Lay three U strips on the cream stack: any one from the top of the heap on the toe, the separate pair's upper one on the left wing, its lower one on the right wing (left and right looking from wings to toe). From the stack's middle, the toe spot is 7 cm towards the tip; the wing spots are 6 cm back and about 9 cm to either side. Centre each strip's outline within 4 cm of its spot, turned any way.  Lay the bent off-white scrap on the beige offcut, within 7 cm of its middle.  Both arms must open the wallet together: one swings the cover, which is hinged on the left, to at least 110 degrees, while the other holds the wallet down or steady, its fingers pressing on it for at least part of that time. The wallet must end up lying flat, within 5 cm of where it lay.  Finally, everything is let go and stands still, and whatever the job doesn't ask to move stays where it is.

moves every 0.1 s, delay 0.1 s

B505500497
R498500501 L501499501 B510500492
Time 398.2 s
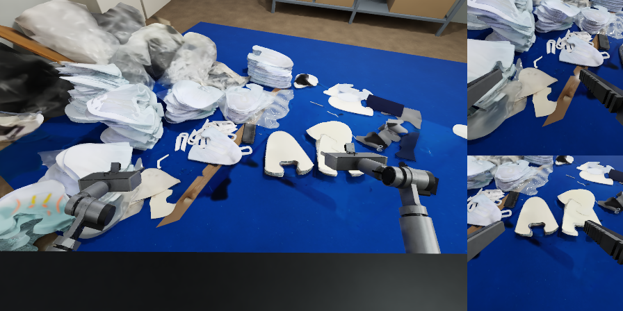C554 R597672383500567574600499500092e601631256 L399682371499565576600498503092e396634242 E500554

R498500501 L501499501 B515500489
B518500488
B519500487
B519500486
B518500486
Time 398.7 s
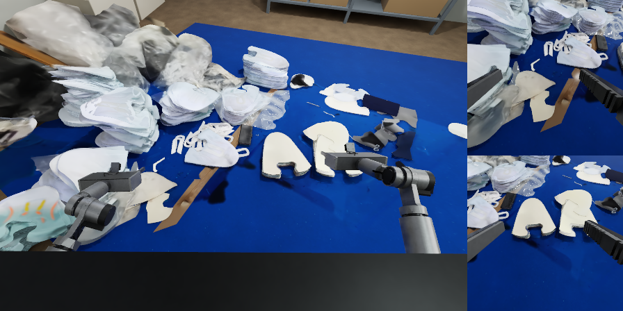C554 R603673383501567574600499499092e605632255 L405683373500565576600498502092e400635243 E500554

B518500486
B518500486
B519500486
B519500486
B519500486
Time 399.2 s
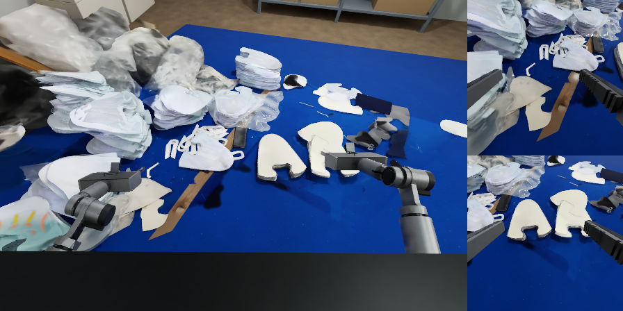C553 R600670387500567574600499501092e605628260 L403680373499565576600498503092e401631243 E500554

B519500486
B519500486
B518500486
B518500486
B518500486
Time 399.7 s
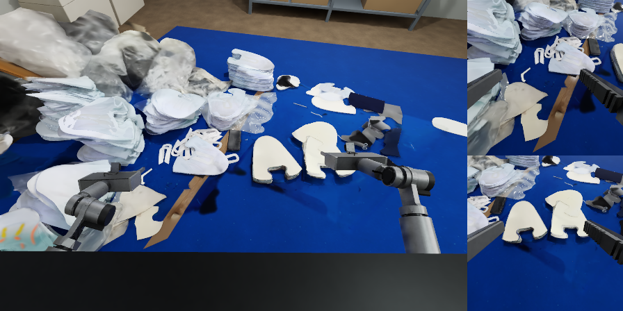C553 R599669382501567574600499500092e602627255 L401679371500565576600498502092e397630241 E500554

B519499486
B519499486
B519499486
B519500486
B519500486
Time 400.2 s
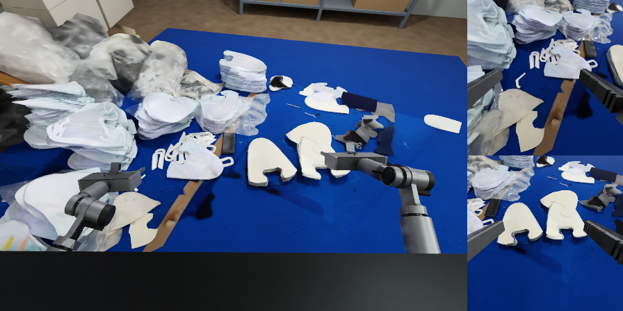C553 R601671383500567574600499500092e605630255 L404681370500565576600498503092e400633240 E500554

B519500486
B519500486
B518499486
B518499487
B518499487
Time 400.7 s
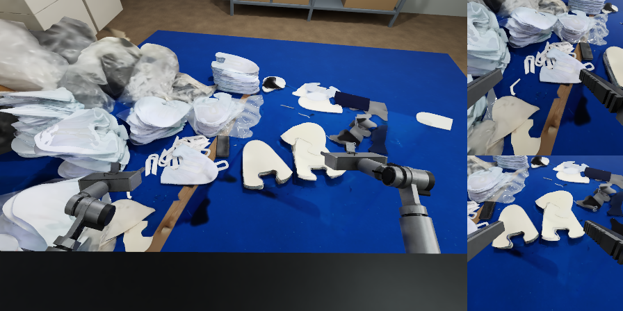C553 R598668384500567574600499500092e602627257 L401678372499565576600498503092e398630242 E500554

B519500486
B519500486
B519500486
B519500486
B519500486
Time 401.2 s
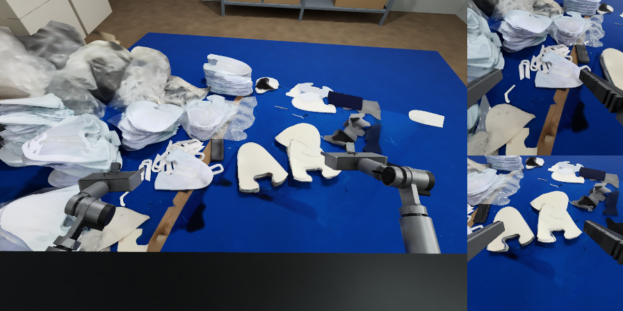C554 R604669380501567574600499499092e607627252 L406679369500565576600498502092e402630239 E500554

B519500486
B519500486
B518500486
B518500486
B518499486
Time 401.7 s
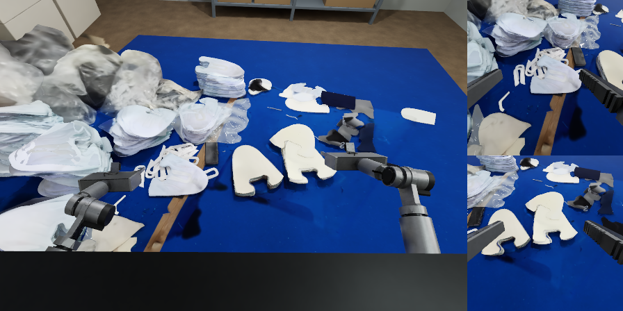C553 R602671383501567574600499499092e605630255 L404681373500565576600498502092e400633243 E500554

B519499487
B519499487
B519500486
B519500486
B519500486
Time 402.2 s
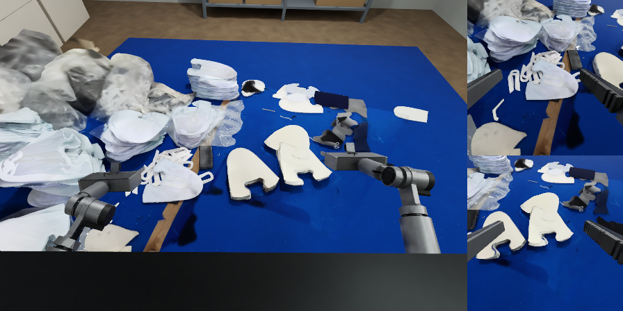C554 R599666384500567574600499500092e604625257 L402676371499565576600498503092e399628241 E500554

B519500486
B519500486
B519500486
B518500486
B518500486
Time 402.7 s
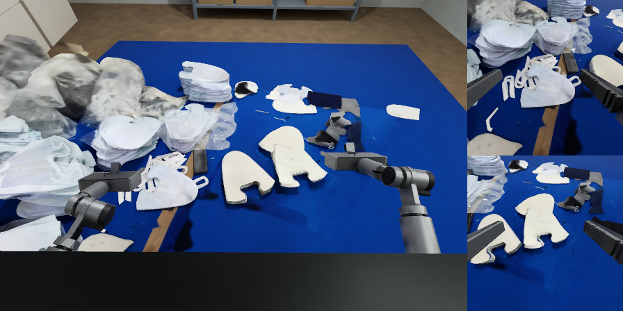C553 R601671381501567574600499499092e604630253 L403681370500565576600498502092e399633240 E500554

B518500486
B519500486
B519500486
B519499486
B519499486
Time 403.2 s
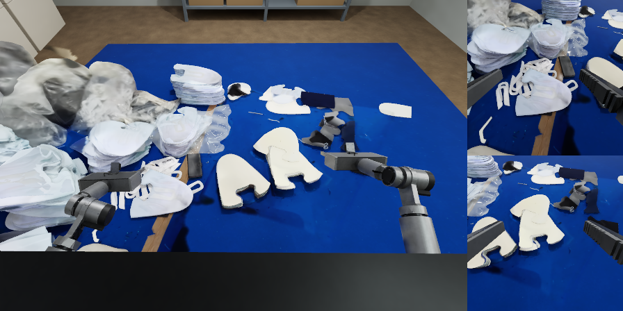C554 R602672383500567574600499501092e606631255 L404682369499565576600498503092e401634239 E500554

B519500486
B519500486
B519500486
B519500487
B519500487
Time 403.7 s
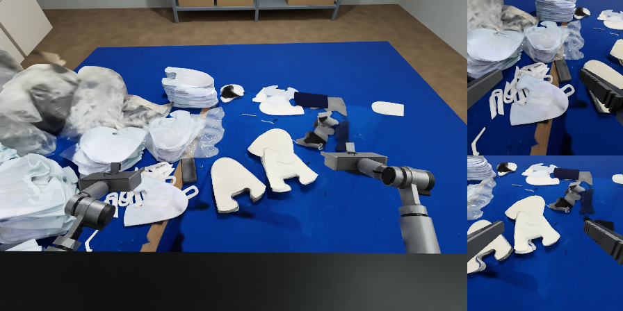C554 R602671382500567574600499500092e606630254 L405681370499565576600498503092e402633240 E500554

B519500486
B519500486
B519500486
B519500486
B519500486
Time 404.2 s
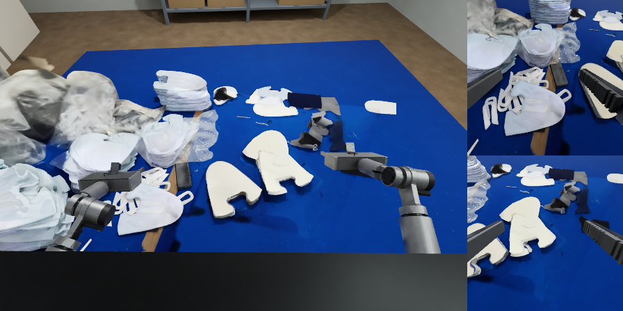C554 R602674378501567574600499499092e604633250 L404684368500565576600498502092e399636238 E500554

B518500486
B518500486
B518500486
B519500486
B519500486
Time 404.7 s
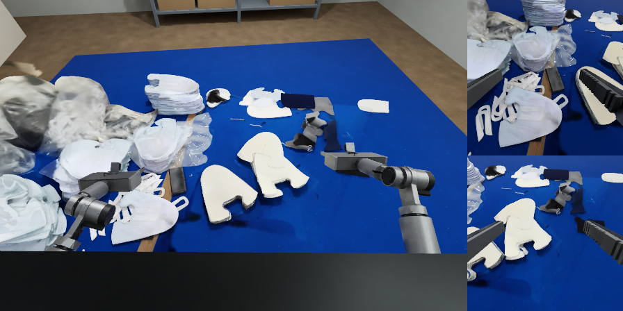C554 R598676381500567574600499500092e603635253 L401686368499565576600498503092e398638238 E500554

B519500486
B519500486
B519500486
B519500486
B519500486
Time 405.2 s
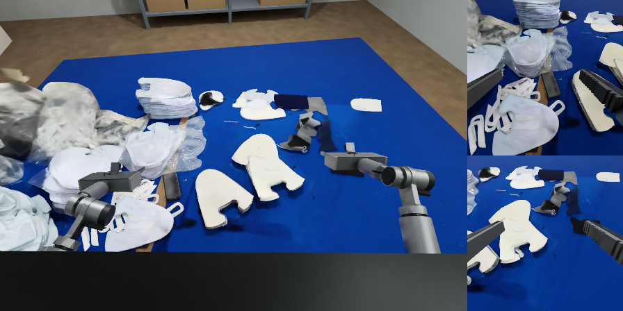C554 R601673381501567574600499499092e604632253 L404683371500565576600498501092e399635241 E500554

B519500487
B519500487
B519500486
B519500486
B519500486
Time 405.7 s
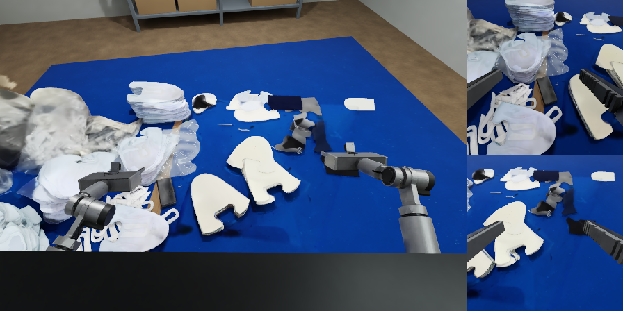C553 R601672382501567574600499499092e604631254 L403682371500565576600498502092e399634241 E500554

B519500486
B519500486
B518500486
B518500486
B518500486
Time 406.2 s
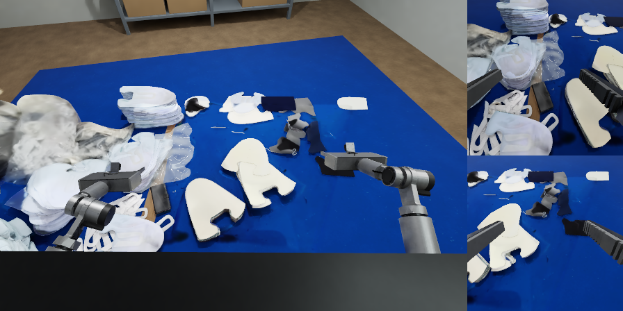C554 R604675380501567574600499499092e607633253 L406685370500565576600498502092e402636240 E500554

B519500486
B519500486
B519500486
B519500486
B519500486
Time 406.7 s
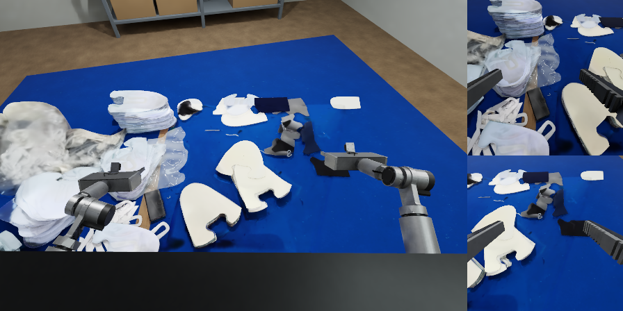C553 R600673381500567574600499500092e605632254 L403683369499565576600498503092e400635239 E500554

B519500486
B519500486
B519500486
B519500486
B519500486
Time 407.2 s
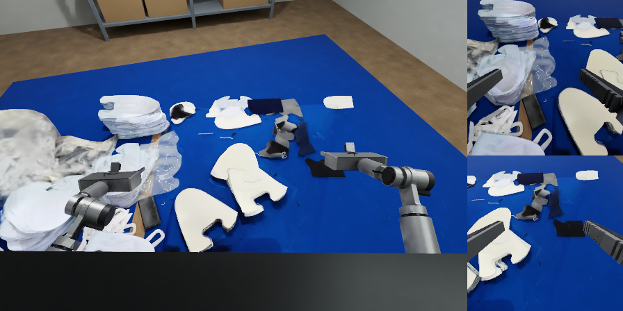C554 R602674379500567574600499500092e606633251 L404684366499565576600498503092e401636236 E500554

B519500486
B519500486
B519500486
B519500487
B519500486
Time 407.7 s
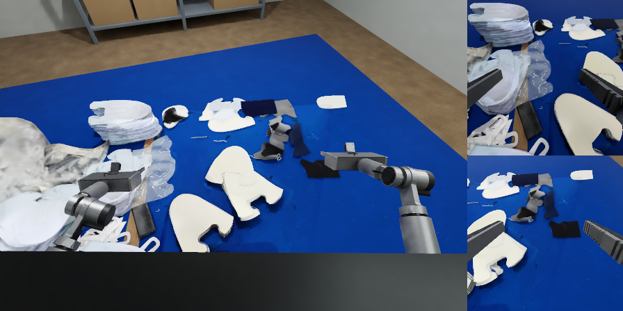C553 R599670381501567574600499500092e603629254 L402680369500565576600498502092e398632239 E500554

B519500486
B514500490
B508500494
hold
hold
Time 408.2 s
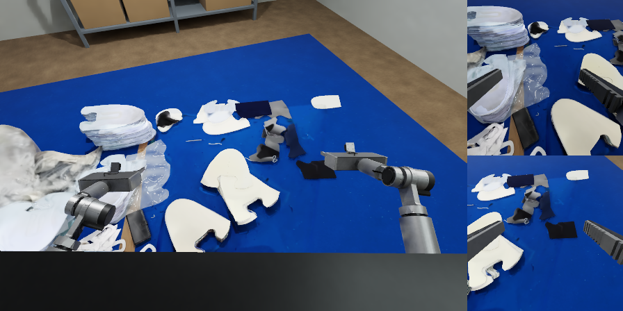C554 R599676382500567574600499500092e603636254 L402686369499565576600498503092e398639239 E500554

hold
hold
R500507500e500507500 L500507500e500507500
R500514500e500514500 L500514500e500514500
R500518500e500518500 L500518500e500518500
R500518500e500518500 L500518500e500518500
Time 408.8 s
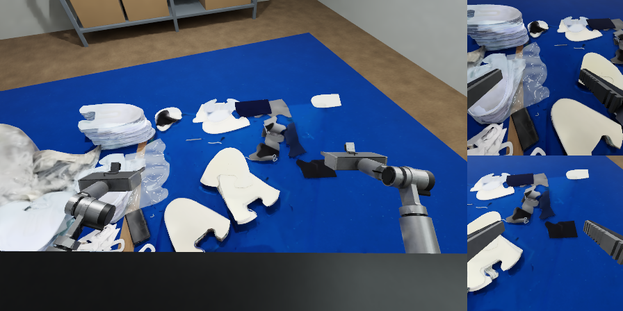C554 R599675379500567574600499500092e603634251 L402685366499565576600498503092e398637236 E500554

R500518500e500518500 L500518500e500518500
R500518500e500518500 L500518500e500518500
R500518500e500518500 L500518500e500518500
R500518500e500518500 L500518500e500518500
R500518500e500518500 L500518500e500518500
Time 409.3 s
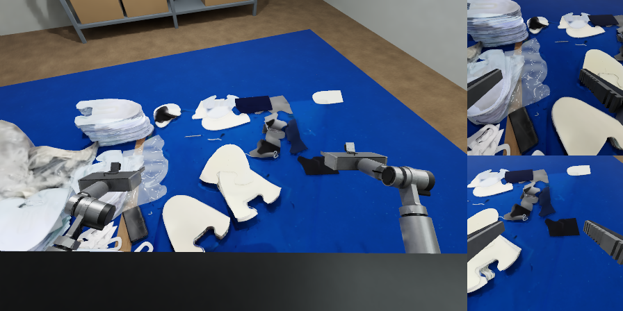C554 R600669381499567574600499501092e606628254 L403679366498565576600498504092e401631236 E500554

R500518500e500518500 L500517500e500518500
R500518500e500518500 L500518500e500518500
R500518500e500518500 L500518500e500518500
R500518500e500518500 L500518500e500518500
R500518500e500518500 L500518500e500518500
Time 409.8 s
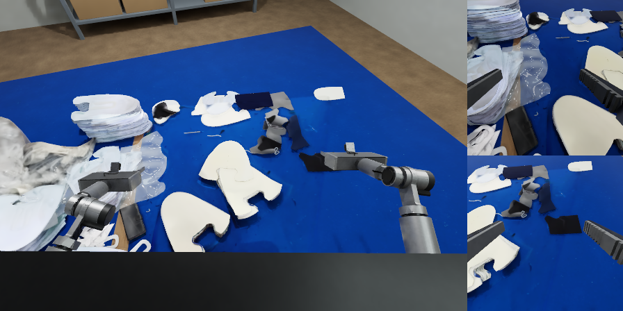C554 R599675382500567574600499500092e603634254 L402685369499565576600498503092e399637239 E500554

R500517500e500518500 L500518500e500518500
R500518500e500518500 L500518500e500518500
R500518500e500518500 L500518500e500518500
R500518500e500518500 L500518500e500518500
R500518500e500518500 L500518500e500518500
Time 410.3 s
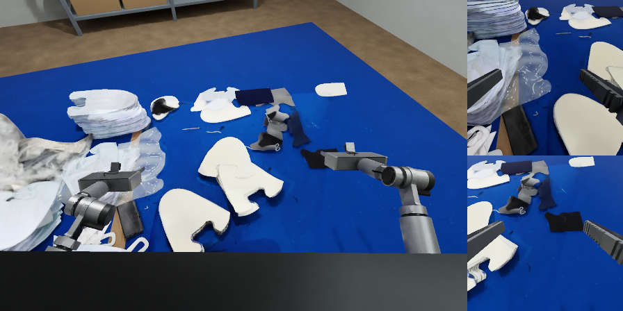C553 R597674385500567574600499500092e601633258 L400684373499565576600498503092e396636243 E500554

R500518500e500518500 L500518500e500518500
R500518500e500518500 L500518500e500518500
R500518500e500518500 L500518500e500518500
R500518500e500518500 L500518500e500518500
R500518500e500518500 L500518500e500518500
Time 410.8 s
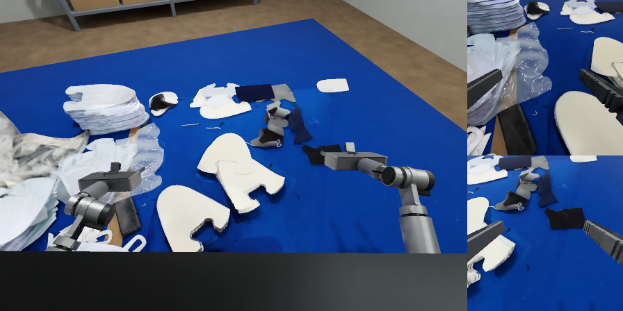C553 R601671382500567574600499500092e606630254 L404681370500565576600498503092e401633240 E500554

R500518500e500518500 L500518500e500518500
R500518500e500518500 L500518500e500518500
R500518500e500518500 L500518500e500518500
R500518500e500518500 L500518500e500518500
R500518500e500518500 L500518500e500518500
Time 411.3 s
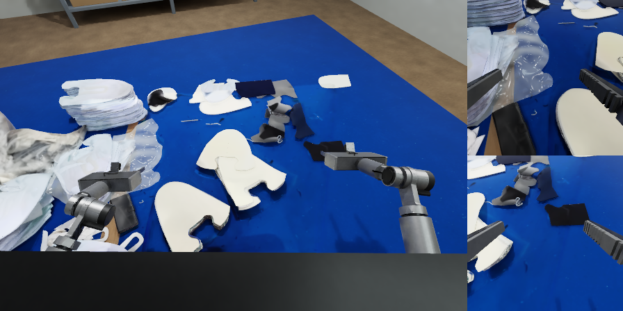C554 R598674380501567574600499500092e602633253 L401684369500565576600498502092e397636239 E500554

R500518500e500518500 L500518500e500518500
R500518500e500518500 L500518500e500518500
R500518500e500518500 L500518500e500518500
R500518500e500518500 L500518500e500518500
R500518500e500518500 L500518500e500518500
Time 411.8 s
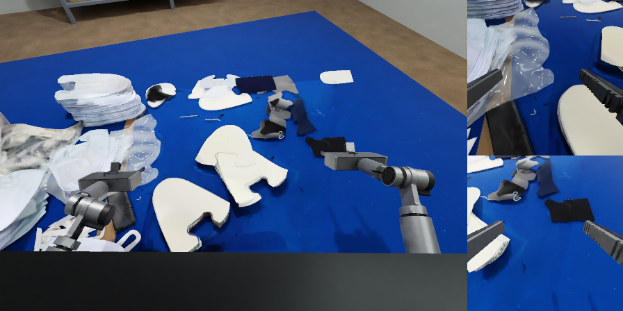C554 R595676379500567574600499501092e601635251 L398686364499565576600498504092e396638234 E500554

R500518500e500518500 L500518500e500518500
R500518500e500518500 L500518500e500518500
R500518500e500518500 L500518500e500518500
R500518500e500518500 L500518500e500518500
R500518500e500518500 L500518500e500518500
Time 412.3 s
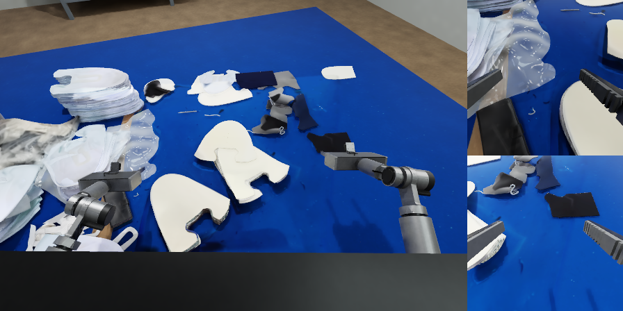C554 R606676379500567574600499500092e610635251 L409686366499565576600498503092e406638236 E500554

R500518500e500518500 L500518500e500518500
R500512500e500512500 L500512500e500512500
R500506500e500506500 L500506500e500506500
R500503500e500504500 L500503500e500504500
R500503500e500504500 L500503500e500504500
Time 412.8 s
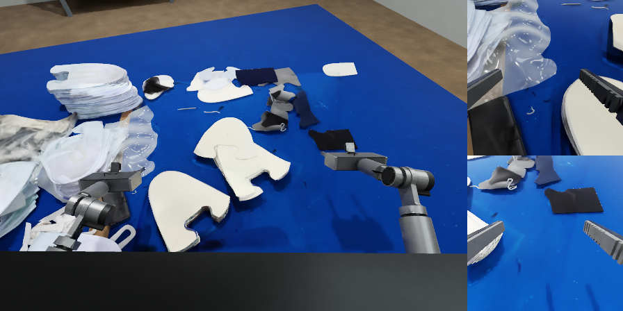C554 R597674379501567574600499499092e600632251 L400684368500565576600498502092e395635238 E500554

R500503500e501505500 L500503500e500505500
R500503500e501506500 L500503500e500506500
R500504500e500505500 L500504500e500505500
R500503500e500504500 L500503500e500504500
R500503500e500505500 L500503500e500505500
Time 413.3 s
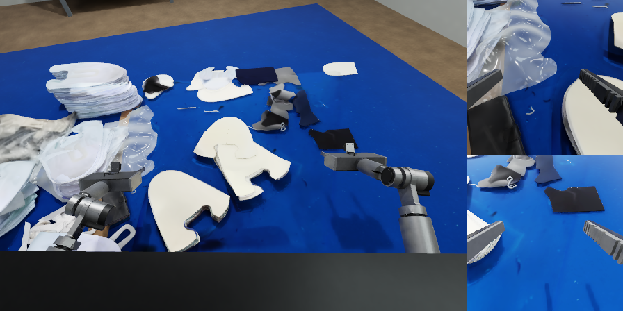C554 R597674379501567574600499499092e600632251 L400684368500565576600498502092e395635238 E500554

R500503500e500506500 L500503500e500506500
R501504499e500505500 L500503500e500505500
R501503500e500504500 L500503500e500504500
R500503500e500504500 L500503500e500505500
R500503500e501505500 L500503500e499506500
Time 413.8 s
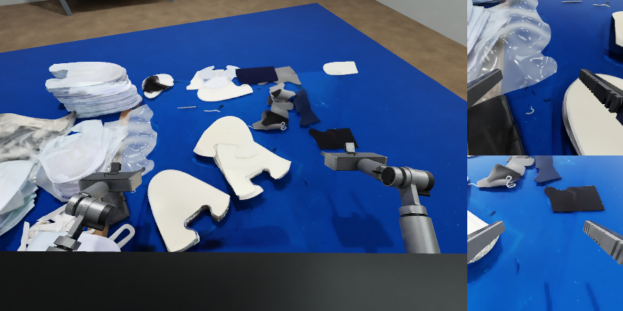C554 R602674379501567574600499500092e606632251 L404684367500565576600498502092e401635237 E500554

R500503500e501504500 L500504500e500505500
R500503500e500504500 L500503500e500504500
R500503500e500505500 L500503500e500505500
R500503500e500506500 L500503500e500506500
R500503500e500503500 L500503499e500503500
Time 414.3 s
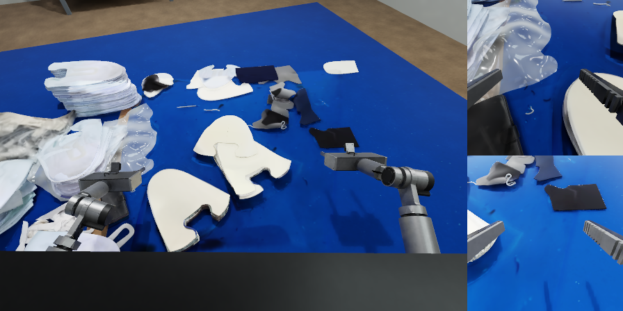C554 R602674379501567574600499500092e606632251 L404683367500565576600498502092e401635237 E500554

Re500501500 Le500501500
Re500501500 Le500501500
Re500501500 Le500501501
Re500501500 Le500501500
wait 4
L497501496500500500486
L493502492499499500486
L485503482498498499493
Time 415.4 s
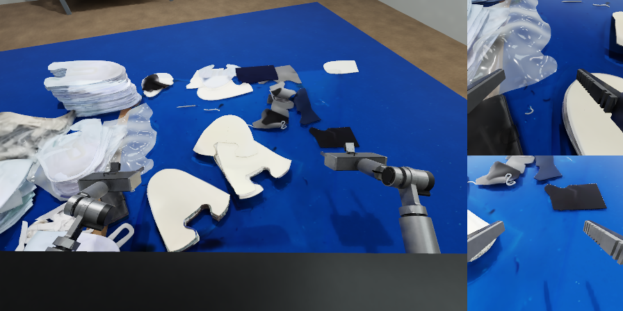C554 R602673379501567574600499500092e606632251 L404683366500565576600497503081e399634234 E500554

L479504473498497499500
L470506461496495499500
L464507454494494498500
L463508452493493498500
L463508451493492498500
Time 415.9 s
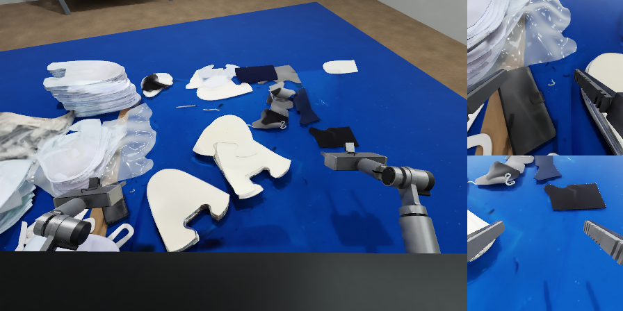C554 R602673379501567574600499500092e606632251 L387685346495571570599495513080e393632221 E500554

L461508450492492497500
L462509449492491497500
L462508450492490497500
L461507451491490497500
L461506450491490497500
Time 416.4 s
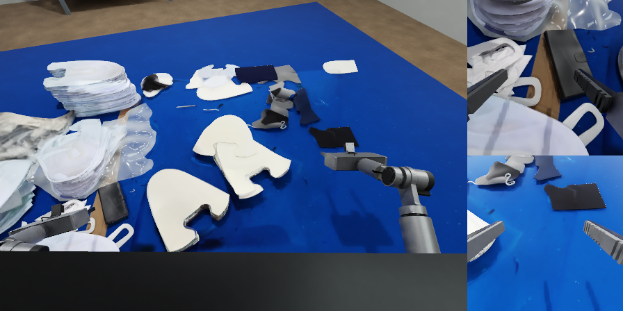C554 R602673379501567574600499500092e606632251 L366688320488581557595493531080e384625205 E500554

L462507450491490497500
L461507450491490497500
L461507450491490497500
L463507451492491497500
L462507450492491497500
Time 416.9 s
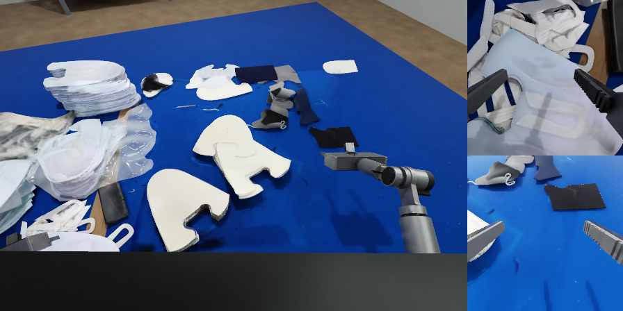C554 R602673379501567574600499500092e606632251 L345691294483590541587494549080e376615194 E500554

L463507451492491497500
L461506450492491497500
L464507453493492497500
L464507453494493498500
L470506460495495498500
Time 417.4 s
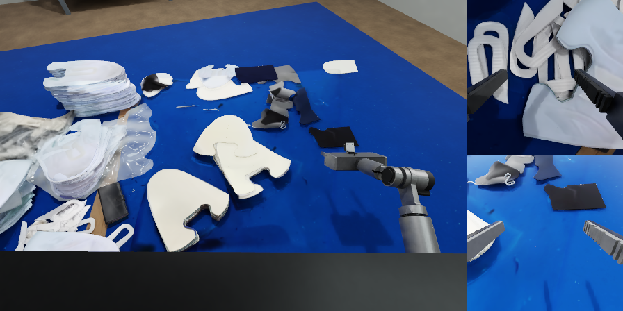C554 R602673379501567574600499500092e606632251 L324695268483595525578498563080e369605187 E500554

L473506465496495499500
L479505473498497499500
L484505479498498499500
L488503486
L494502492
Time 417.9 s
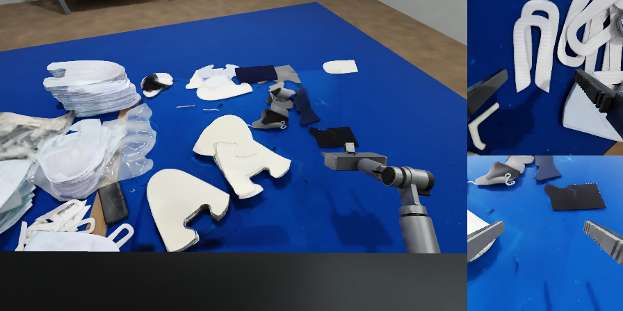C554 R602673379501567574600499500092e606632251 L314697254483597519574499567080e366599185 E500554

L497501496
hold
hold
hold
L498506501
L497512502
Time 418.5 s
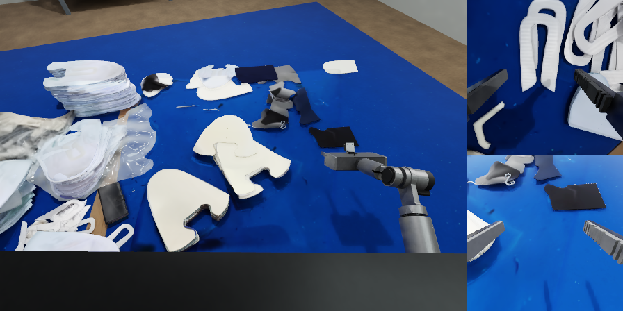C554 R602673379501567574600499500092e606632251 L312698252483597519574500567080e365599185 E500554

L497518502500502500500
L496522502
L498521502
L499519502
L500515501
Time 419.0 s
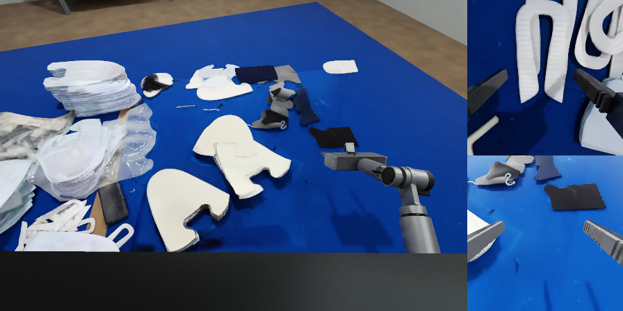C554 R602673379501567574600499500092e606632251 L311708253483597519576500566080e364603189 E500554

L500512501
L500508501
L500505501
L500503500
hold
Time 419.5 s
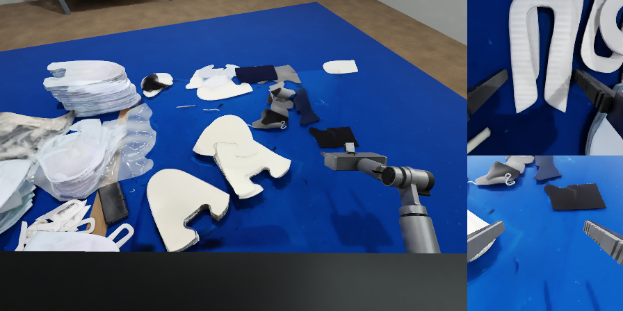C554 R601673379500567574600499500092e606632251 L310712254483597520576500565080e365605191 E500554

hold
hold
L500501500500500500479
L500501500500500500479
L500499497499500500487
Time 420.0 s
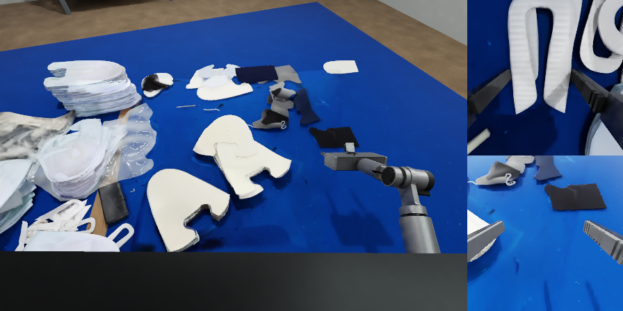C554 R602673379501567574600499500092e606632251 L310712255483596520576500565067e365605191 E500554

L501498500500500500492
L500500499500500500492
L500501500500500500492
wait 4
L500496500
L500491500
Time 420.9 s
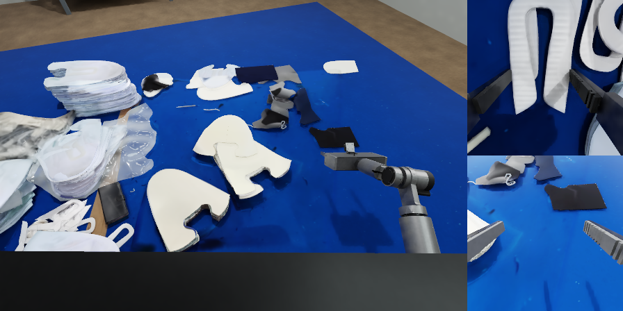C554 R602673379501567574600499500092e606632251 L311711254483596520576500565067e365604190 E500554

L501482500
L502474500
L514472506500503500490
L525473512500506500490
L538476518500510500490
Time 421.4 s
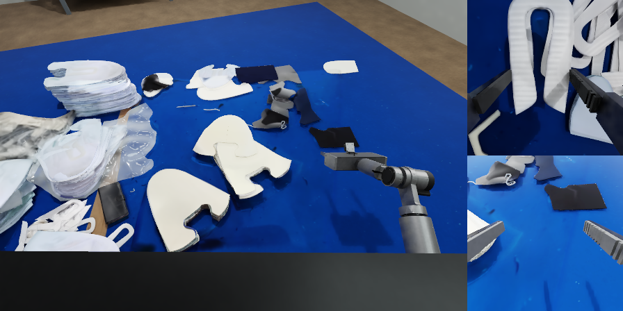C554 R602673379501567574600499500092e606632251 L317698258484596521579500561067e365600186 E500554

L547480522499514500490
L555487525499518500490
L556491527500520500490
L557495528500522500490
L557498528500523500490
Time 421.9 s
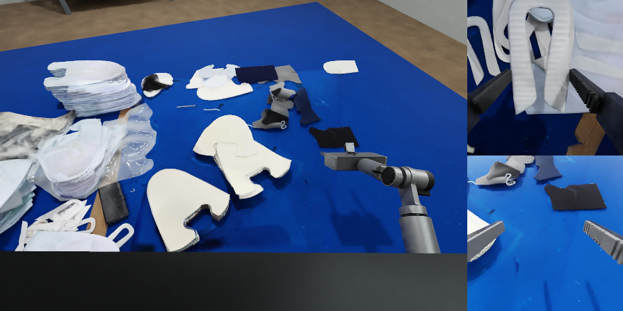C554 R602673379501567574600499500092e606632251 L345691270492597524595500532067e365600186 E500554

L556500528500524500490
L558500529500526500490
L557501529500527500490
L557500530501527500490
L557500530501527500490
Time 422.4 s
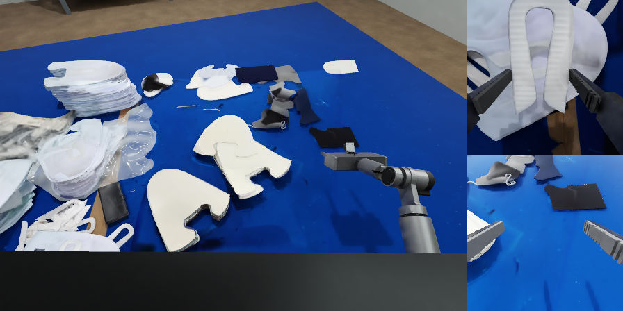C554 R602673379501567574600499500092e606632251 L377691285505597525599499484067e361607199 E500554

L557500530500527500490
L556499531500526500490
L556499532501526500490
L557499532501525500490
L556499531501523500490
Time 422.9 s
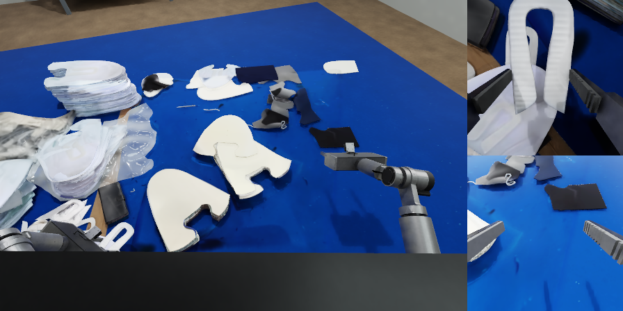C554 R602673379501567574600499500092e606632251 L408691300516597520579499438067e360617225 E500554

L557499531501521500490
L556499531501519500490
L550498528501515500490
L544498524501512500490
L535499519500509500490
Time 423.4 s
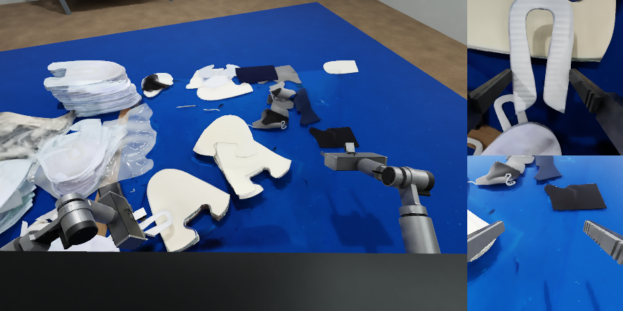C554 R602673379501567574600499500092e606632251 L435691314521597514555500417067e371625250 E500554

L528499515500507500490
L518499510501504500490
L510499506
L504500503
hold
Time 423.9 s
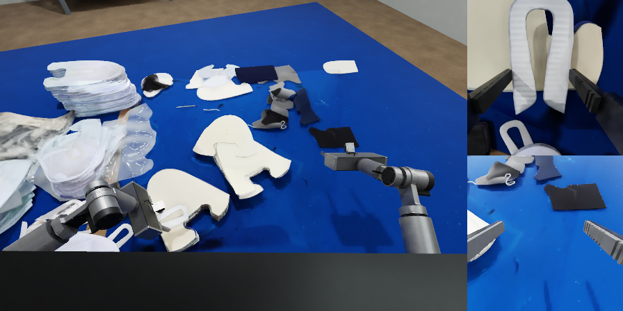C554 R602673379501567574600499500092e605632251 L444691318522597513550500413067e379627258 E500554

hold
hold
L500505500
L500510500
L500515500
L500518500
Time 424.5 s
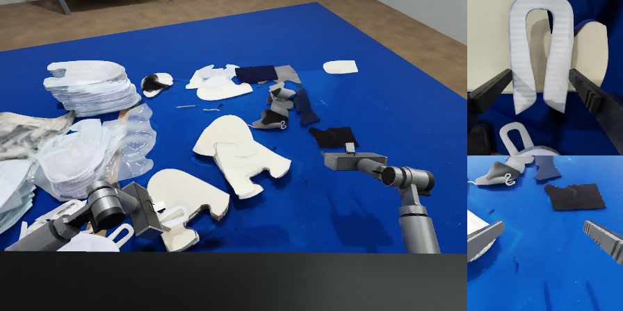C554 R602673379501567574600499500092e605632251 L444694319522597513550501413067e379627258 E500554

L500515500
L500513500
L500509500
L500505500
L500502500
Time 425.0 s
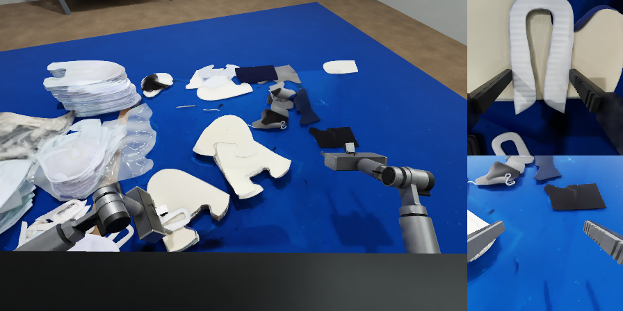C554 R602673379501567574600499500092e605632251 L444700319522597513549501413067e380627257 E500554

hold
hold
hold
L500501500500501500514
L500501500500501500514
L500500500500500500508
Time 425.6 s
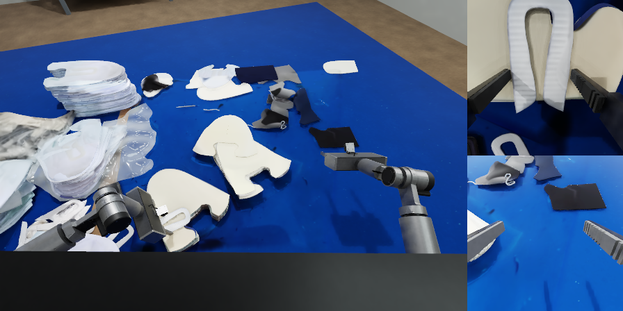C554 R602673379501567574600499500092e605632251 L444700319522597513549501413080e380627257 E500554

hold
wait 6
L500495500
L500489500
L492484497500499499500
L485481494500498500500
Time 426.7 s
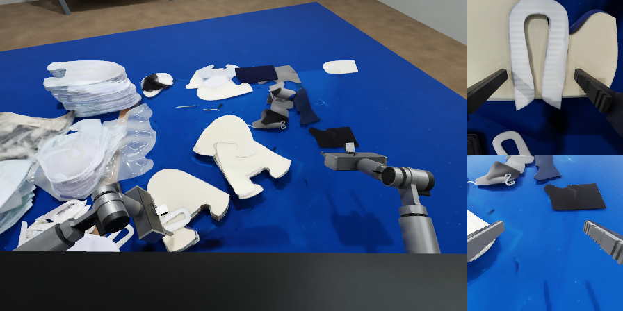C554 R602673379501567574600499500092e606632251 L444696319523596513549500413080e377627255 E500554

L470489488500494500500
L458499483500491500500
L448502478499487500500
L442502475499484500500
L442503474499482501500
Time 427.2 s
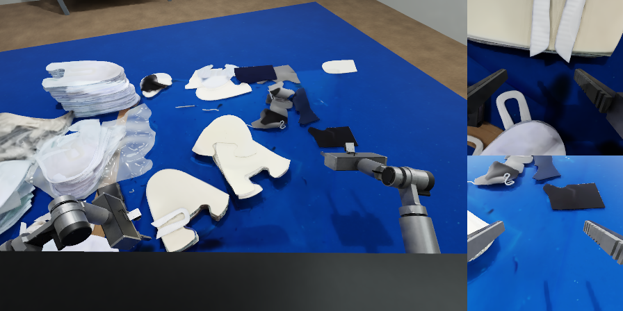C554 R602673379501567574600499500092e606632251 L420693310520596517566500424080e364621240 E500554

L441504472499480501500
L440502473500479500500
L441502472500478500500
L441503472499476500500
L442503473499476500500
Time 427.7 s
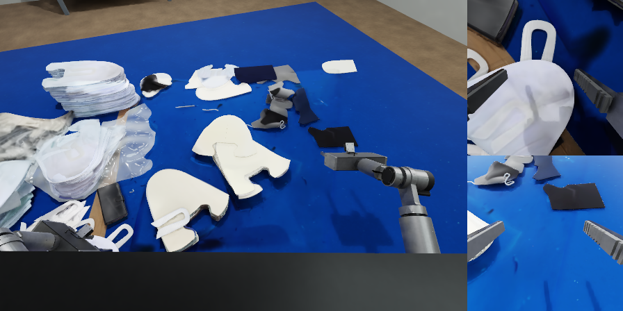C554 R602673379501567574600499500092e606632251 L388693297511597524591500458080e354610215 E500554

L442502474500476500500
L441501475500475500500
L442502474499475500500
L442502474499475500500
L442502474500476500500
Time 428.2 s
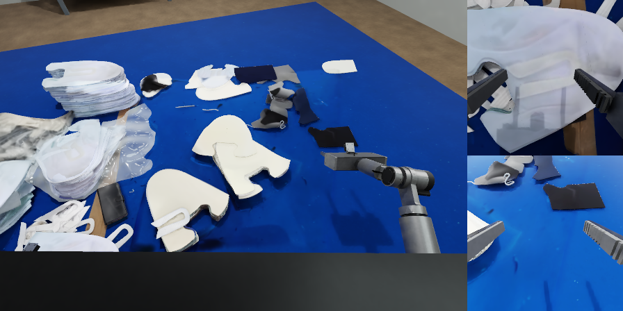C554 R602673379501567574600499500092e606632251 L356694284499597526600501503080e356601197 E500554

L443501475500477500500
L443502475500478499500
L443503476500479500500
L443504476500480500500
L445504477500482500500
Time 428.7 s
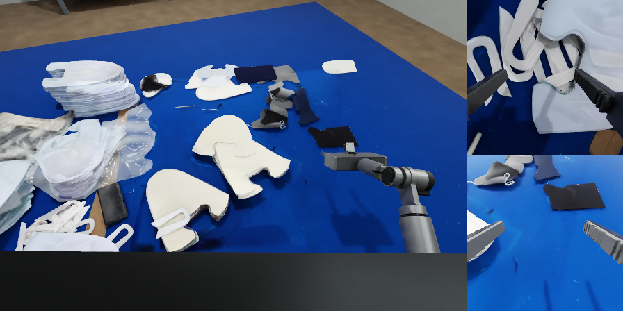C554 R602673379501567574600499500092e606632251 L324695271489597523590500543080e358598191 E500554

L452504480500486500500
L459505484500490500500
L467504488501493500500
L473503491501494500500
L483503494500496500500
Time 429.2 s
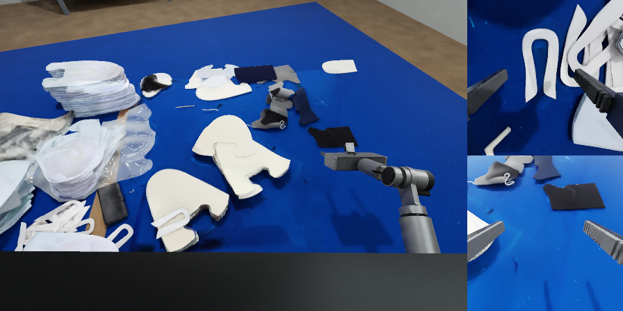C554 R602673379501567574600499500092e606632251 L303698261485597520580500560080e356597193 E500554

L490502497
L495501498
hold
hold
hold
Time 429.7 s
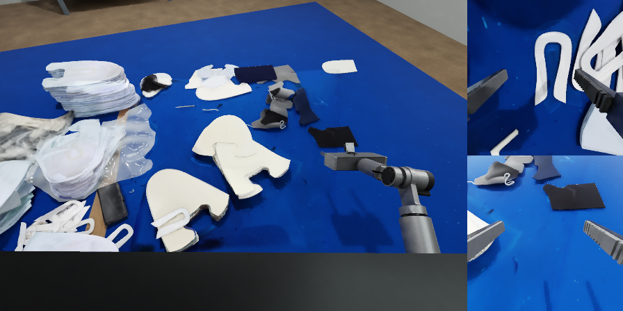C554 R602673379501567574600499500092e606632251 L301698260485597520579500561080e354597195 E500554

L498505503500500500460
L496510505500500500460
L496518505500499500464
L497523505500499500477
L498521504500500500490
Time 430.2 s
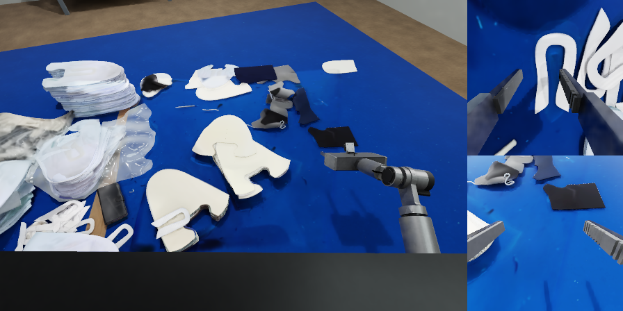C554 R602673379501567574600499500092e606632251 L299705262484597520579500562038e354600198 E500554

L499519503500500500495
L500515501
L501511501
L500508501
L500506501
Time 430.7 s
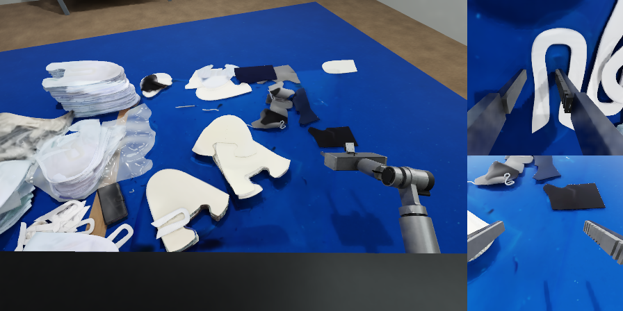C554 R602673379501567574600499500092e606632251 L298711263484597520579501561034e354603202 E500554

L500503500
hold
hold
hold
L500501500500500500475
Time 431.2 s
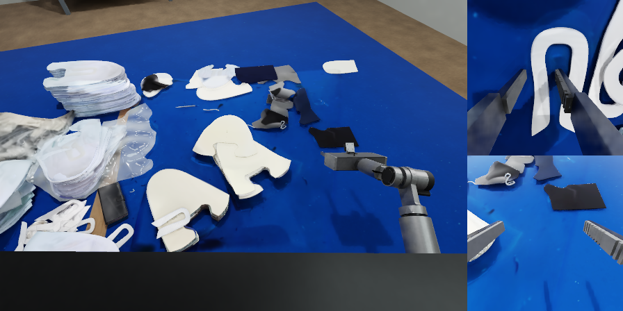C554 R602673379501567574600499500092e606632251 L298712264484597520579500561034e354603203 E500554

L500501500500500500475
L501501498500500500484
L501499500501500500494
L500500499500500500494
L500501500500500500494
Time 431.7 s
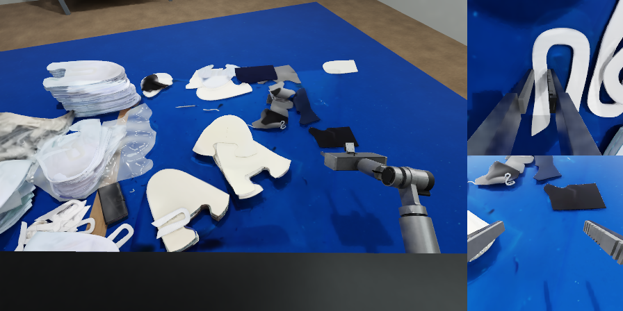C554 R602673379501567574600499500092e606632251 L298712264484597521579500561016e354603202 E500554

L500501500500500500504
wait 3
L500496500
L500491500
L501482500
L502474500
L513475506500502500500
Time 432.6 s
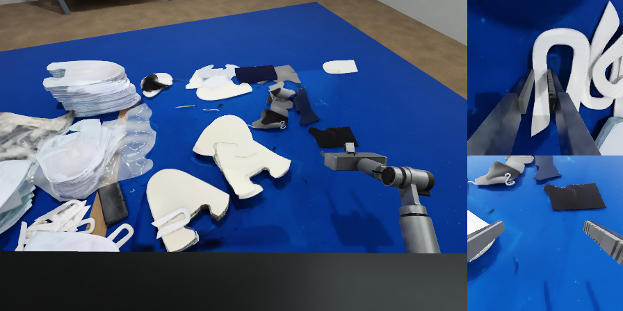C554 R602673379501567574600499500092e606632251 L299704264484596521579500561016e355601199 E500554

L523477511500503500500
L535480517499506500500
L546482523499508500500
L552486527500510500500
L553489528500511500500
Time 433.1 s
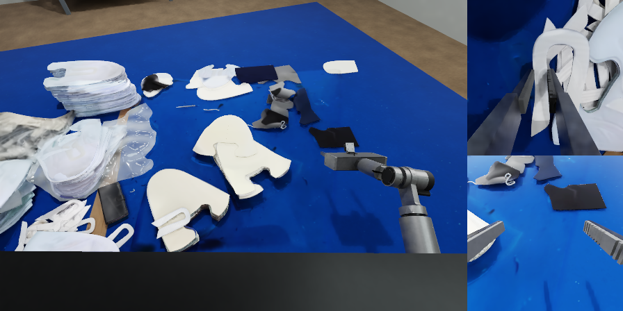C554 R602673379501567574600499500092e606632251 L319693275487596523586500550016e356600196 E500554

L554492529500512500500
L555495530500513500500
L553497529500514500500
L555499531500515500500
L556500532500516500500
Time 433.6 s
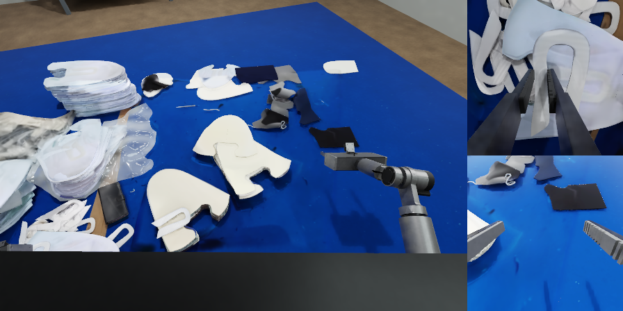C554 R602673379501567574600499500092e606632251 L350691290493597524596500527016e357606202 E500554

L556499532501516500500
L555499532501516500500
L554500532500517500500
L556500533500518501500
L555499532501517500500
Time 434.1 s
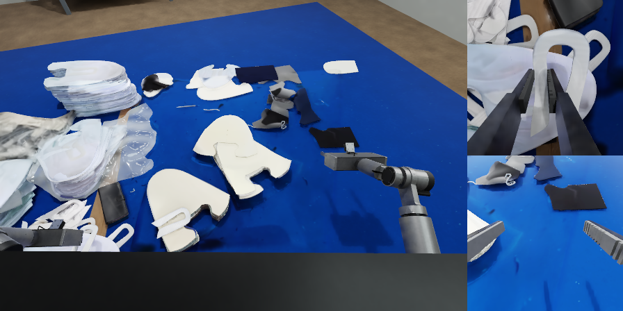C554 R602673379501567574600499500092e606632251 L380691306501597525600500496016e358615220 E500554

L554498533501517500500
L555499533501517500500
L555499533501516500500
L557499533500516500500
L557498533501516500500
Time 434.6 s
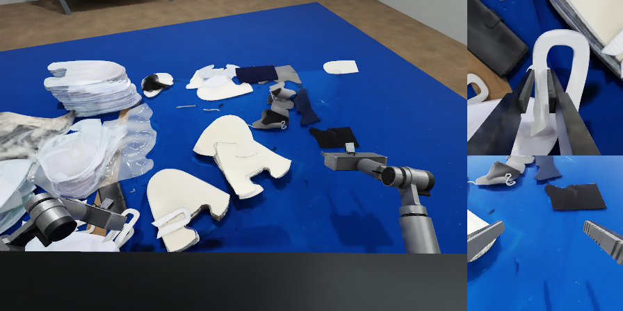C554 R602673379501567574600499500092e605632251 L411691322509597524594500465015e367623245 E500554

L557498533501516500500
L557499532500516500500
L556498533500515499500
L556499532501514499500
L556499532501513500500
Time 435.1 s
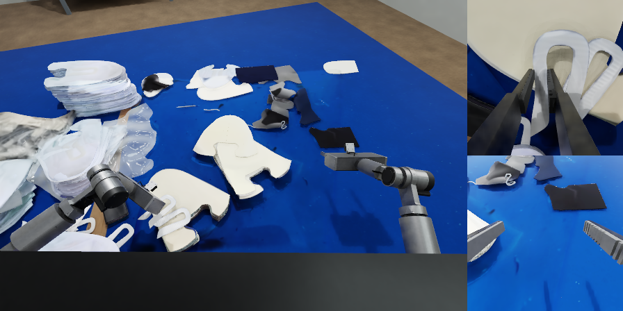C554 R602673379501567574600499500092e605632251 L441692339515597520579500439015e385624269 E500554

L556499531500512500500
L556497531500511500500
L549497527501509500500
L544498525501507499500
L534499519500505499500
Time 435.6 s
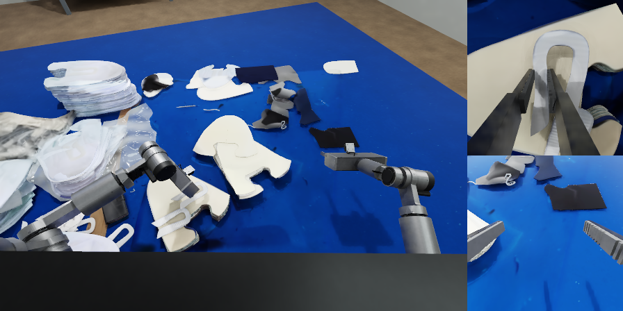C554 R602673379501567574600499500092e605632251 L467692353519597517567500426015e406618286 E500554

L528498515500504500500
L518499509
L511498506
L505500503
L502500501
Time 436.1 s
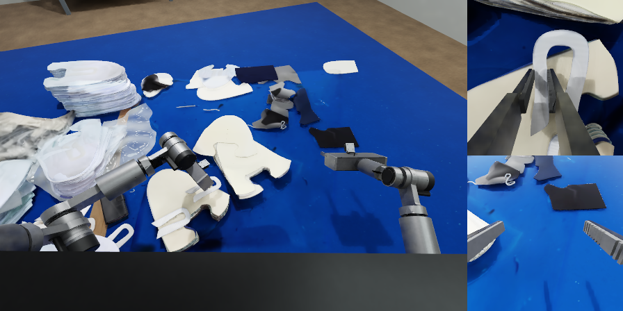C554 R602673379501567574600499500092e605632251 L476691357519597516564500423015e415613291 E500554

hold
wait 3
L500505499
L499510497
L499514496
L500518495
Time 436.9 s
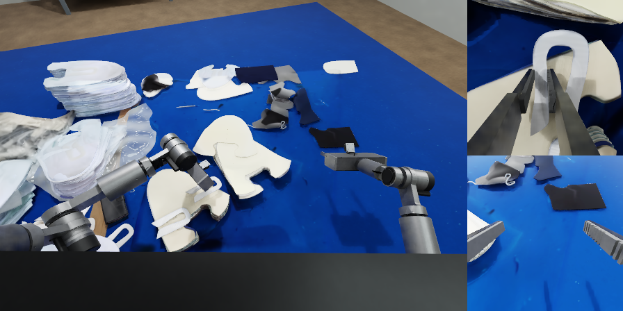C554 R602673379501567574600499500092e605632251 L476694357519597517564500423015e416614291 E500554

L500516497
L500513498
L500508500
L500505500
L500502500
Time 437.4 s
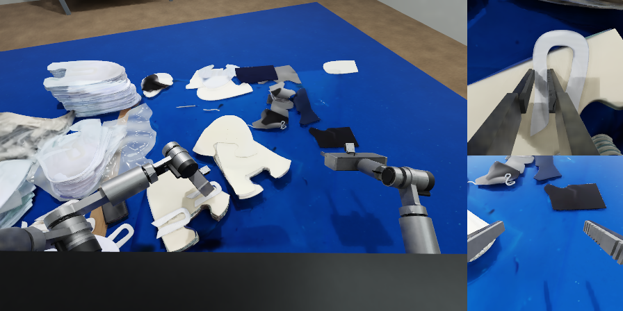C554 R602673379501567574600499500092e605632251 L476700356519597517564500423015e417615289 E500554

hold
hold
hold
L500501500500501500515
L500501500500501500515
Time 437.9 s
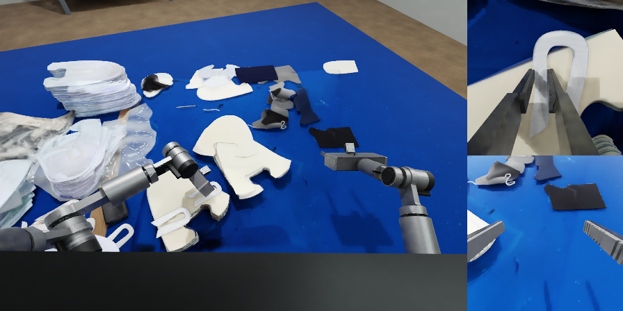C554 R602673379501567574600499500092e605632251 L476700356519597517564501423020e417615289 E500554

L500500500500500500508
hold
hold
hold
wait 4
L500495500
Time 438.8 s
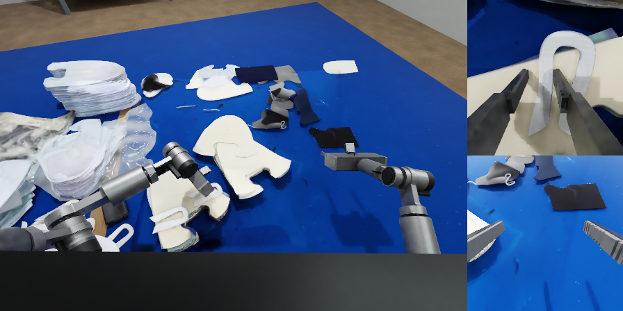C554 R602673379501567574600499500092e605632251 L476700356519597516563501423029e416615289 E500554

L500489500
L491484498
L482481497
L465491495500498500500
L452499493500496500500
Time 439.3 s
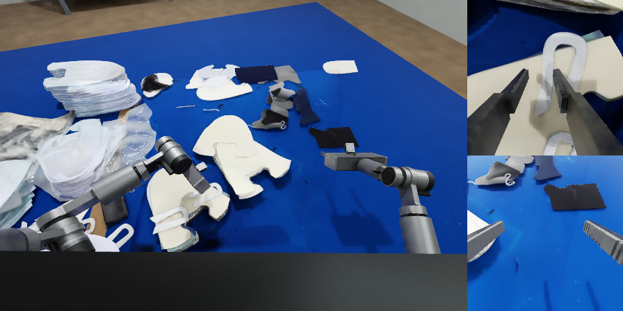C554 R602673379501567574600499500092e606632251 L470692356521596518563500423029e408616287 E500554

L439504491500495500500
L435504490500495500500
L433503489499494501500
L433503489499494501500
L435503490500494500500
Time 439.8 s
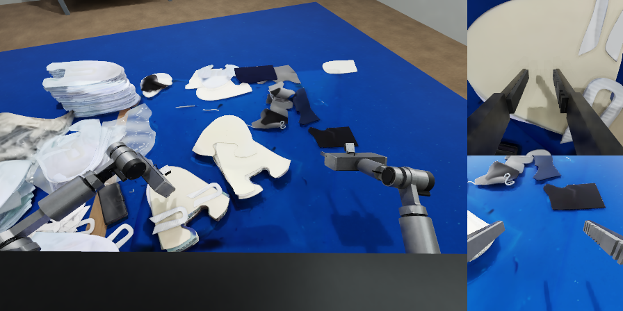C554 R602673379501567574600499500092e605632251 L436693351518597519571500430029e385620277 E500554

L434503490500493500500
L436503489499493500500
L435502489500492500500
L436502490500493501500
L435503490500493501500
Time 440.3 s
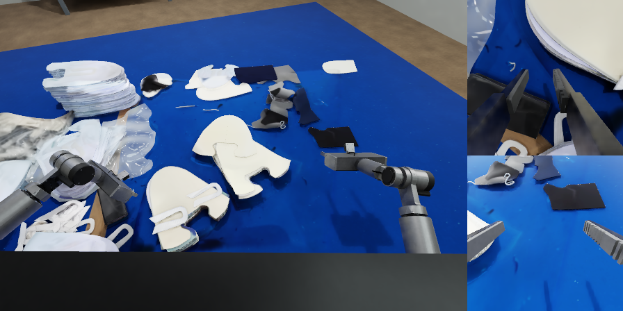C554 R602673379501567574600499500092e606632251 L401694346515597521580500440029e365616264 E500554

L434502490500493500500
L436502489499493500500
L436502490499494500500
L439501491500495500500
L444501492500495500500
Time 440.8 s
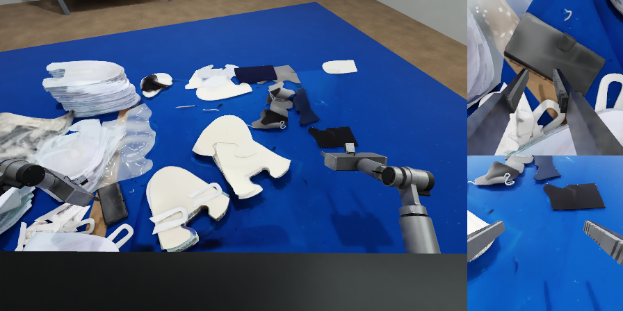C554 R602673379501567574600499500092e606632251 L367694342513597522587500450029e352609256 E500554

L453501492500496500500
L462500494
L470501495500498500500
L482501498
L488500499
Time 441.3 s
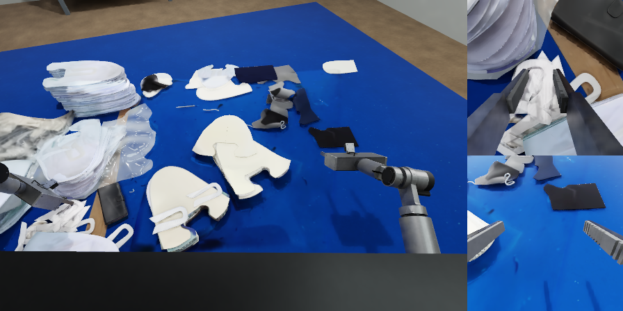C554 R602673379501567574600499500092e606632251 L348695339512597523589500454029e347604253 E500554

L495500500
hold
hold
hold
L498506499500499500540
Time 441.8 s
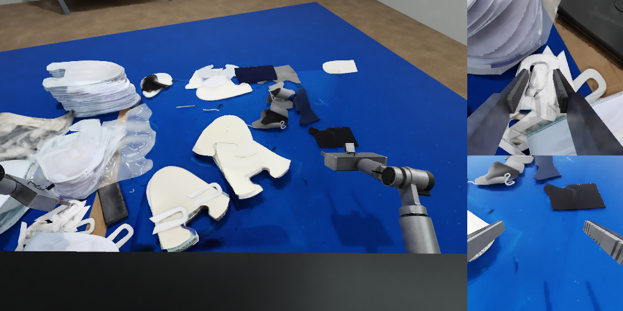C554 R602673379501567574600499500092e606632251 L347695338512597522589499454029e347604253 E500554

L497511499500499500540
L497518499500499500540
L497524499500499500539
L499522500500500500526
L500518500500500500513
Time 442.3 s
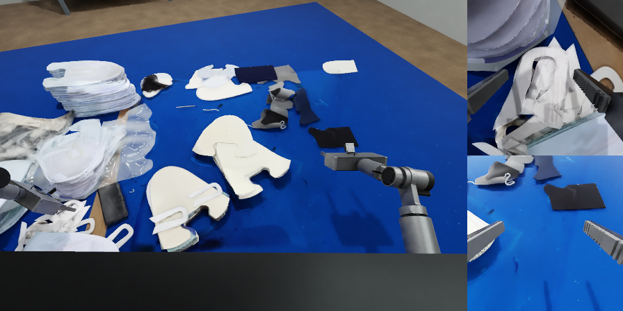C554 R602673379501567574600499500092e606632251 L344704338511597523590500456090e349606254 E500554

L500515501
L501511501
L501508500
L500505500
L500502500
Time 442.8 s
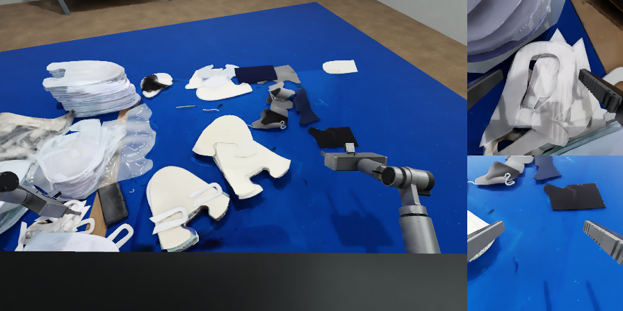C554 R602673379501567574600499500092e606632251 L344709338511597523590500456091e352608256 E500554

hold
hold
hold
L500501500500500500475
L500501500500500500475
L500500500500500500484
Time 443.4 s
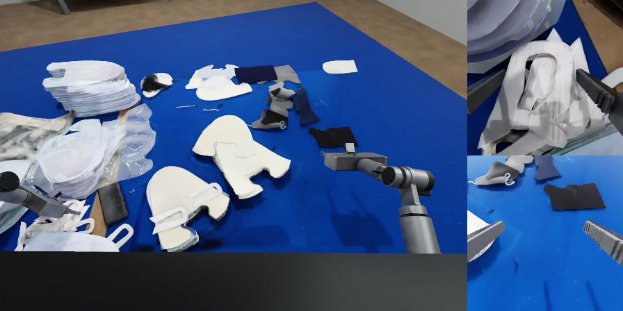C554 R602673379501567574600499500092e606632251 L344709338511597523590500456079e352608256 E500554

L500500500500500500488
L500501500500500500488
L500501500500500500488
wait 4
L500496500
L500492500
L501482500
L502473500
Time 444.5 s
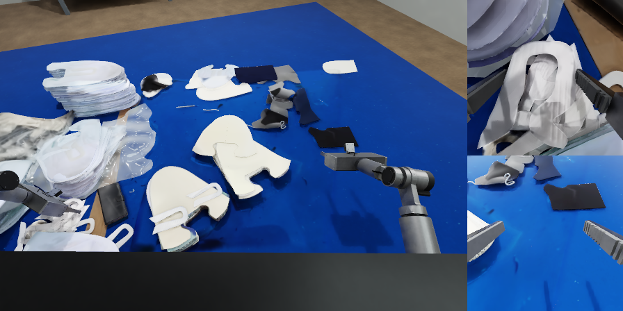C554 R602673379501567574600499500092e606632251 L346705338512597523590500456079e351608256 E500554

L513471503
L526472505
L542479509500501500490
L552485512
L558490515500502500490
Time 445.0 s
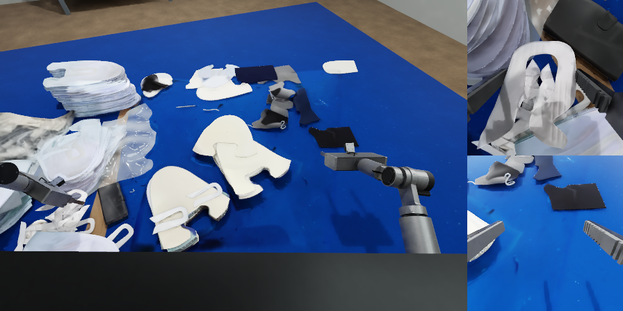C554 R602673379501567574600499500092e606632251 L361692342511597523590500456079e352608255 E500554

L562495516
L562498515500502500490
L563499516
L563500516501502500490
L564500516
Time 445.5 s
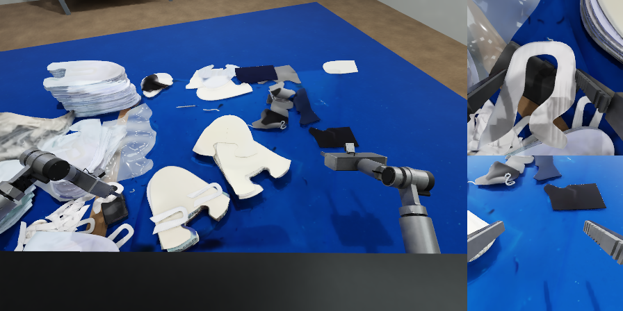C554 R602673379501567574600499500092e606632251 L395692349512597523588501452079e366616265 E500554

L562500515500501499490
L563500516500502499490
L562500515
L562499515500501500490
L553499514
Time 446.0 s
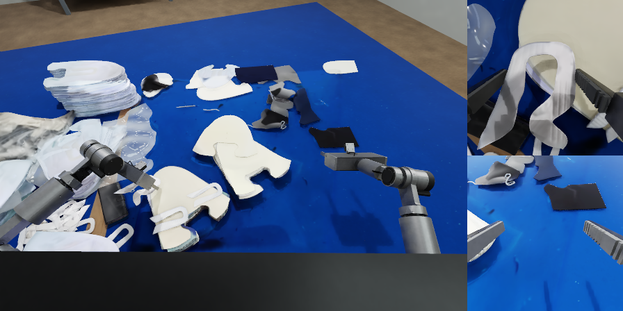C554 R602673379501567574600499500092e606632251 L428692357513597522587500450078e385620276 E500554

L548499513501501500490
L538499509
L529499507
L519500505
L511500503
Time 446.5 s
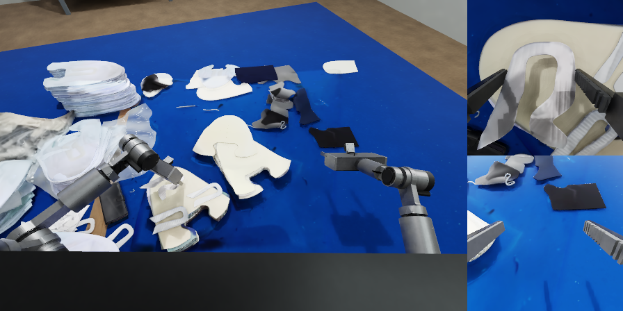C554 R602673379501567574600499500092e605632251 L447692361513597522586500449078e399619283 E500554

L505500501
hold
hold
hold
L500505504
L500508507
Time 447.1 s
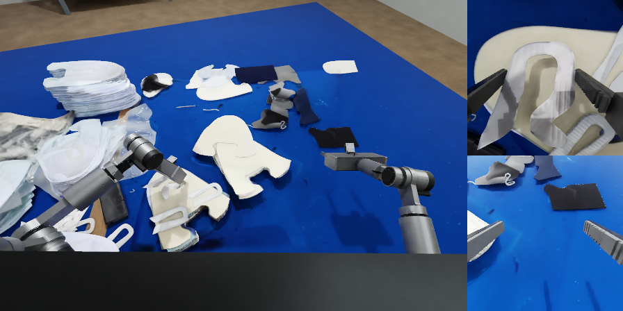C554 R602673379501567574600499500092e605632251 L447693362512597523587501450078e402619285 E500554

L501512510
L501515511
L501514507
L501512504
L501508502
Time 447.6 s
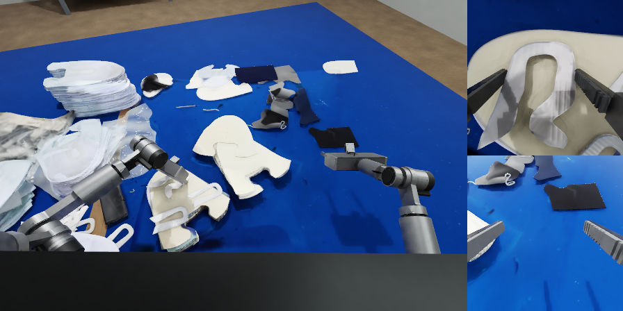C554 R602673379501567574600499500092e605632251 L447700366512597522586501450078e404617287 E500554

L500505501
L499503500
hold
hold
hold
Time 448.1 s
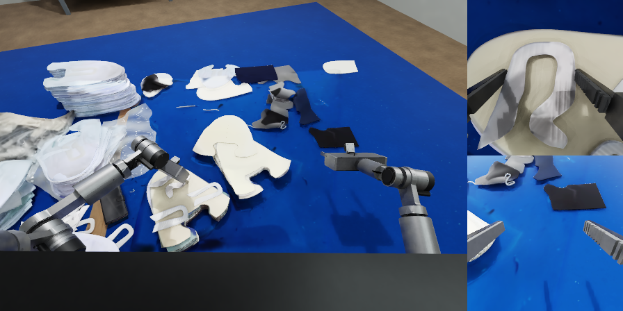C554 R602673379501567574600499500092e605632251 L448700367513596523586501450078e405617287 E500554

L500501499499501500514
L500501499500501500514
L500500500500500500509
hold
hold
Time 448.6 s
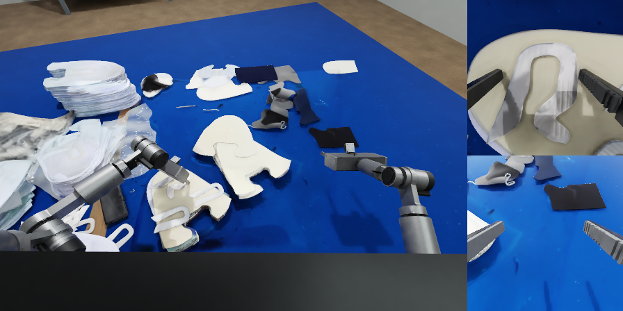C554 R602673379501567574600499500092e605632251 L448700367513596523586500449091e405617287 E500554

hold
hold
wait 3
L500495500
L500490500
L506487504
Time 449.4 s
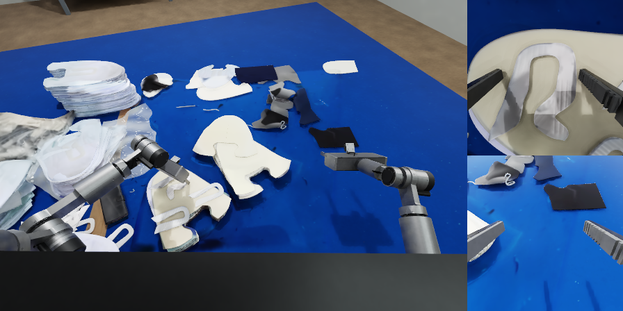C554 R602673379501567574600499500092e605632251 L448698366513597522586500449091e407616288 E500554

L512485507500498500500
L523491514500494500500
L532498520500491500500
L534498521501491500500
L532498519501491500500
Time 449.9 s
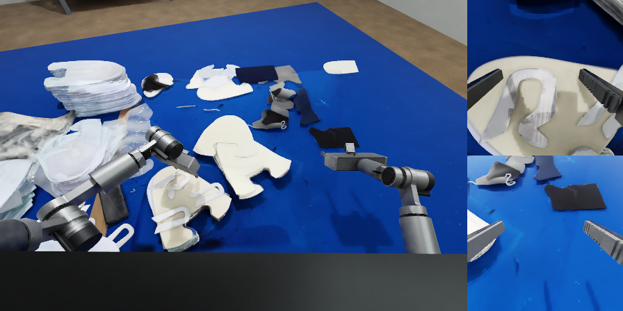C554 R602673379501567574600499500092e605632251 L459695373510597523591501460091e417609294 E500554

L524506514501495499500
L518512511501498499500
L510516506
L506514504
L502511502
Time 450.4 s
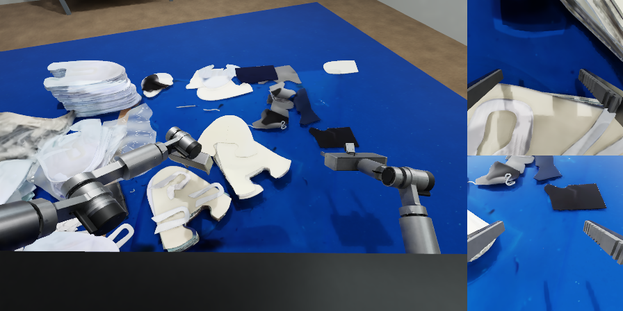C554 R602673379501567574600499500092e606632251 L466703377509597524594500465091e430599300 E500554

L502505502
L498503500
L493502497
L490501496e479529488
L486505492e483521490
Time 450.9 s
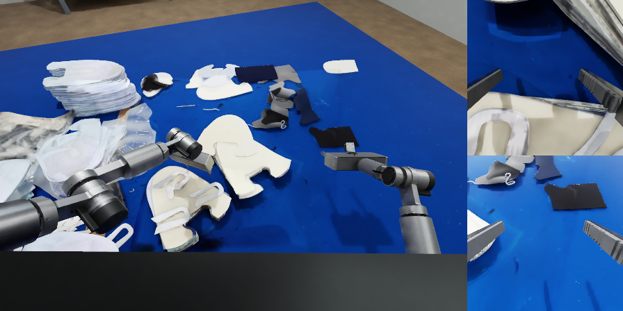C553 R601668387499567574600499501092e607627260 L466698383509596525594500466091e431596305 E500554

L487503494
L488502494
L490502495
L492502496
L496501498
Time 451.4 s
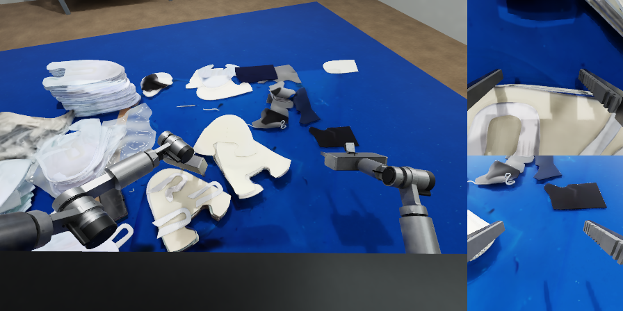C553 R601668387499567574600499501092e607627260 L461698381509596525594500466091e424603301 E500554

L498501499
hold
hold
hold
R494502497500498500460 L500496501
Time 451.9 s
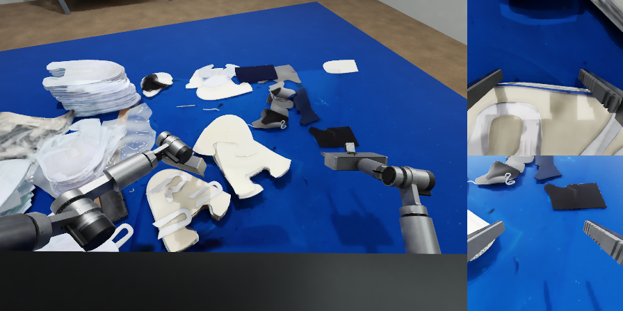C553 R601668387499567574600499501092e607628259 L460698381509596525594500466091e423604300 E500554

R488502495499497500460 L500491501
R475504489498492499460 L500480501
R463507484498486498460 L501471501
R450510478496478497460 L500467501
R442510474494471497460 L500465501
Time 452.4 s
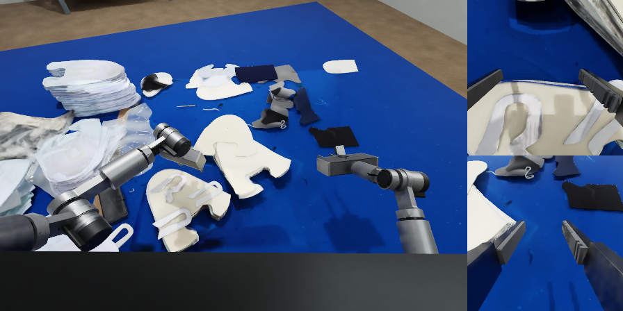C553 R585670381485570570597497523030e608627259 L461686381509596525594500466091e421604300 E500554

R442509474494468497471 L500471501
R442509474494467496484 L500476501
R442510474493467496500 L500485501
R441509475493467497500 L500491501
R448508477495474497500 L500496500
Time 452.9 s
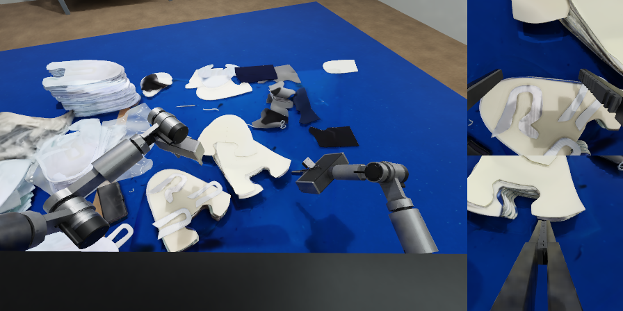C553 R554677365456580540565497576000e610625267 L461675381509597524594500465091e419604301 E500554

R454505480496479498500
R462505484497484499500
R470503488498490499500
R481503492499494499500
R488502496500497500500
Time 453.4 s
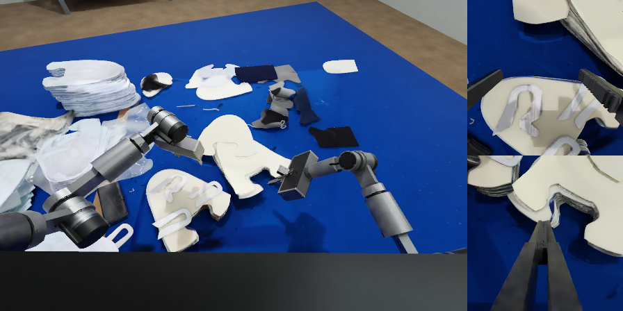C553 R535679357449582524543501590000e604623275 L461675381509597525594500466091e419604301 E500554

R494501498
R498501499
hold
hold
L502502501501502500500e498502499
L506505502506507499500e490510493
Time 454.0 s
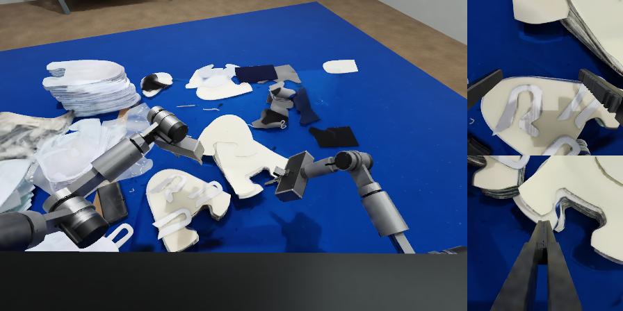C553 R534679357448583523542501591000e603623275 L461675382509596525594500465091e417606300 E500554

L514508498511513497500e480520484
L525511488513518495500e473525477
L536512472514523493500e468527471
L545510454513526492500e466526466
L549507439510526490500e467523465
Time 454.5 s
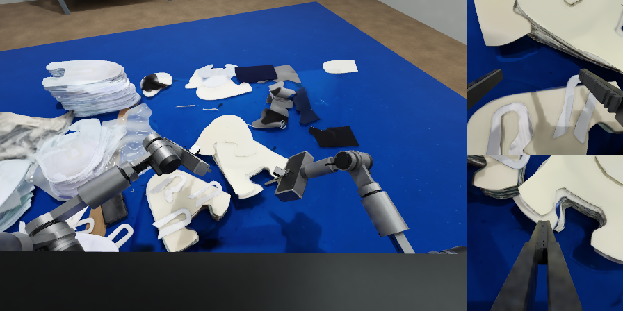C553 R534679357448583523542501591000e603623275 L477678372532586540575503434091e405615289 E500554

L547502433507523489500e471518468
L536499440505517490500e477512474
L522498459502511494500e485507483
L507500483500504498500e495503494
L501500497
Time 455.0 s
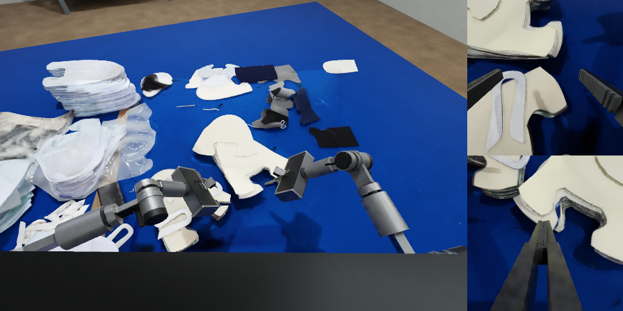C553 R534679357448583523542501591000e603623276 L493678347554577535555499416091e395621278 E500554

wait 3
B502502506
B503503511
B504504517
B504504518
B504504520
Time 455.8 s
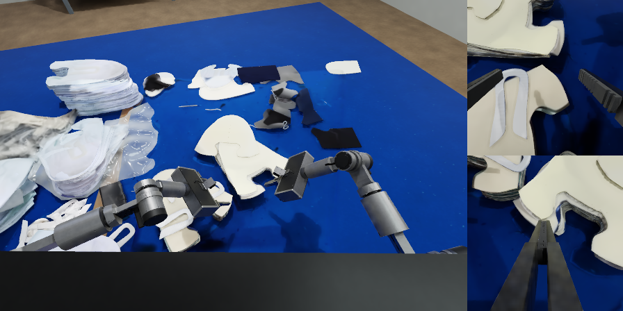C553 R532679357448583522541501591000e602623277 L492678347553577535556500417091e394621277 E500554

B504504520
B504504520
B505504520
B504505520
B504505520
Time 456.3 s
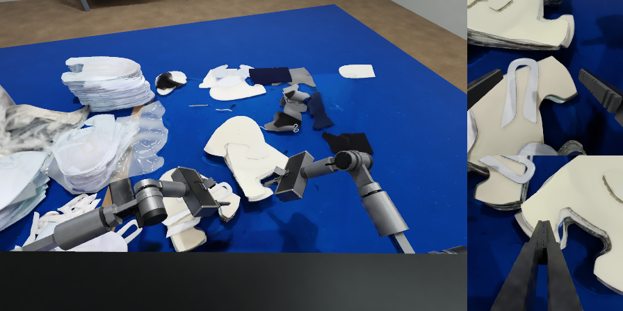C554 R530680351448583523542501591000e600624270 L490679342554577535555500417091e392623272 E500554

B504505520
B504504520
B504504520
B504504520
B504505520
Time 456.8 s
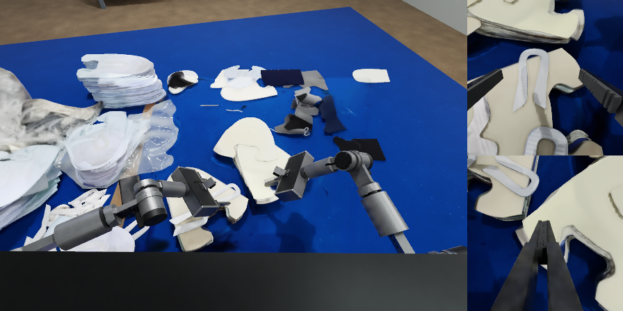C554 R528685354448583523542501591000e597629273 L488683345554577535555500417091e389627275 E500554

B505505520
B505505520
B505505520
B504505520
B504504520
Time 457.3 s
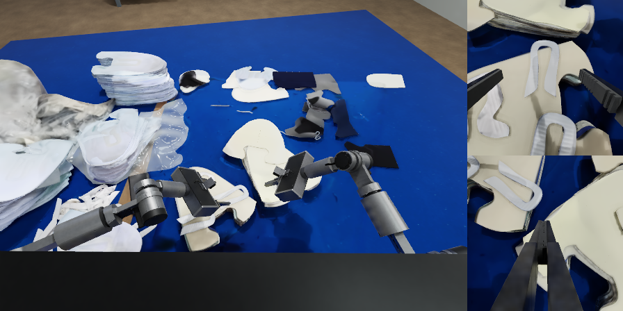C553 R534679351448583523541501591000e604624270 L493678341553577535555500417091e395622271 E500554

B504504520
B504504520
B504505520
B504505520
B504505520
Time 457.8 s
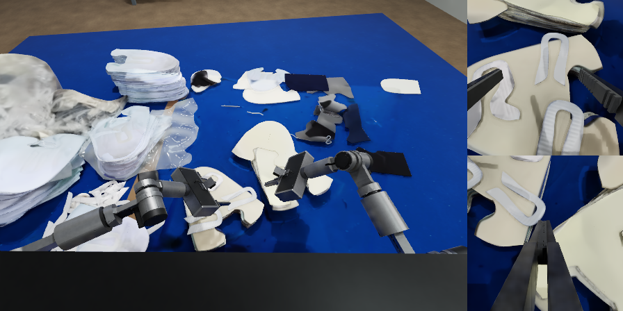C554 R529682350448583522541501591000e599626270 L489681340553577536556500417091e391625269 E500554

B504505520
B504504520
B504504520
B504504520
B505505520
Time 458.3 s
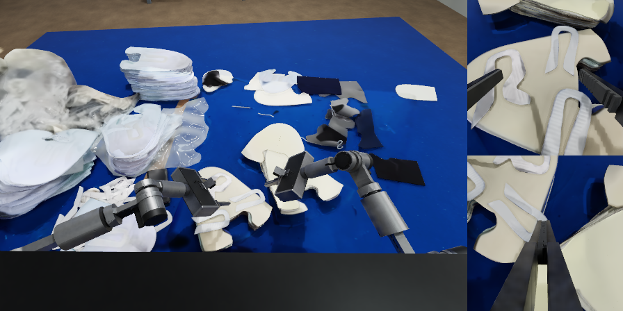C554 R526684350448583523541501591000e596628269 L486683340554577535555500417091e387626270 E500554

B505505520
B505505520
B504505521
B504504520
B504504520
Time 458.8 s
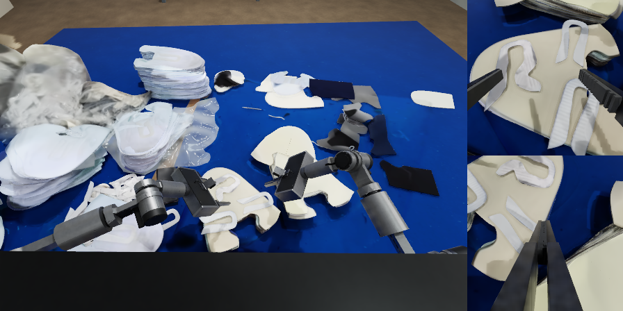C554 R530684349448583523541501591000e600628269 L490683340553577535556500417091e392626269 E500554

B504504520
B504505520
B504505520
B505505520
B505504520
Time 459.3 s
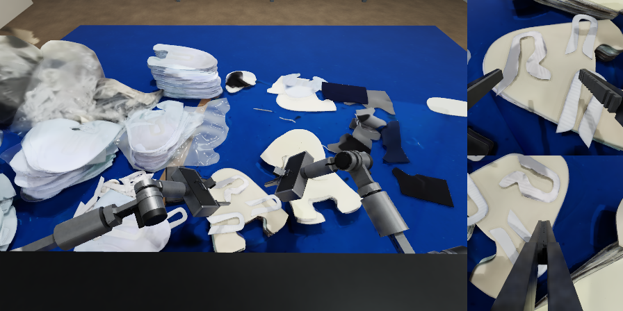C554 R529684351449583523542501591000e598629269 L488683342554577535555500416091e390627272 E500554

B505504520
B504504520
B504505520
B504505520
B504505520
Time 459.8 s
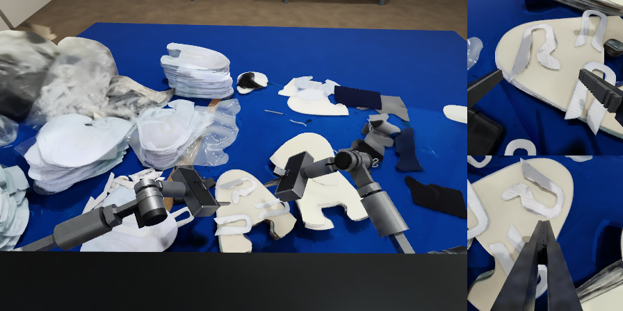C554 R528683352448583523541501591000e598627271 L488682342554577535555500417091e390626272 E500554

B505504520
B505504520
B505504520
B504505520
B504505520
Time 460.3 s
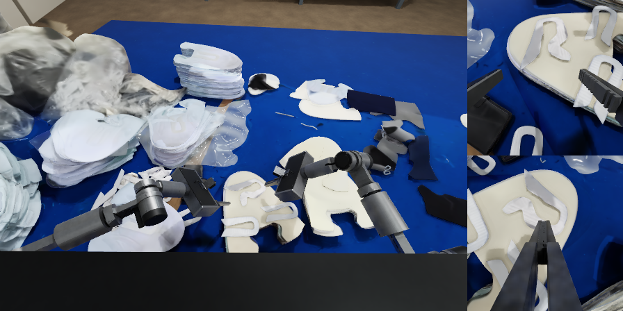C554 R529683350448583522540501592000e600627270 L489682340553577536556500417091e392625269 E500554

B504505520
B504504520
B505504520
B505504520
B505504520
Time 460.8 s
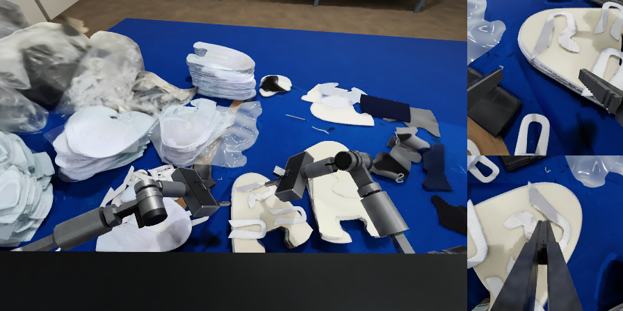C554 R528684354448583523541501591000e598628273 L488683344553577535556500417091e390626274 E500554

B504504520
B504505520
B504505520
B505505520
B505504520
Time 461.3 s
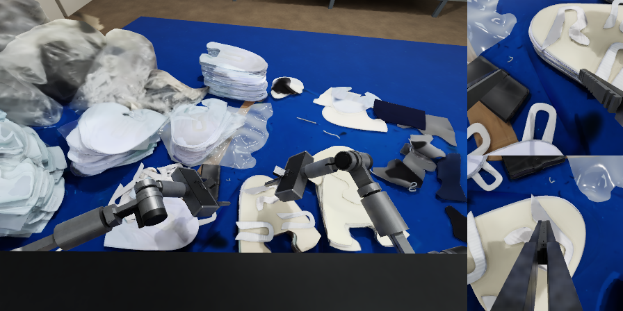C554 R528683350448583523542501591000e597627269 L487682341554577535555500416091e389625271 E500554

B505504520
B504504520
B504504520
B504504520
B505504520
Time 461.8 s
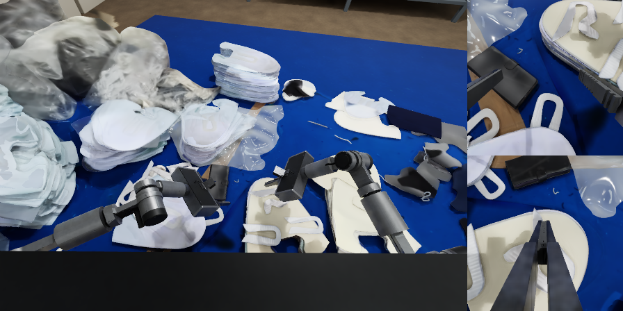C553 R529682353448583523542501591000e598626272 L488680344554577535555500416091e389624275 E500554

B505505520
B505505520
B505505520
B504504520
B504504520
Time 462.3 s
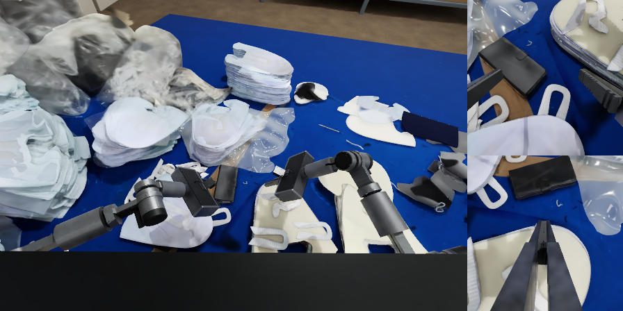C553 R526684352448583523542501591000e595629271 L486683343554577535555500416091e387627274 E500554

B504504520
B504503514
B503502509
hold
hold
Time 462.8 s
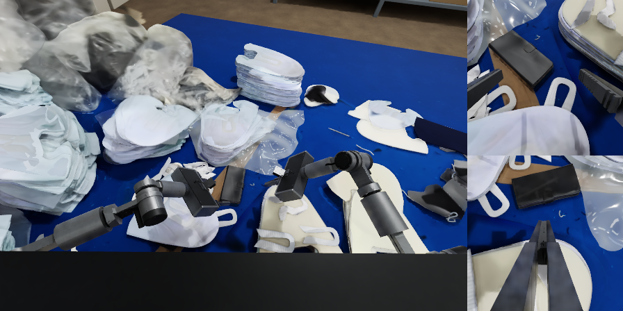C554 R530684348448583523542501591000e599628267 L489682339554577535555500416091e391626270 E500554

hold
hold
hold
R497504500 L499506501500500500486
R493508501 L498510502500500500486
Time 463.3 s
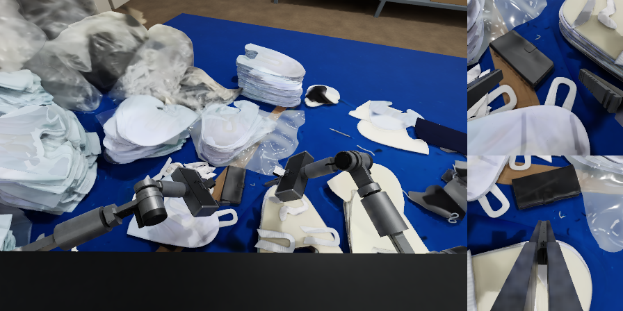C554 R530684348448582523542501591000e598628267 L490683339554576535555499416085e391626269 E500554

R485517503500498500500 L495520504500499500493e509509486
R479525505 L493529506e513511482
R476526505500498500500 L494532506500498500500
R474526505 L496532507500497500500
R478524505500498500500 L499529508
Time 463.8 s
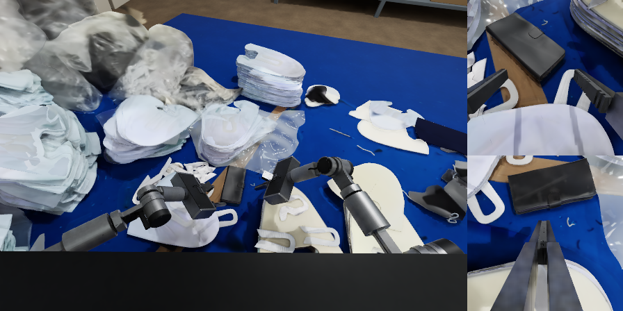C554 R519697350448583521540501592000e590627270 L486697343552577537557500418079e395629265 E500554

R481523504 L502525508
R487521503 L505520507
R490518502 L507517507e517501501
R494515501 L508512506e516502500
R496513500 L508509504
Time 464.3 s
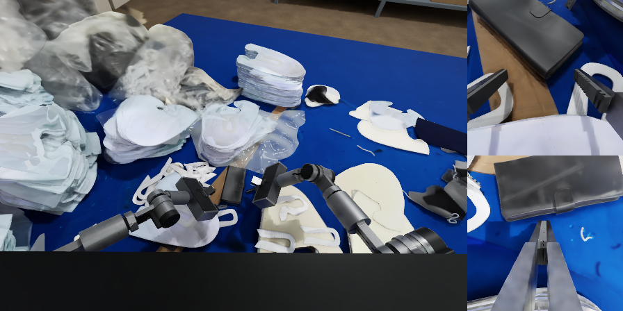C554 R513708351448583521538501592000e583624273 L488708346552577537558500418079e401629266 E500554

R498509500 L505506503
R499505501 L503503502
R500502501 L502502501
hold
hold
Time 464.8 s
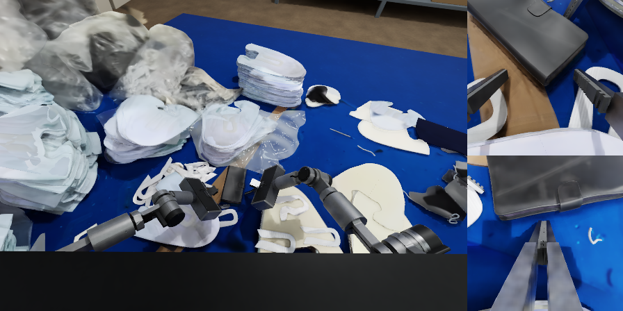C554 R513710351448583521538501593000e581624274 L490710347552577537558500418079e404629267 E500554

hold
hold
L499500500501500500460
L500500500501500500460
L500501499500500500460
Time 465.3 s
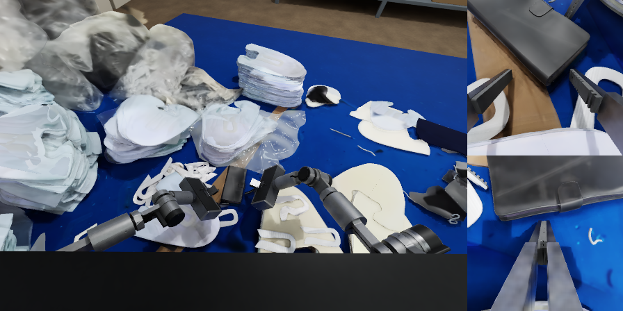C554 R513710351448583521538501593000e581624274 L489709347552577537557501418055e404629267 E500554

L500500500500500500471
L500500500500500500484
L500500500500500500493
hold
hold
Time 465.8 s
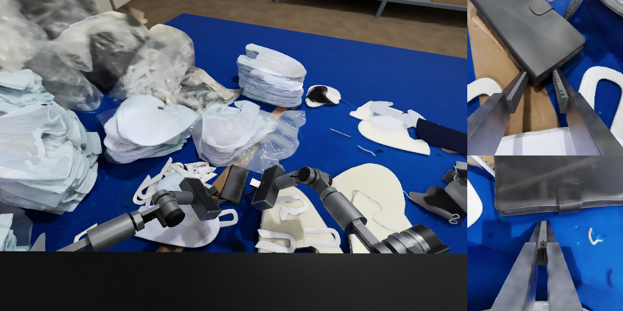C554 R513710351448583521538501593000e581623274 L489710347552577537557500418029e404629267 E500554

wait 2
R496501500
R492501501
R490499502
R490499502
R493494501
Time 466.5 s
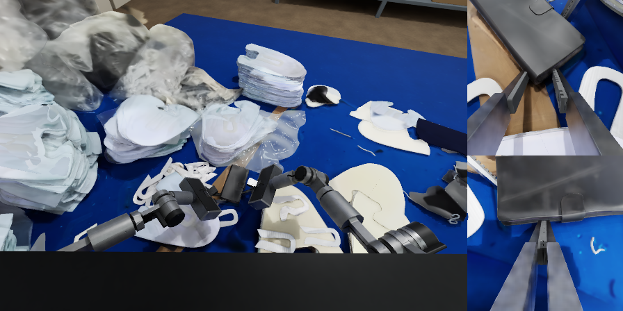C554 R510710352449583521538500593000e579623275 L489710347552577537558501418027e404629267 E500554

R496490501
R496487501
R495485501
R493486501
R490487501
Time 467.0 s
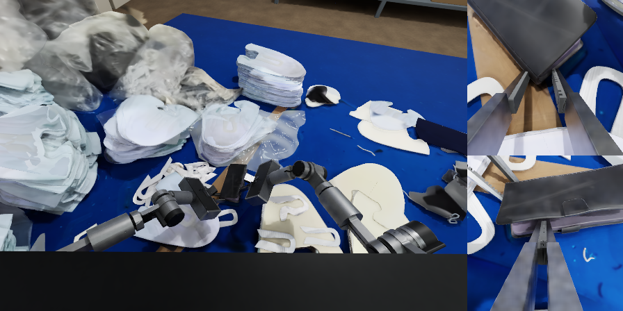C554 R507703353448583521538501592000e578622276 L489710347552577537558500418027e404629267 E500554

R488486502
R486484503
R485486505500501500500
R486489507501502501500
R486490508501504501500
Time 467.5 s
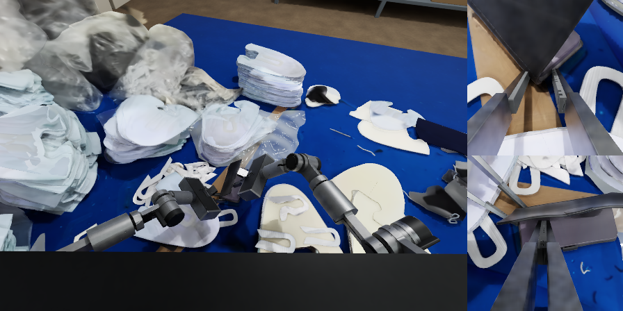C554 R499695355448582522539501592000e575620277 L489710347552577537558500418027e404629267 E500554

R487492508501505501500
R488494507501503502500
R491497505500502501500
R496499503
hold
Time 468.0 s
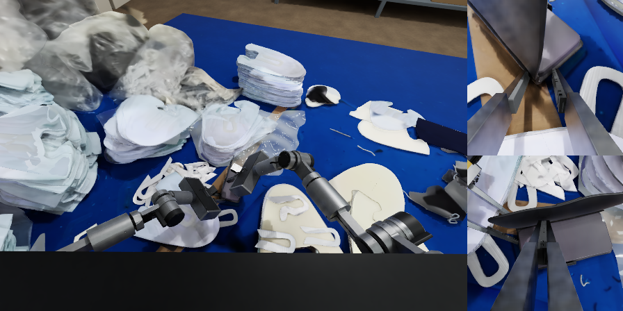C554 R494693358448581525545501589000e572619278 L489710347552577537558500418027e404629267 E500554

hold
hold
hold
L503496504500497500540
L505491508500494500540
L505489506500496500540
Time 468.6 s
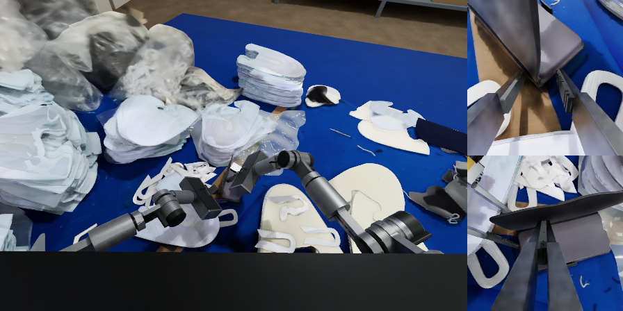C554 R494693358448581525545501589000e572619279 L490707349551577540561501421049e406629267 E500554

L502489504500499500540
L501493509500500500527
L501497515500500500514
L502500517
L502503516
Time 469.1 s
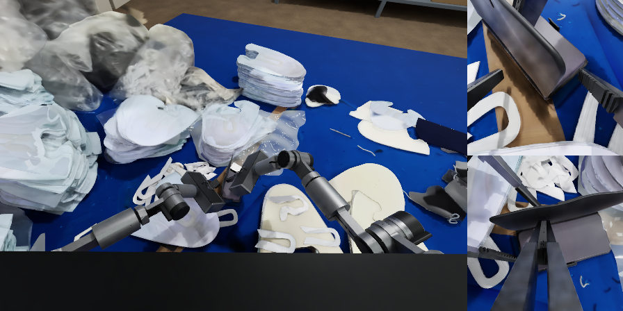C554 R494693358448581525545501589000e572618279 L491705354550577540562500421089e408628269 E500554

L502506511
L501508506
L500508502
L500507501
L500505501
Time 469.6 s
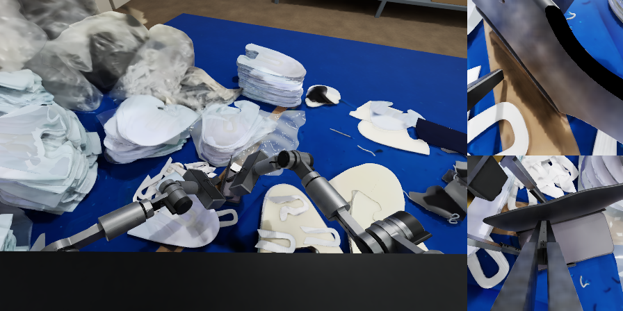C554 R494693358448581525545501589000e572618279 L492708357551577540562500421089e411625273 E500554

L500505500
R498500502501502501500 L500503500
R497500504501504501500
R494500508501505502500
R492499510501506502500
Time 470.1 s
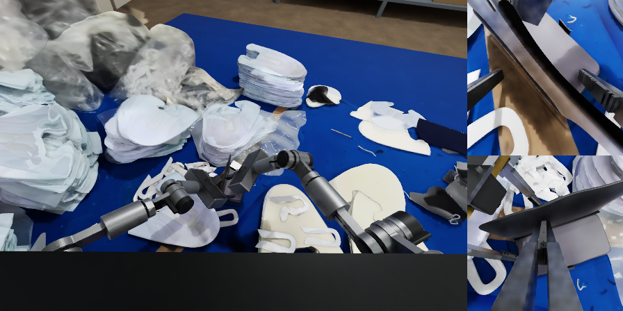C554 R493692361448580530549500587000e571618278 L493708358551576540562500421089e412625274 E500554

R492500513502509503500
R491501515502510504500
R490502515502511503500
R490503515503511503500
R491503511502507502500
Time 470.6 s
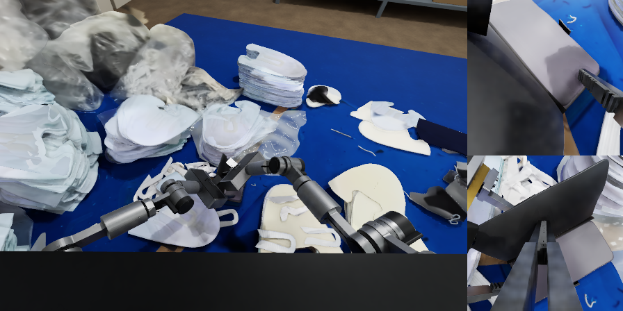C554 R488693368450576542565501576000e566617278 L493708358551576540562500421089e412625274 E500554

R491504507501504501500
R492502505
R493503503500501501500
R496502502
hold
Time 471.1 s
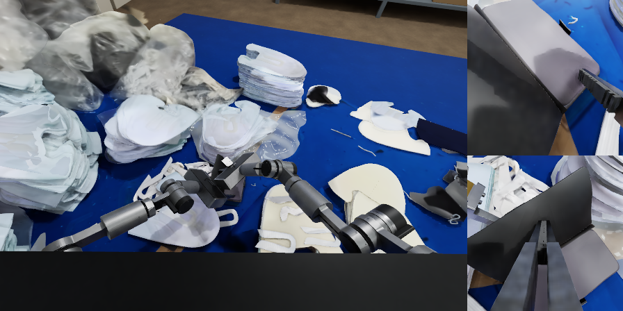C554 R486695370451575545568500574000e562614280 L493708358551576540563498423090e412625273 E500554

hold
hold
R503494500 L498498498
R506489500 L497495497
R514479499 L493490493
R520469498 L489484491
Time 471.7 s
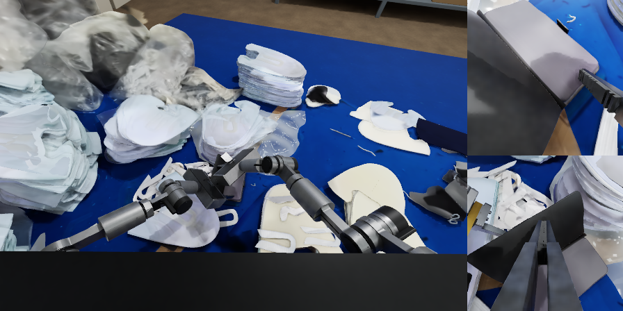C554 R487688371450574545568501574000e565616279 L491705357551576540561501421090e408626271 E500554

R523465498 L484478488
R524464498 L481472485
R520470499 L475469482
R517477499 L471466479
R511484499 L463474480499499500500
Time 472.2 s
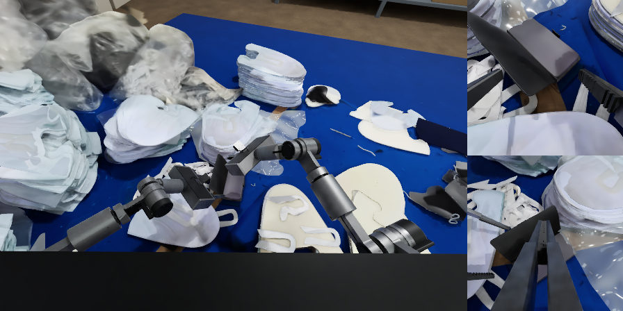C554 R497670370450574545568501574000e573621276 L480689349551576540561501421090e393628264 E500554

R507491500 L453487480498499502500
R502496499 L445497481496499503500
L440504482495499504500
L436506482495499505500
L437505482495498506500
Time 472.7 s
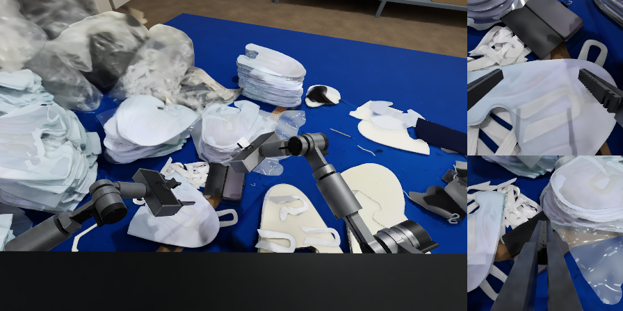C554 R499667370450574545568501574000e575621276 L451687339546581536562500421090e370623257 E500554

L437505482494498507500
L439505481494499506500
L437504482494499506500
L437505481494498507500
L438504482494498507500
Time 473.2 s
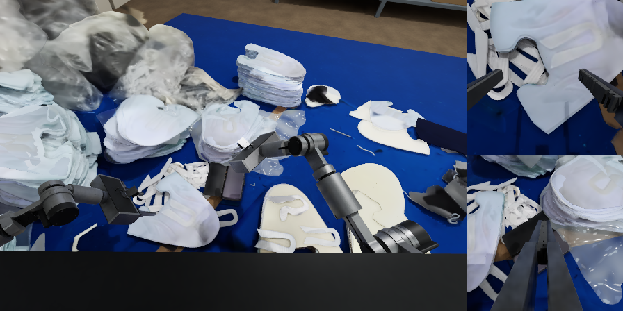C554 R499667370450574545568501574000e575621276 L417689329534590528563500423090e349610251 E500554

L438505482494498507500
L437505482494498507500
L437505481494499506500
L440507482495499505500
L440509483496498506500
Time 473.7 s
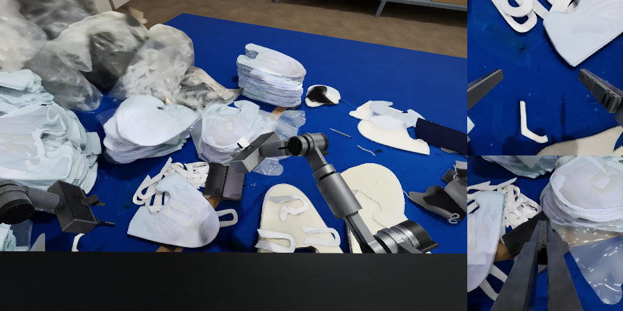C554 R499667370450574545568501574000e575621276 L384691319523596519564500423090e335593247 E500554

L447510484496498505500
L456510486497499503500e490476501
L466509490498499502500e493483501
L472508492498498502500
L483506495
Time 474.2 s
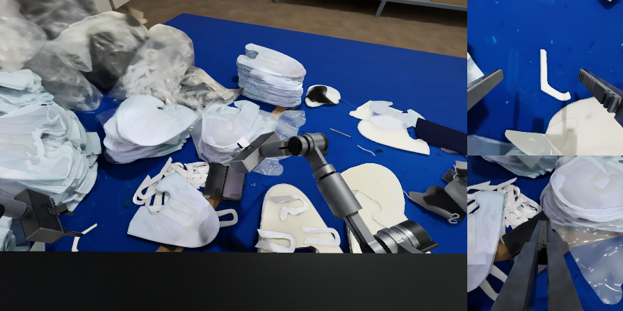C554 R499667370450574545568501574000e575621276 L362696313516598514565500424090e330581246 E500554

L490504496
L496502498
hold
hold
hold
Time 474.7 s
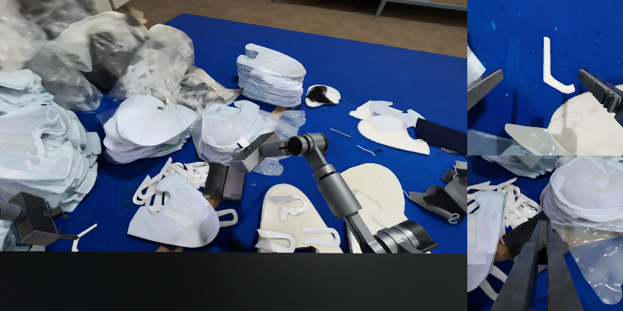C554 R499667370450574545568501574000e575621276 L359697312516598514565500424090e330581246 E500554

L502506499500499500460
L503512498500498500460
L504518498500498500460
L504524497499498499465
L503522499500499499478
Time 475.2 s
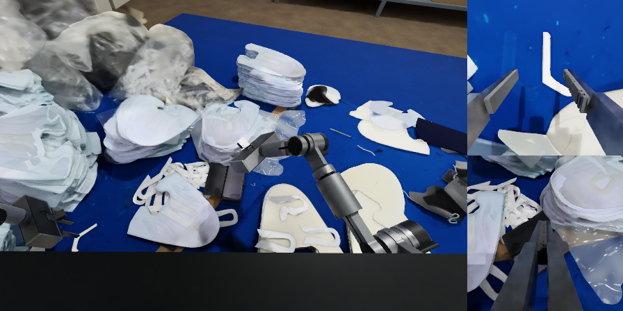C554 R499667370450574545568501574000e575621276 L359704311515598514567500426041e331586245 E500554

L502518500500500500490
L501515500
L501512501
L501508501
L501505500
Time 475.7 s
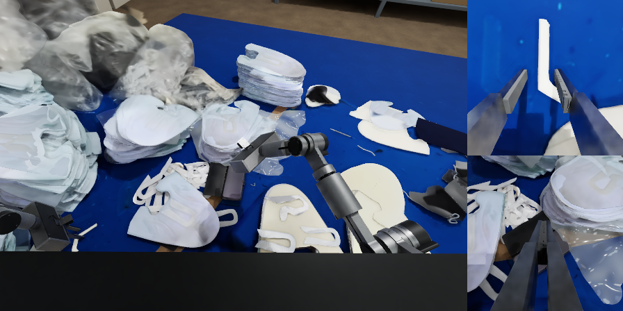C554 R499667370450574545568501574000e575621276 L359711311515598513567500426033e334592245 E500554

L501502500
L500500502
L499501501
hold
hold
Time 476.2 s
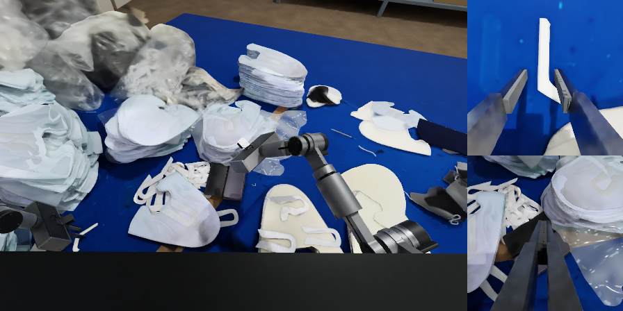C554 R499667370450574545568501574000e575621276 L360711311515598514567500426033e335593245 E500554

L500501500501500500474
L500501500501500500474
L500500503501500500483
L500499501500500500494
L500498503501500500494
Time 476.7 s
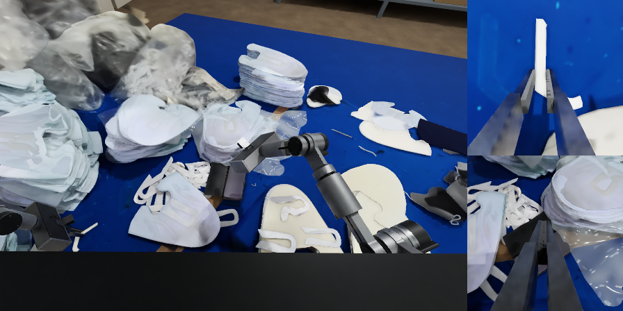C554 R499667370450574545568501574000e575621276 L360711311516598514567500426013e335593245 E500554

L501498501501500500495
hold
hold
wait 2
L500496500
L500492500
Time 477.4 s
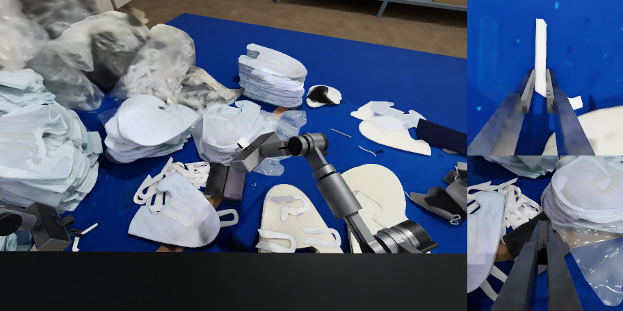C554 R499667370450574545568501574000e575621276 L360710311516598514567500426013e334590244 E500554

L499481500
L499471499
L498460495500494500490
L498452491499488500490
L488455490500484503490
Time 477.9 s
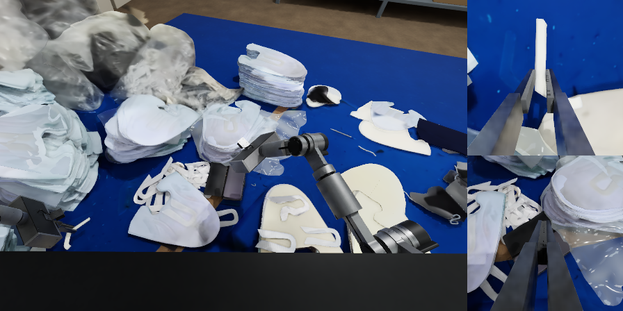C554 R499667370450574545568501574000e575621276 L360692310515598516574500433013e329574247 E500554

L497469488499486501490
L504475484498488500490e507430541
L499472488500487501490e507449519
L495472477501481501490
L495472465501473500490
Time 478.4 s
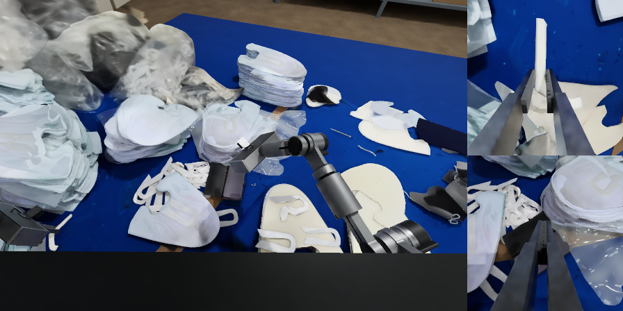C554 R499667370450574545568501574000e575621276 L359677301508598518592500461013e329542258 E500554

L494482456501469500490
L493492444501464500490e516470524
L494514433500459500490e511499530
L497531427500453498490e503527524
L502545435501454497490e494551511
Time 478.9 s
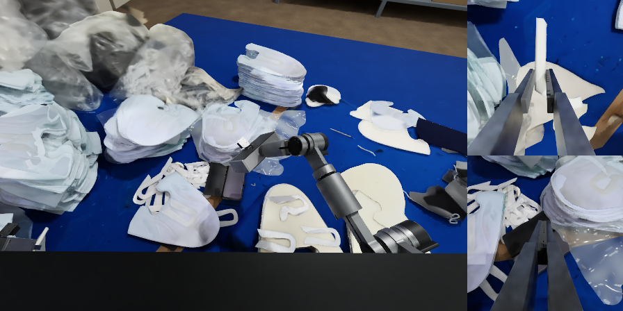C554 R499667370450574545568501574000e575621276 L354677285496598520600503505013e330538258 E500554

L504553450502459497490e488567494
L504547468500474498490e489558483
L501534485500486499490
L501520493500493500490
L500512496500497500490
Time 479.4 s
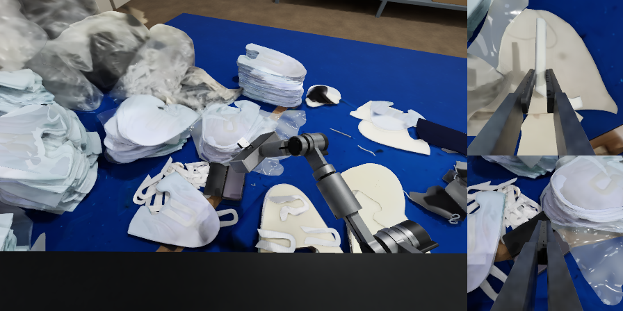C554 R499667370450574545568501574000e575621276 L355697269490598518588500547013e327558256 E500554

L500506499
hold
hold
hold
L502505500
L503510500
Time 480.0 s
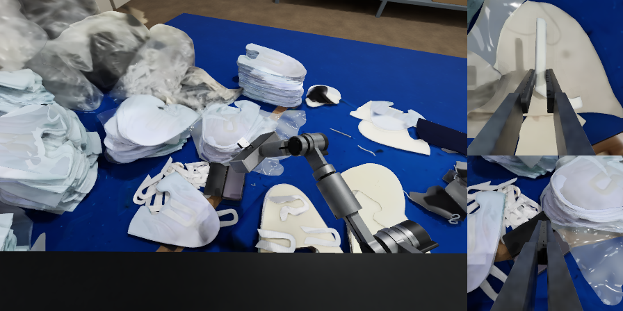C554 R499667370450574545568501574000e575621276 L355699269490598519588500548013e327562252 E500554

L504515500
L505518500
L504516500
L502513501
L501509501
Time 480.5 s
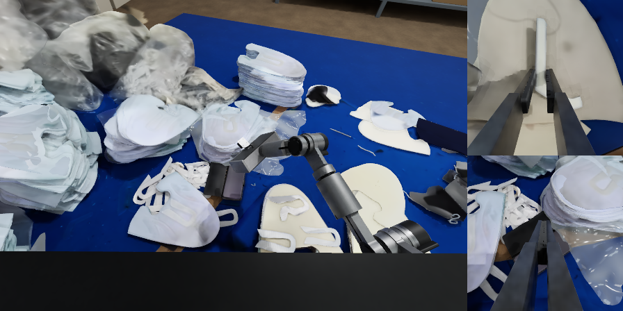C554 R499667370450574545568501574000e575621276 L356706269490598518588500548013e326570247 E500554

L500505500e500507489
L500502500e500504491
L501502495
hold
hold
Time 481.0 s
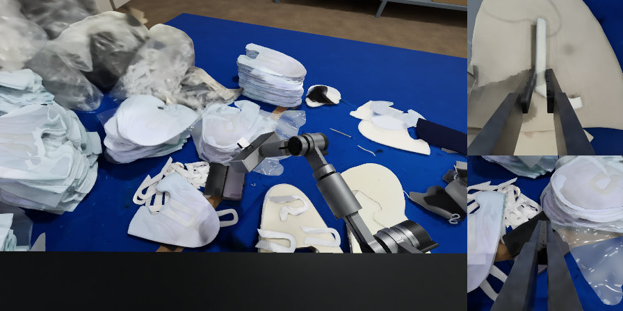C554 R499667370450574545568501574000e575621276 L356708270489598519588500548013e327572244 E500554

L499500500500500500520
L500501500500500500520
L500501500500500500514
hold
hold
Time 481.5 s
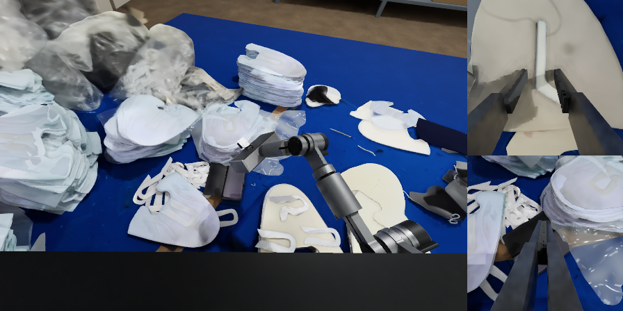C554 R499667370450574545568501574000e575621276 L356708270490598519588500548032e326571244 E500554

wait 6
L500494500
L500489500
L502476500
L504464501
L508460503
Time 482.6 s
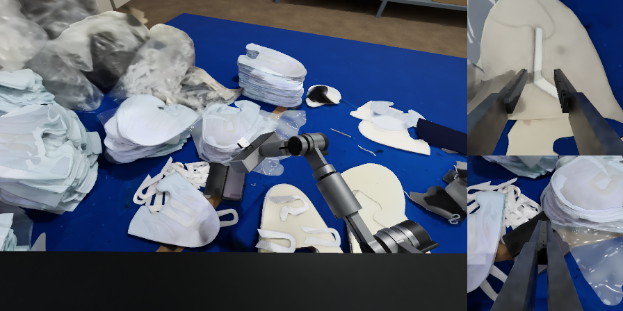C554 R499667370450574545568501574000e575621276 L358698270490598519587499549032e327563252 E500554

L511459505
L511466505
L509473505
L506483503
L503490503
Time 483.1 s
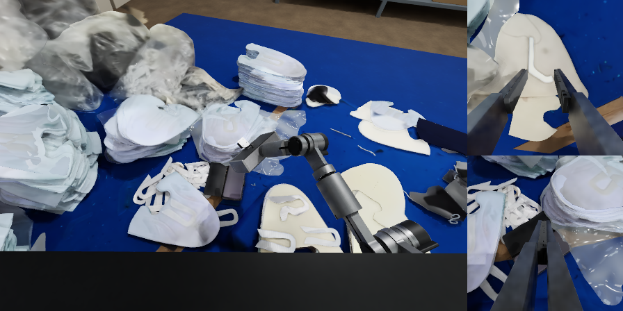C554 R499667370450574545568501574000e575621276 L364682272490598518588500548032e330549264 E500554

L502495501
hold
hold
hold
hold
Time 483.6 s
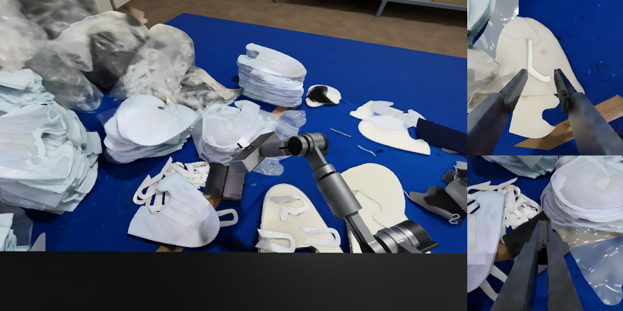C554 R499667370450574545568501574000e575621276 L364681272490598518588500548032e331547266 E500554

hold
hold
hold
hold
hold
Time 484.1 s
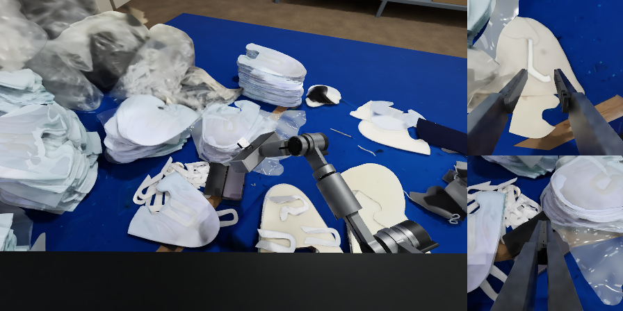C554 R499667370450574545568501574000e575621276 L364681272490598518588500548032e331547266 E500554

hold
hold
hold
hold
hold
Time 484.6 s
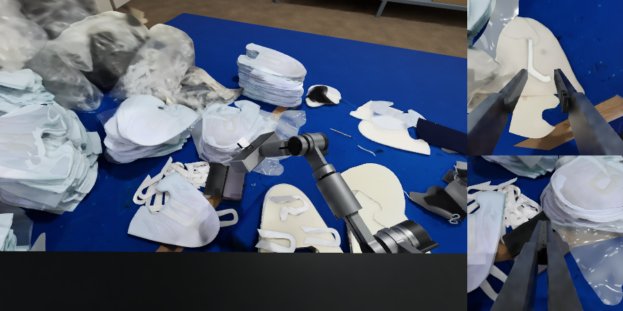C554 R499667370450574545568501574000e575621276 L364681272490598518588500548032e331547266 E500554

done
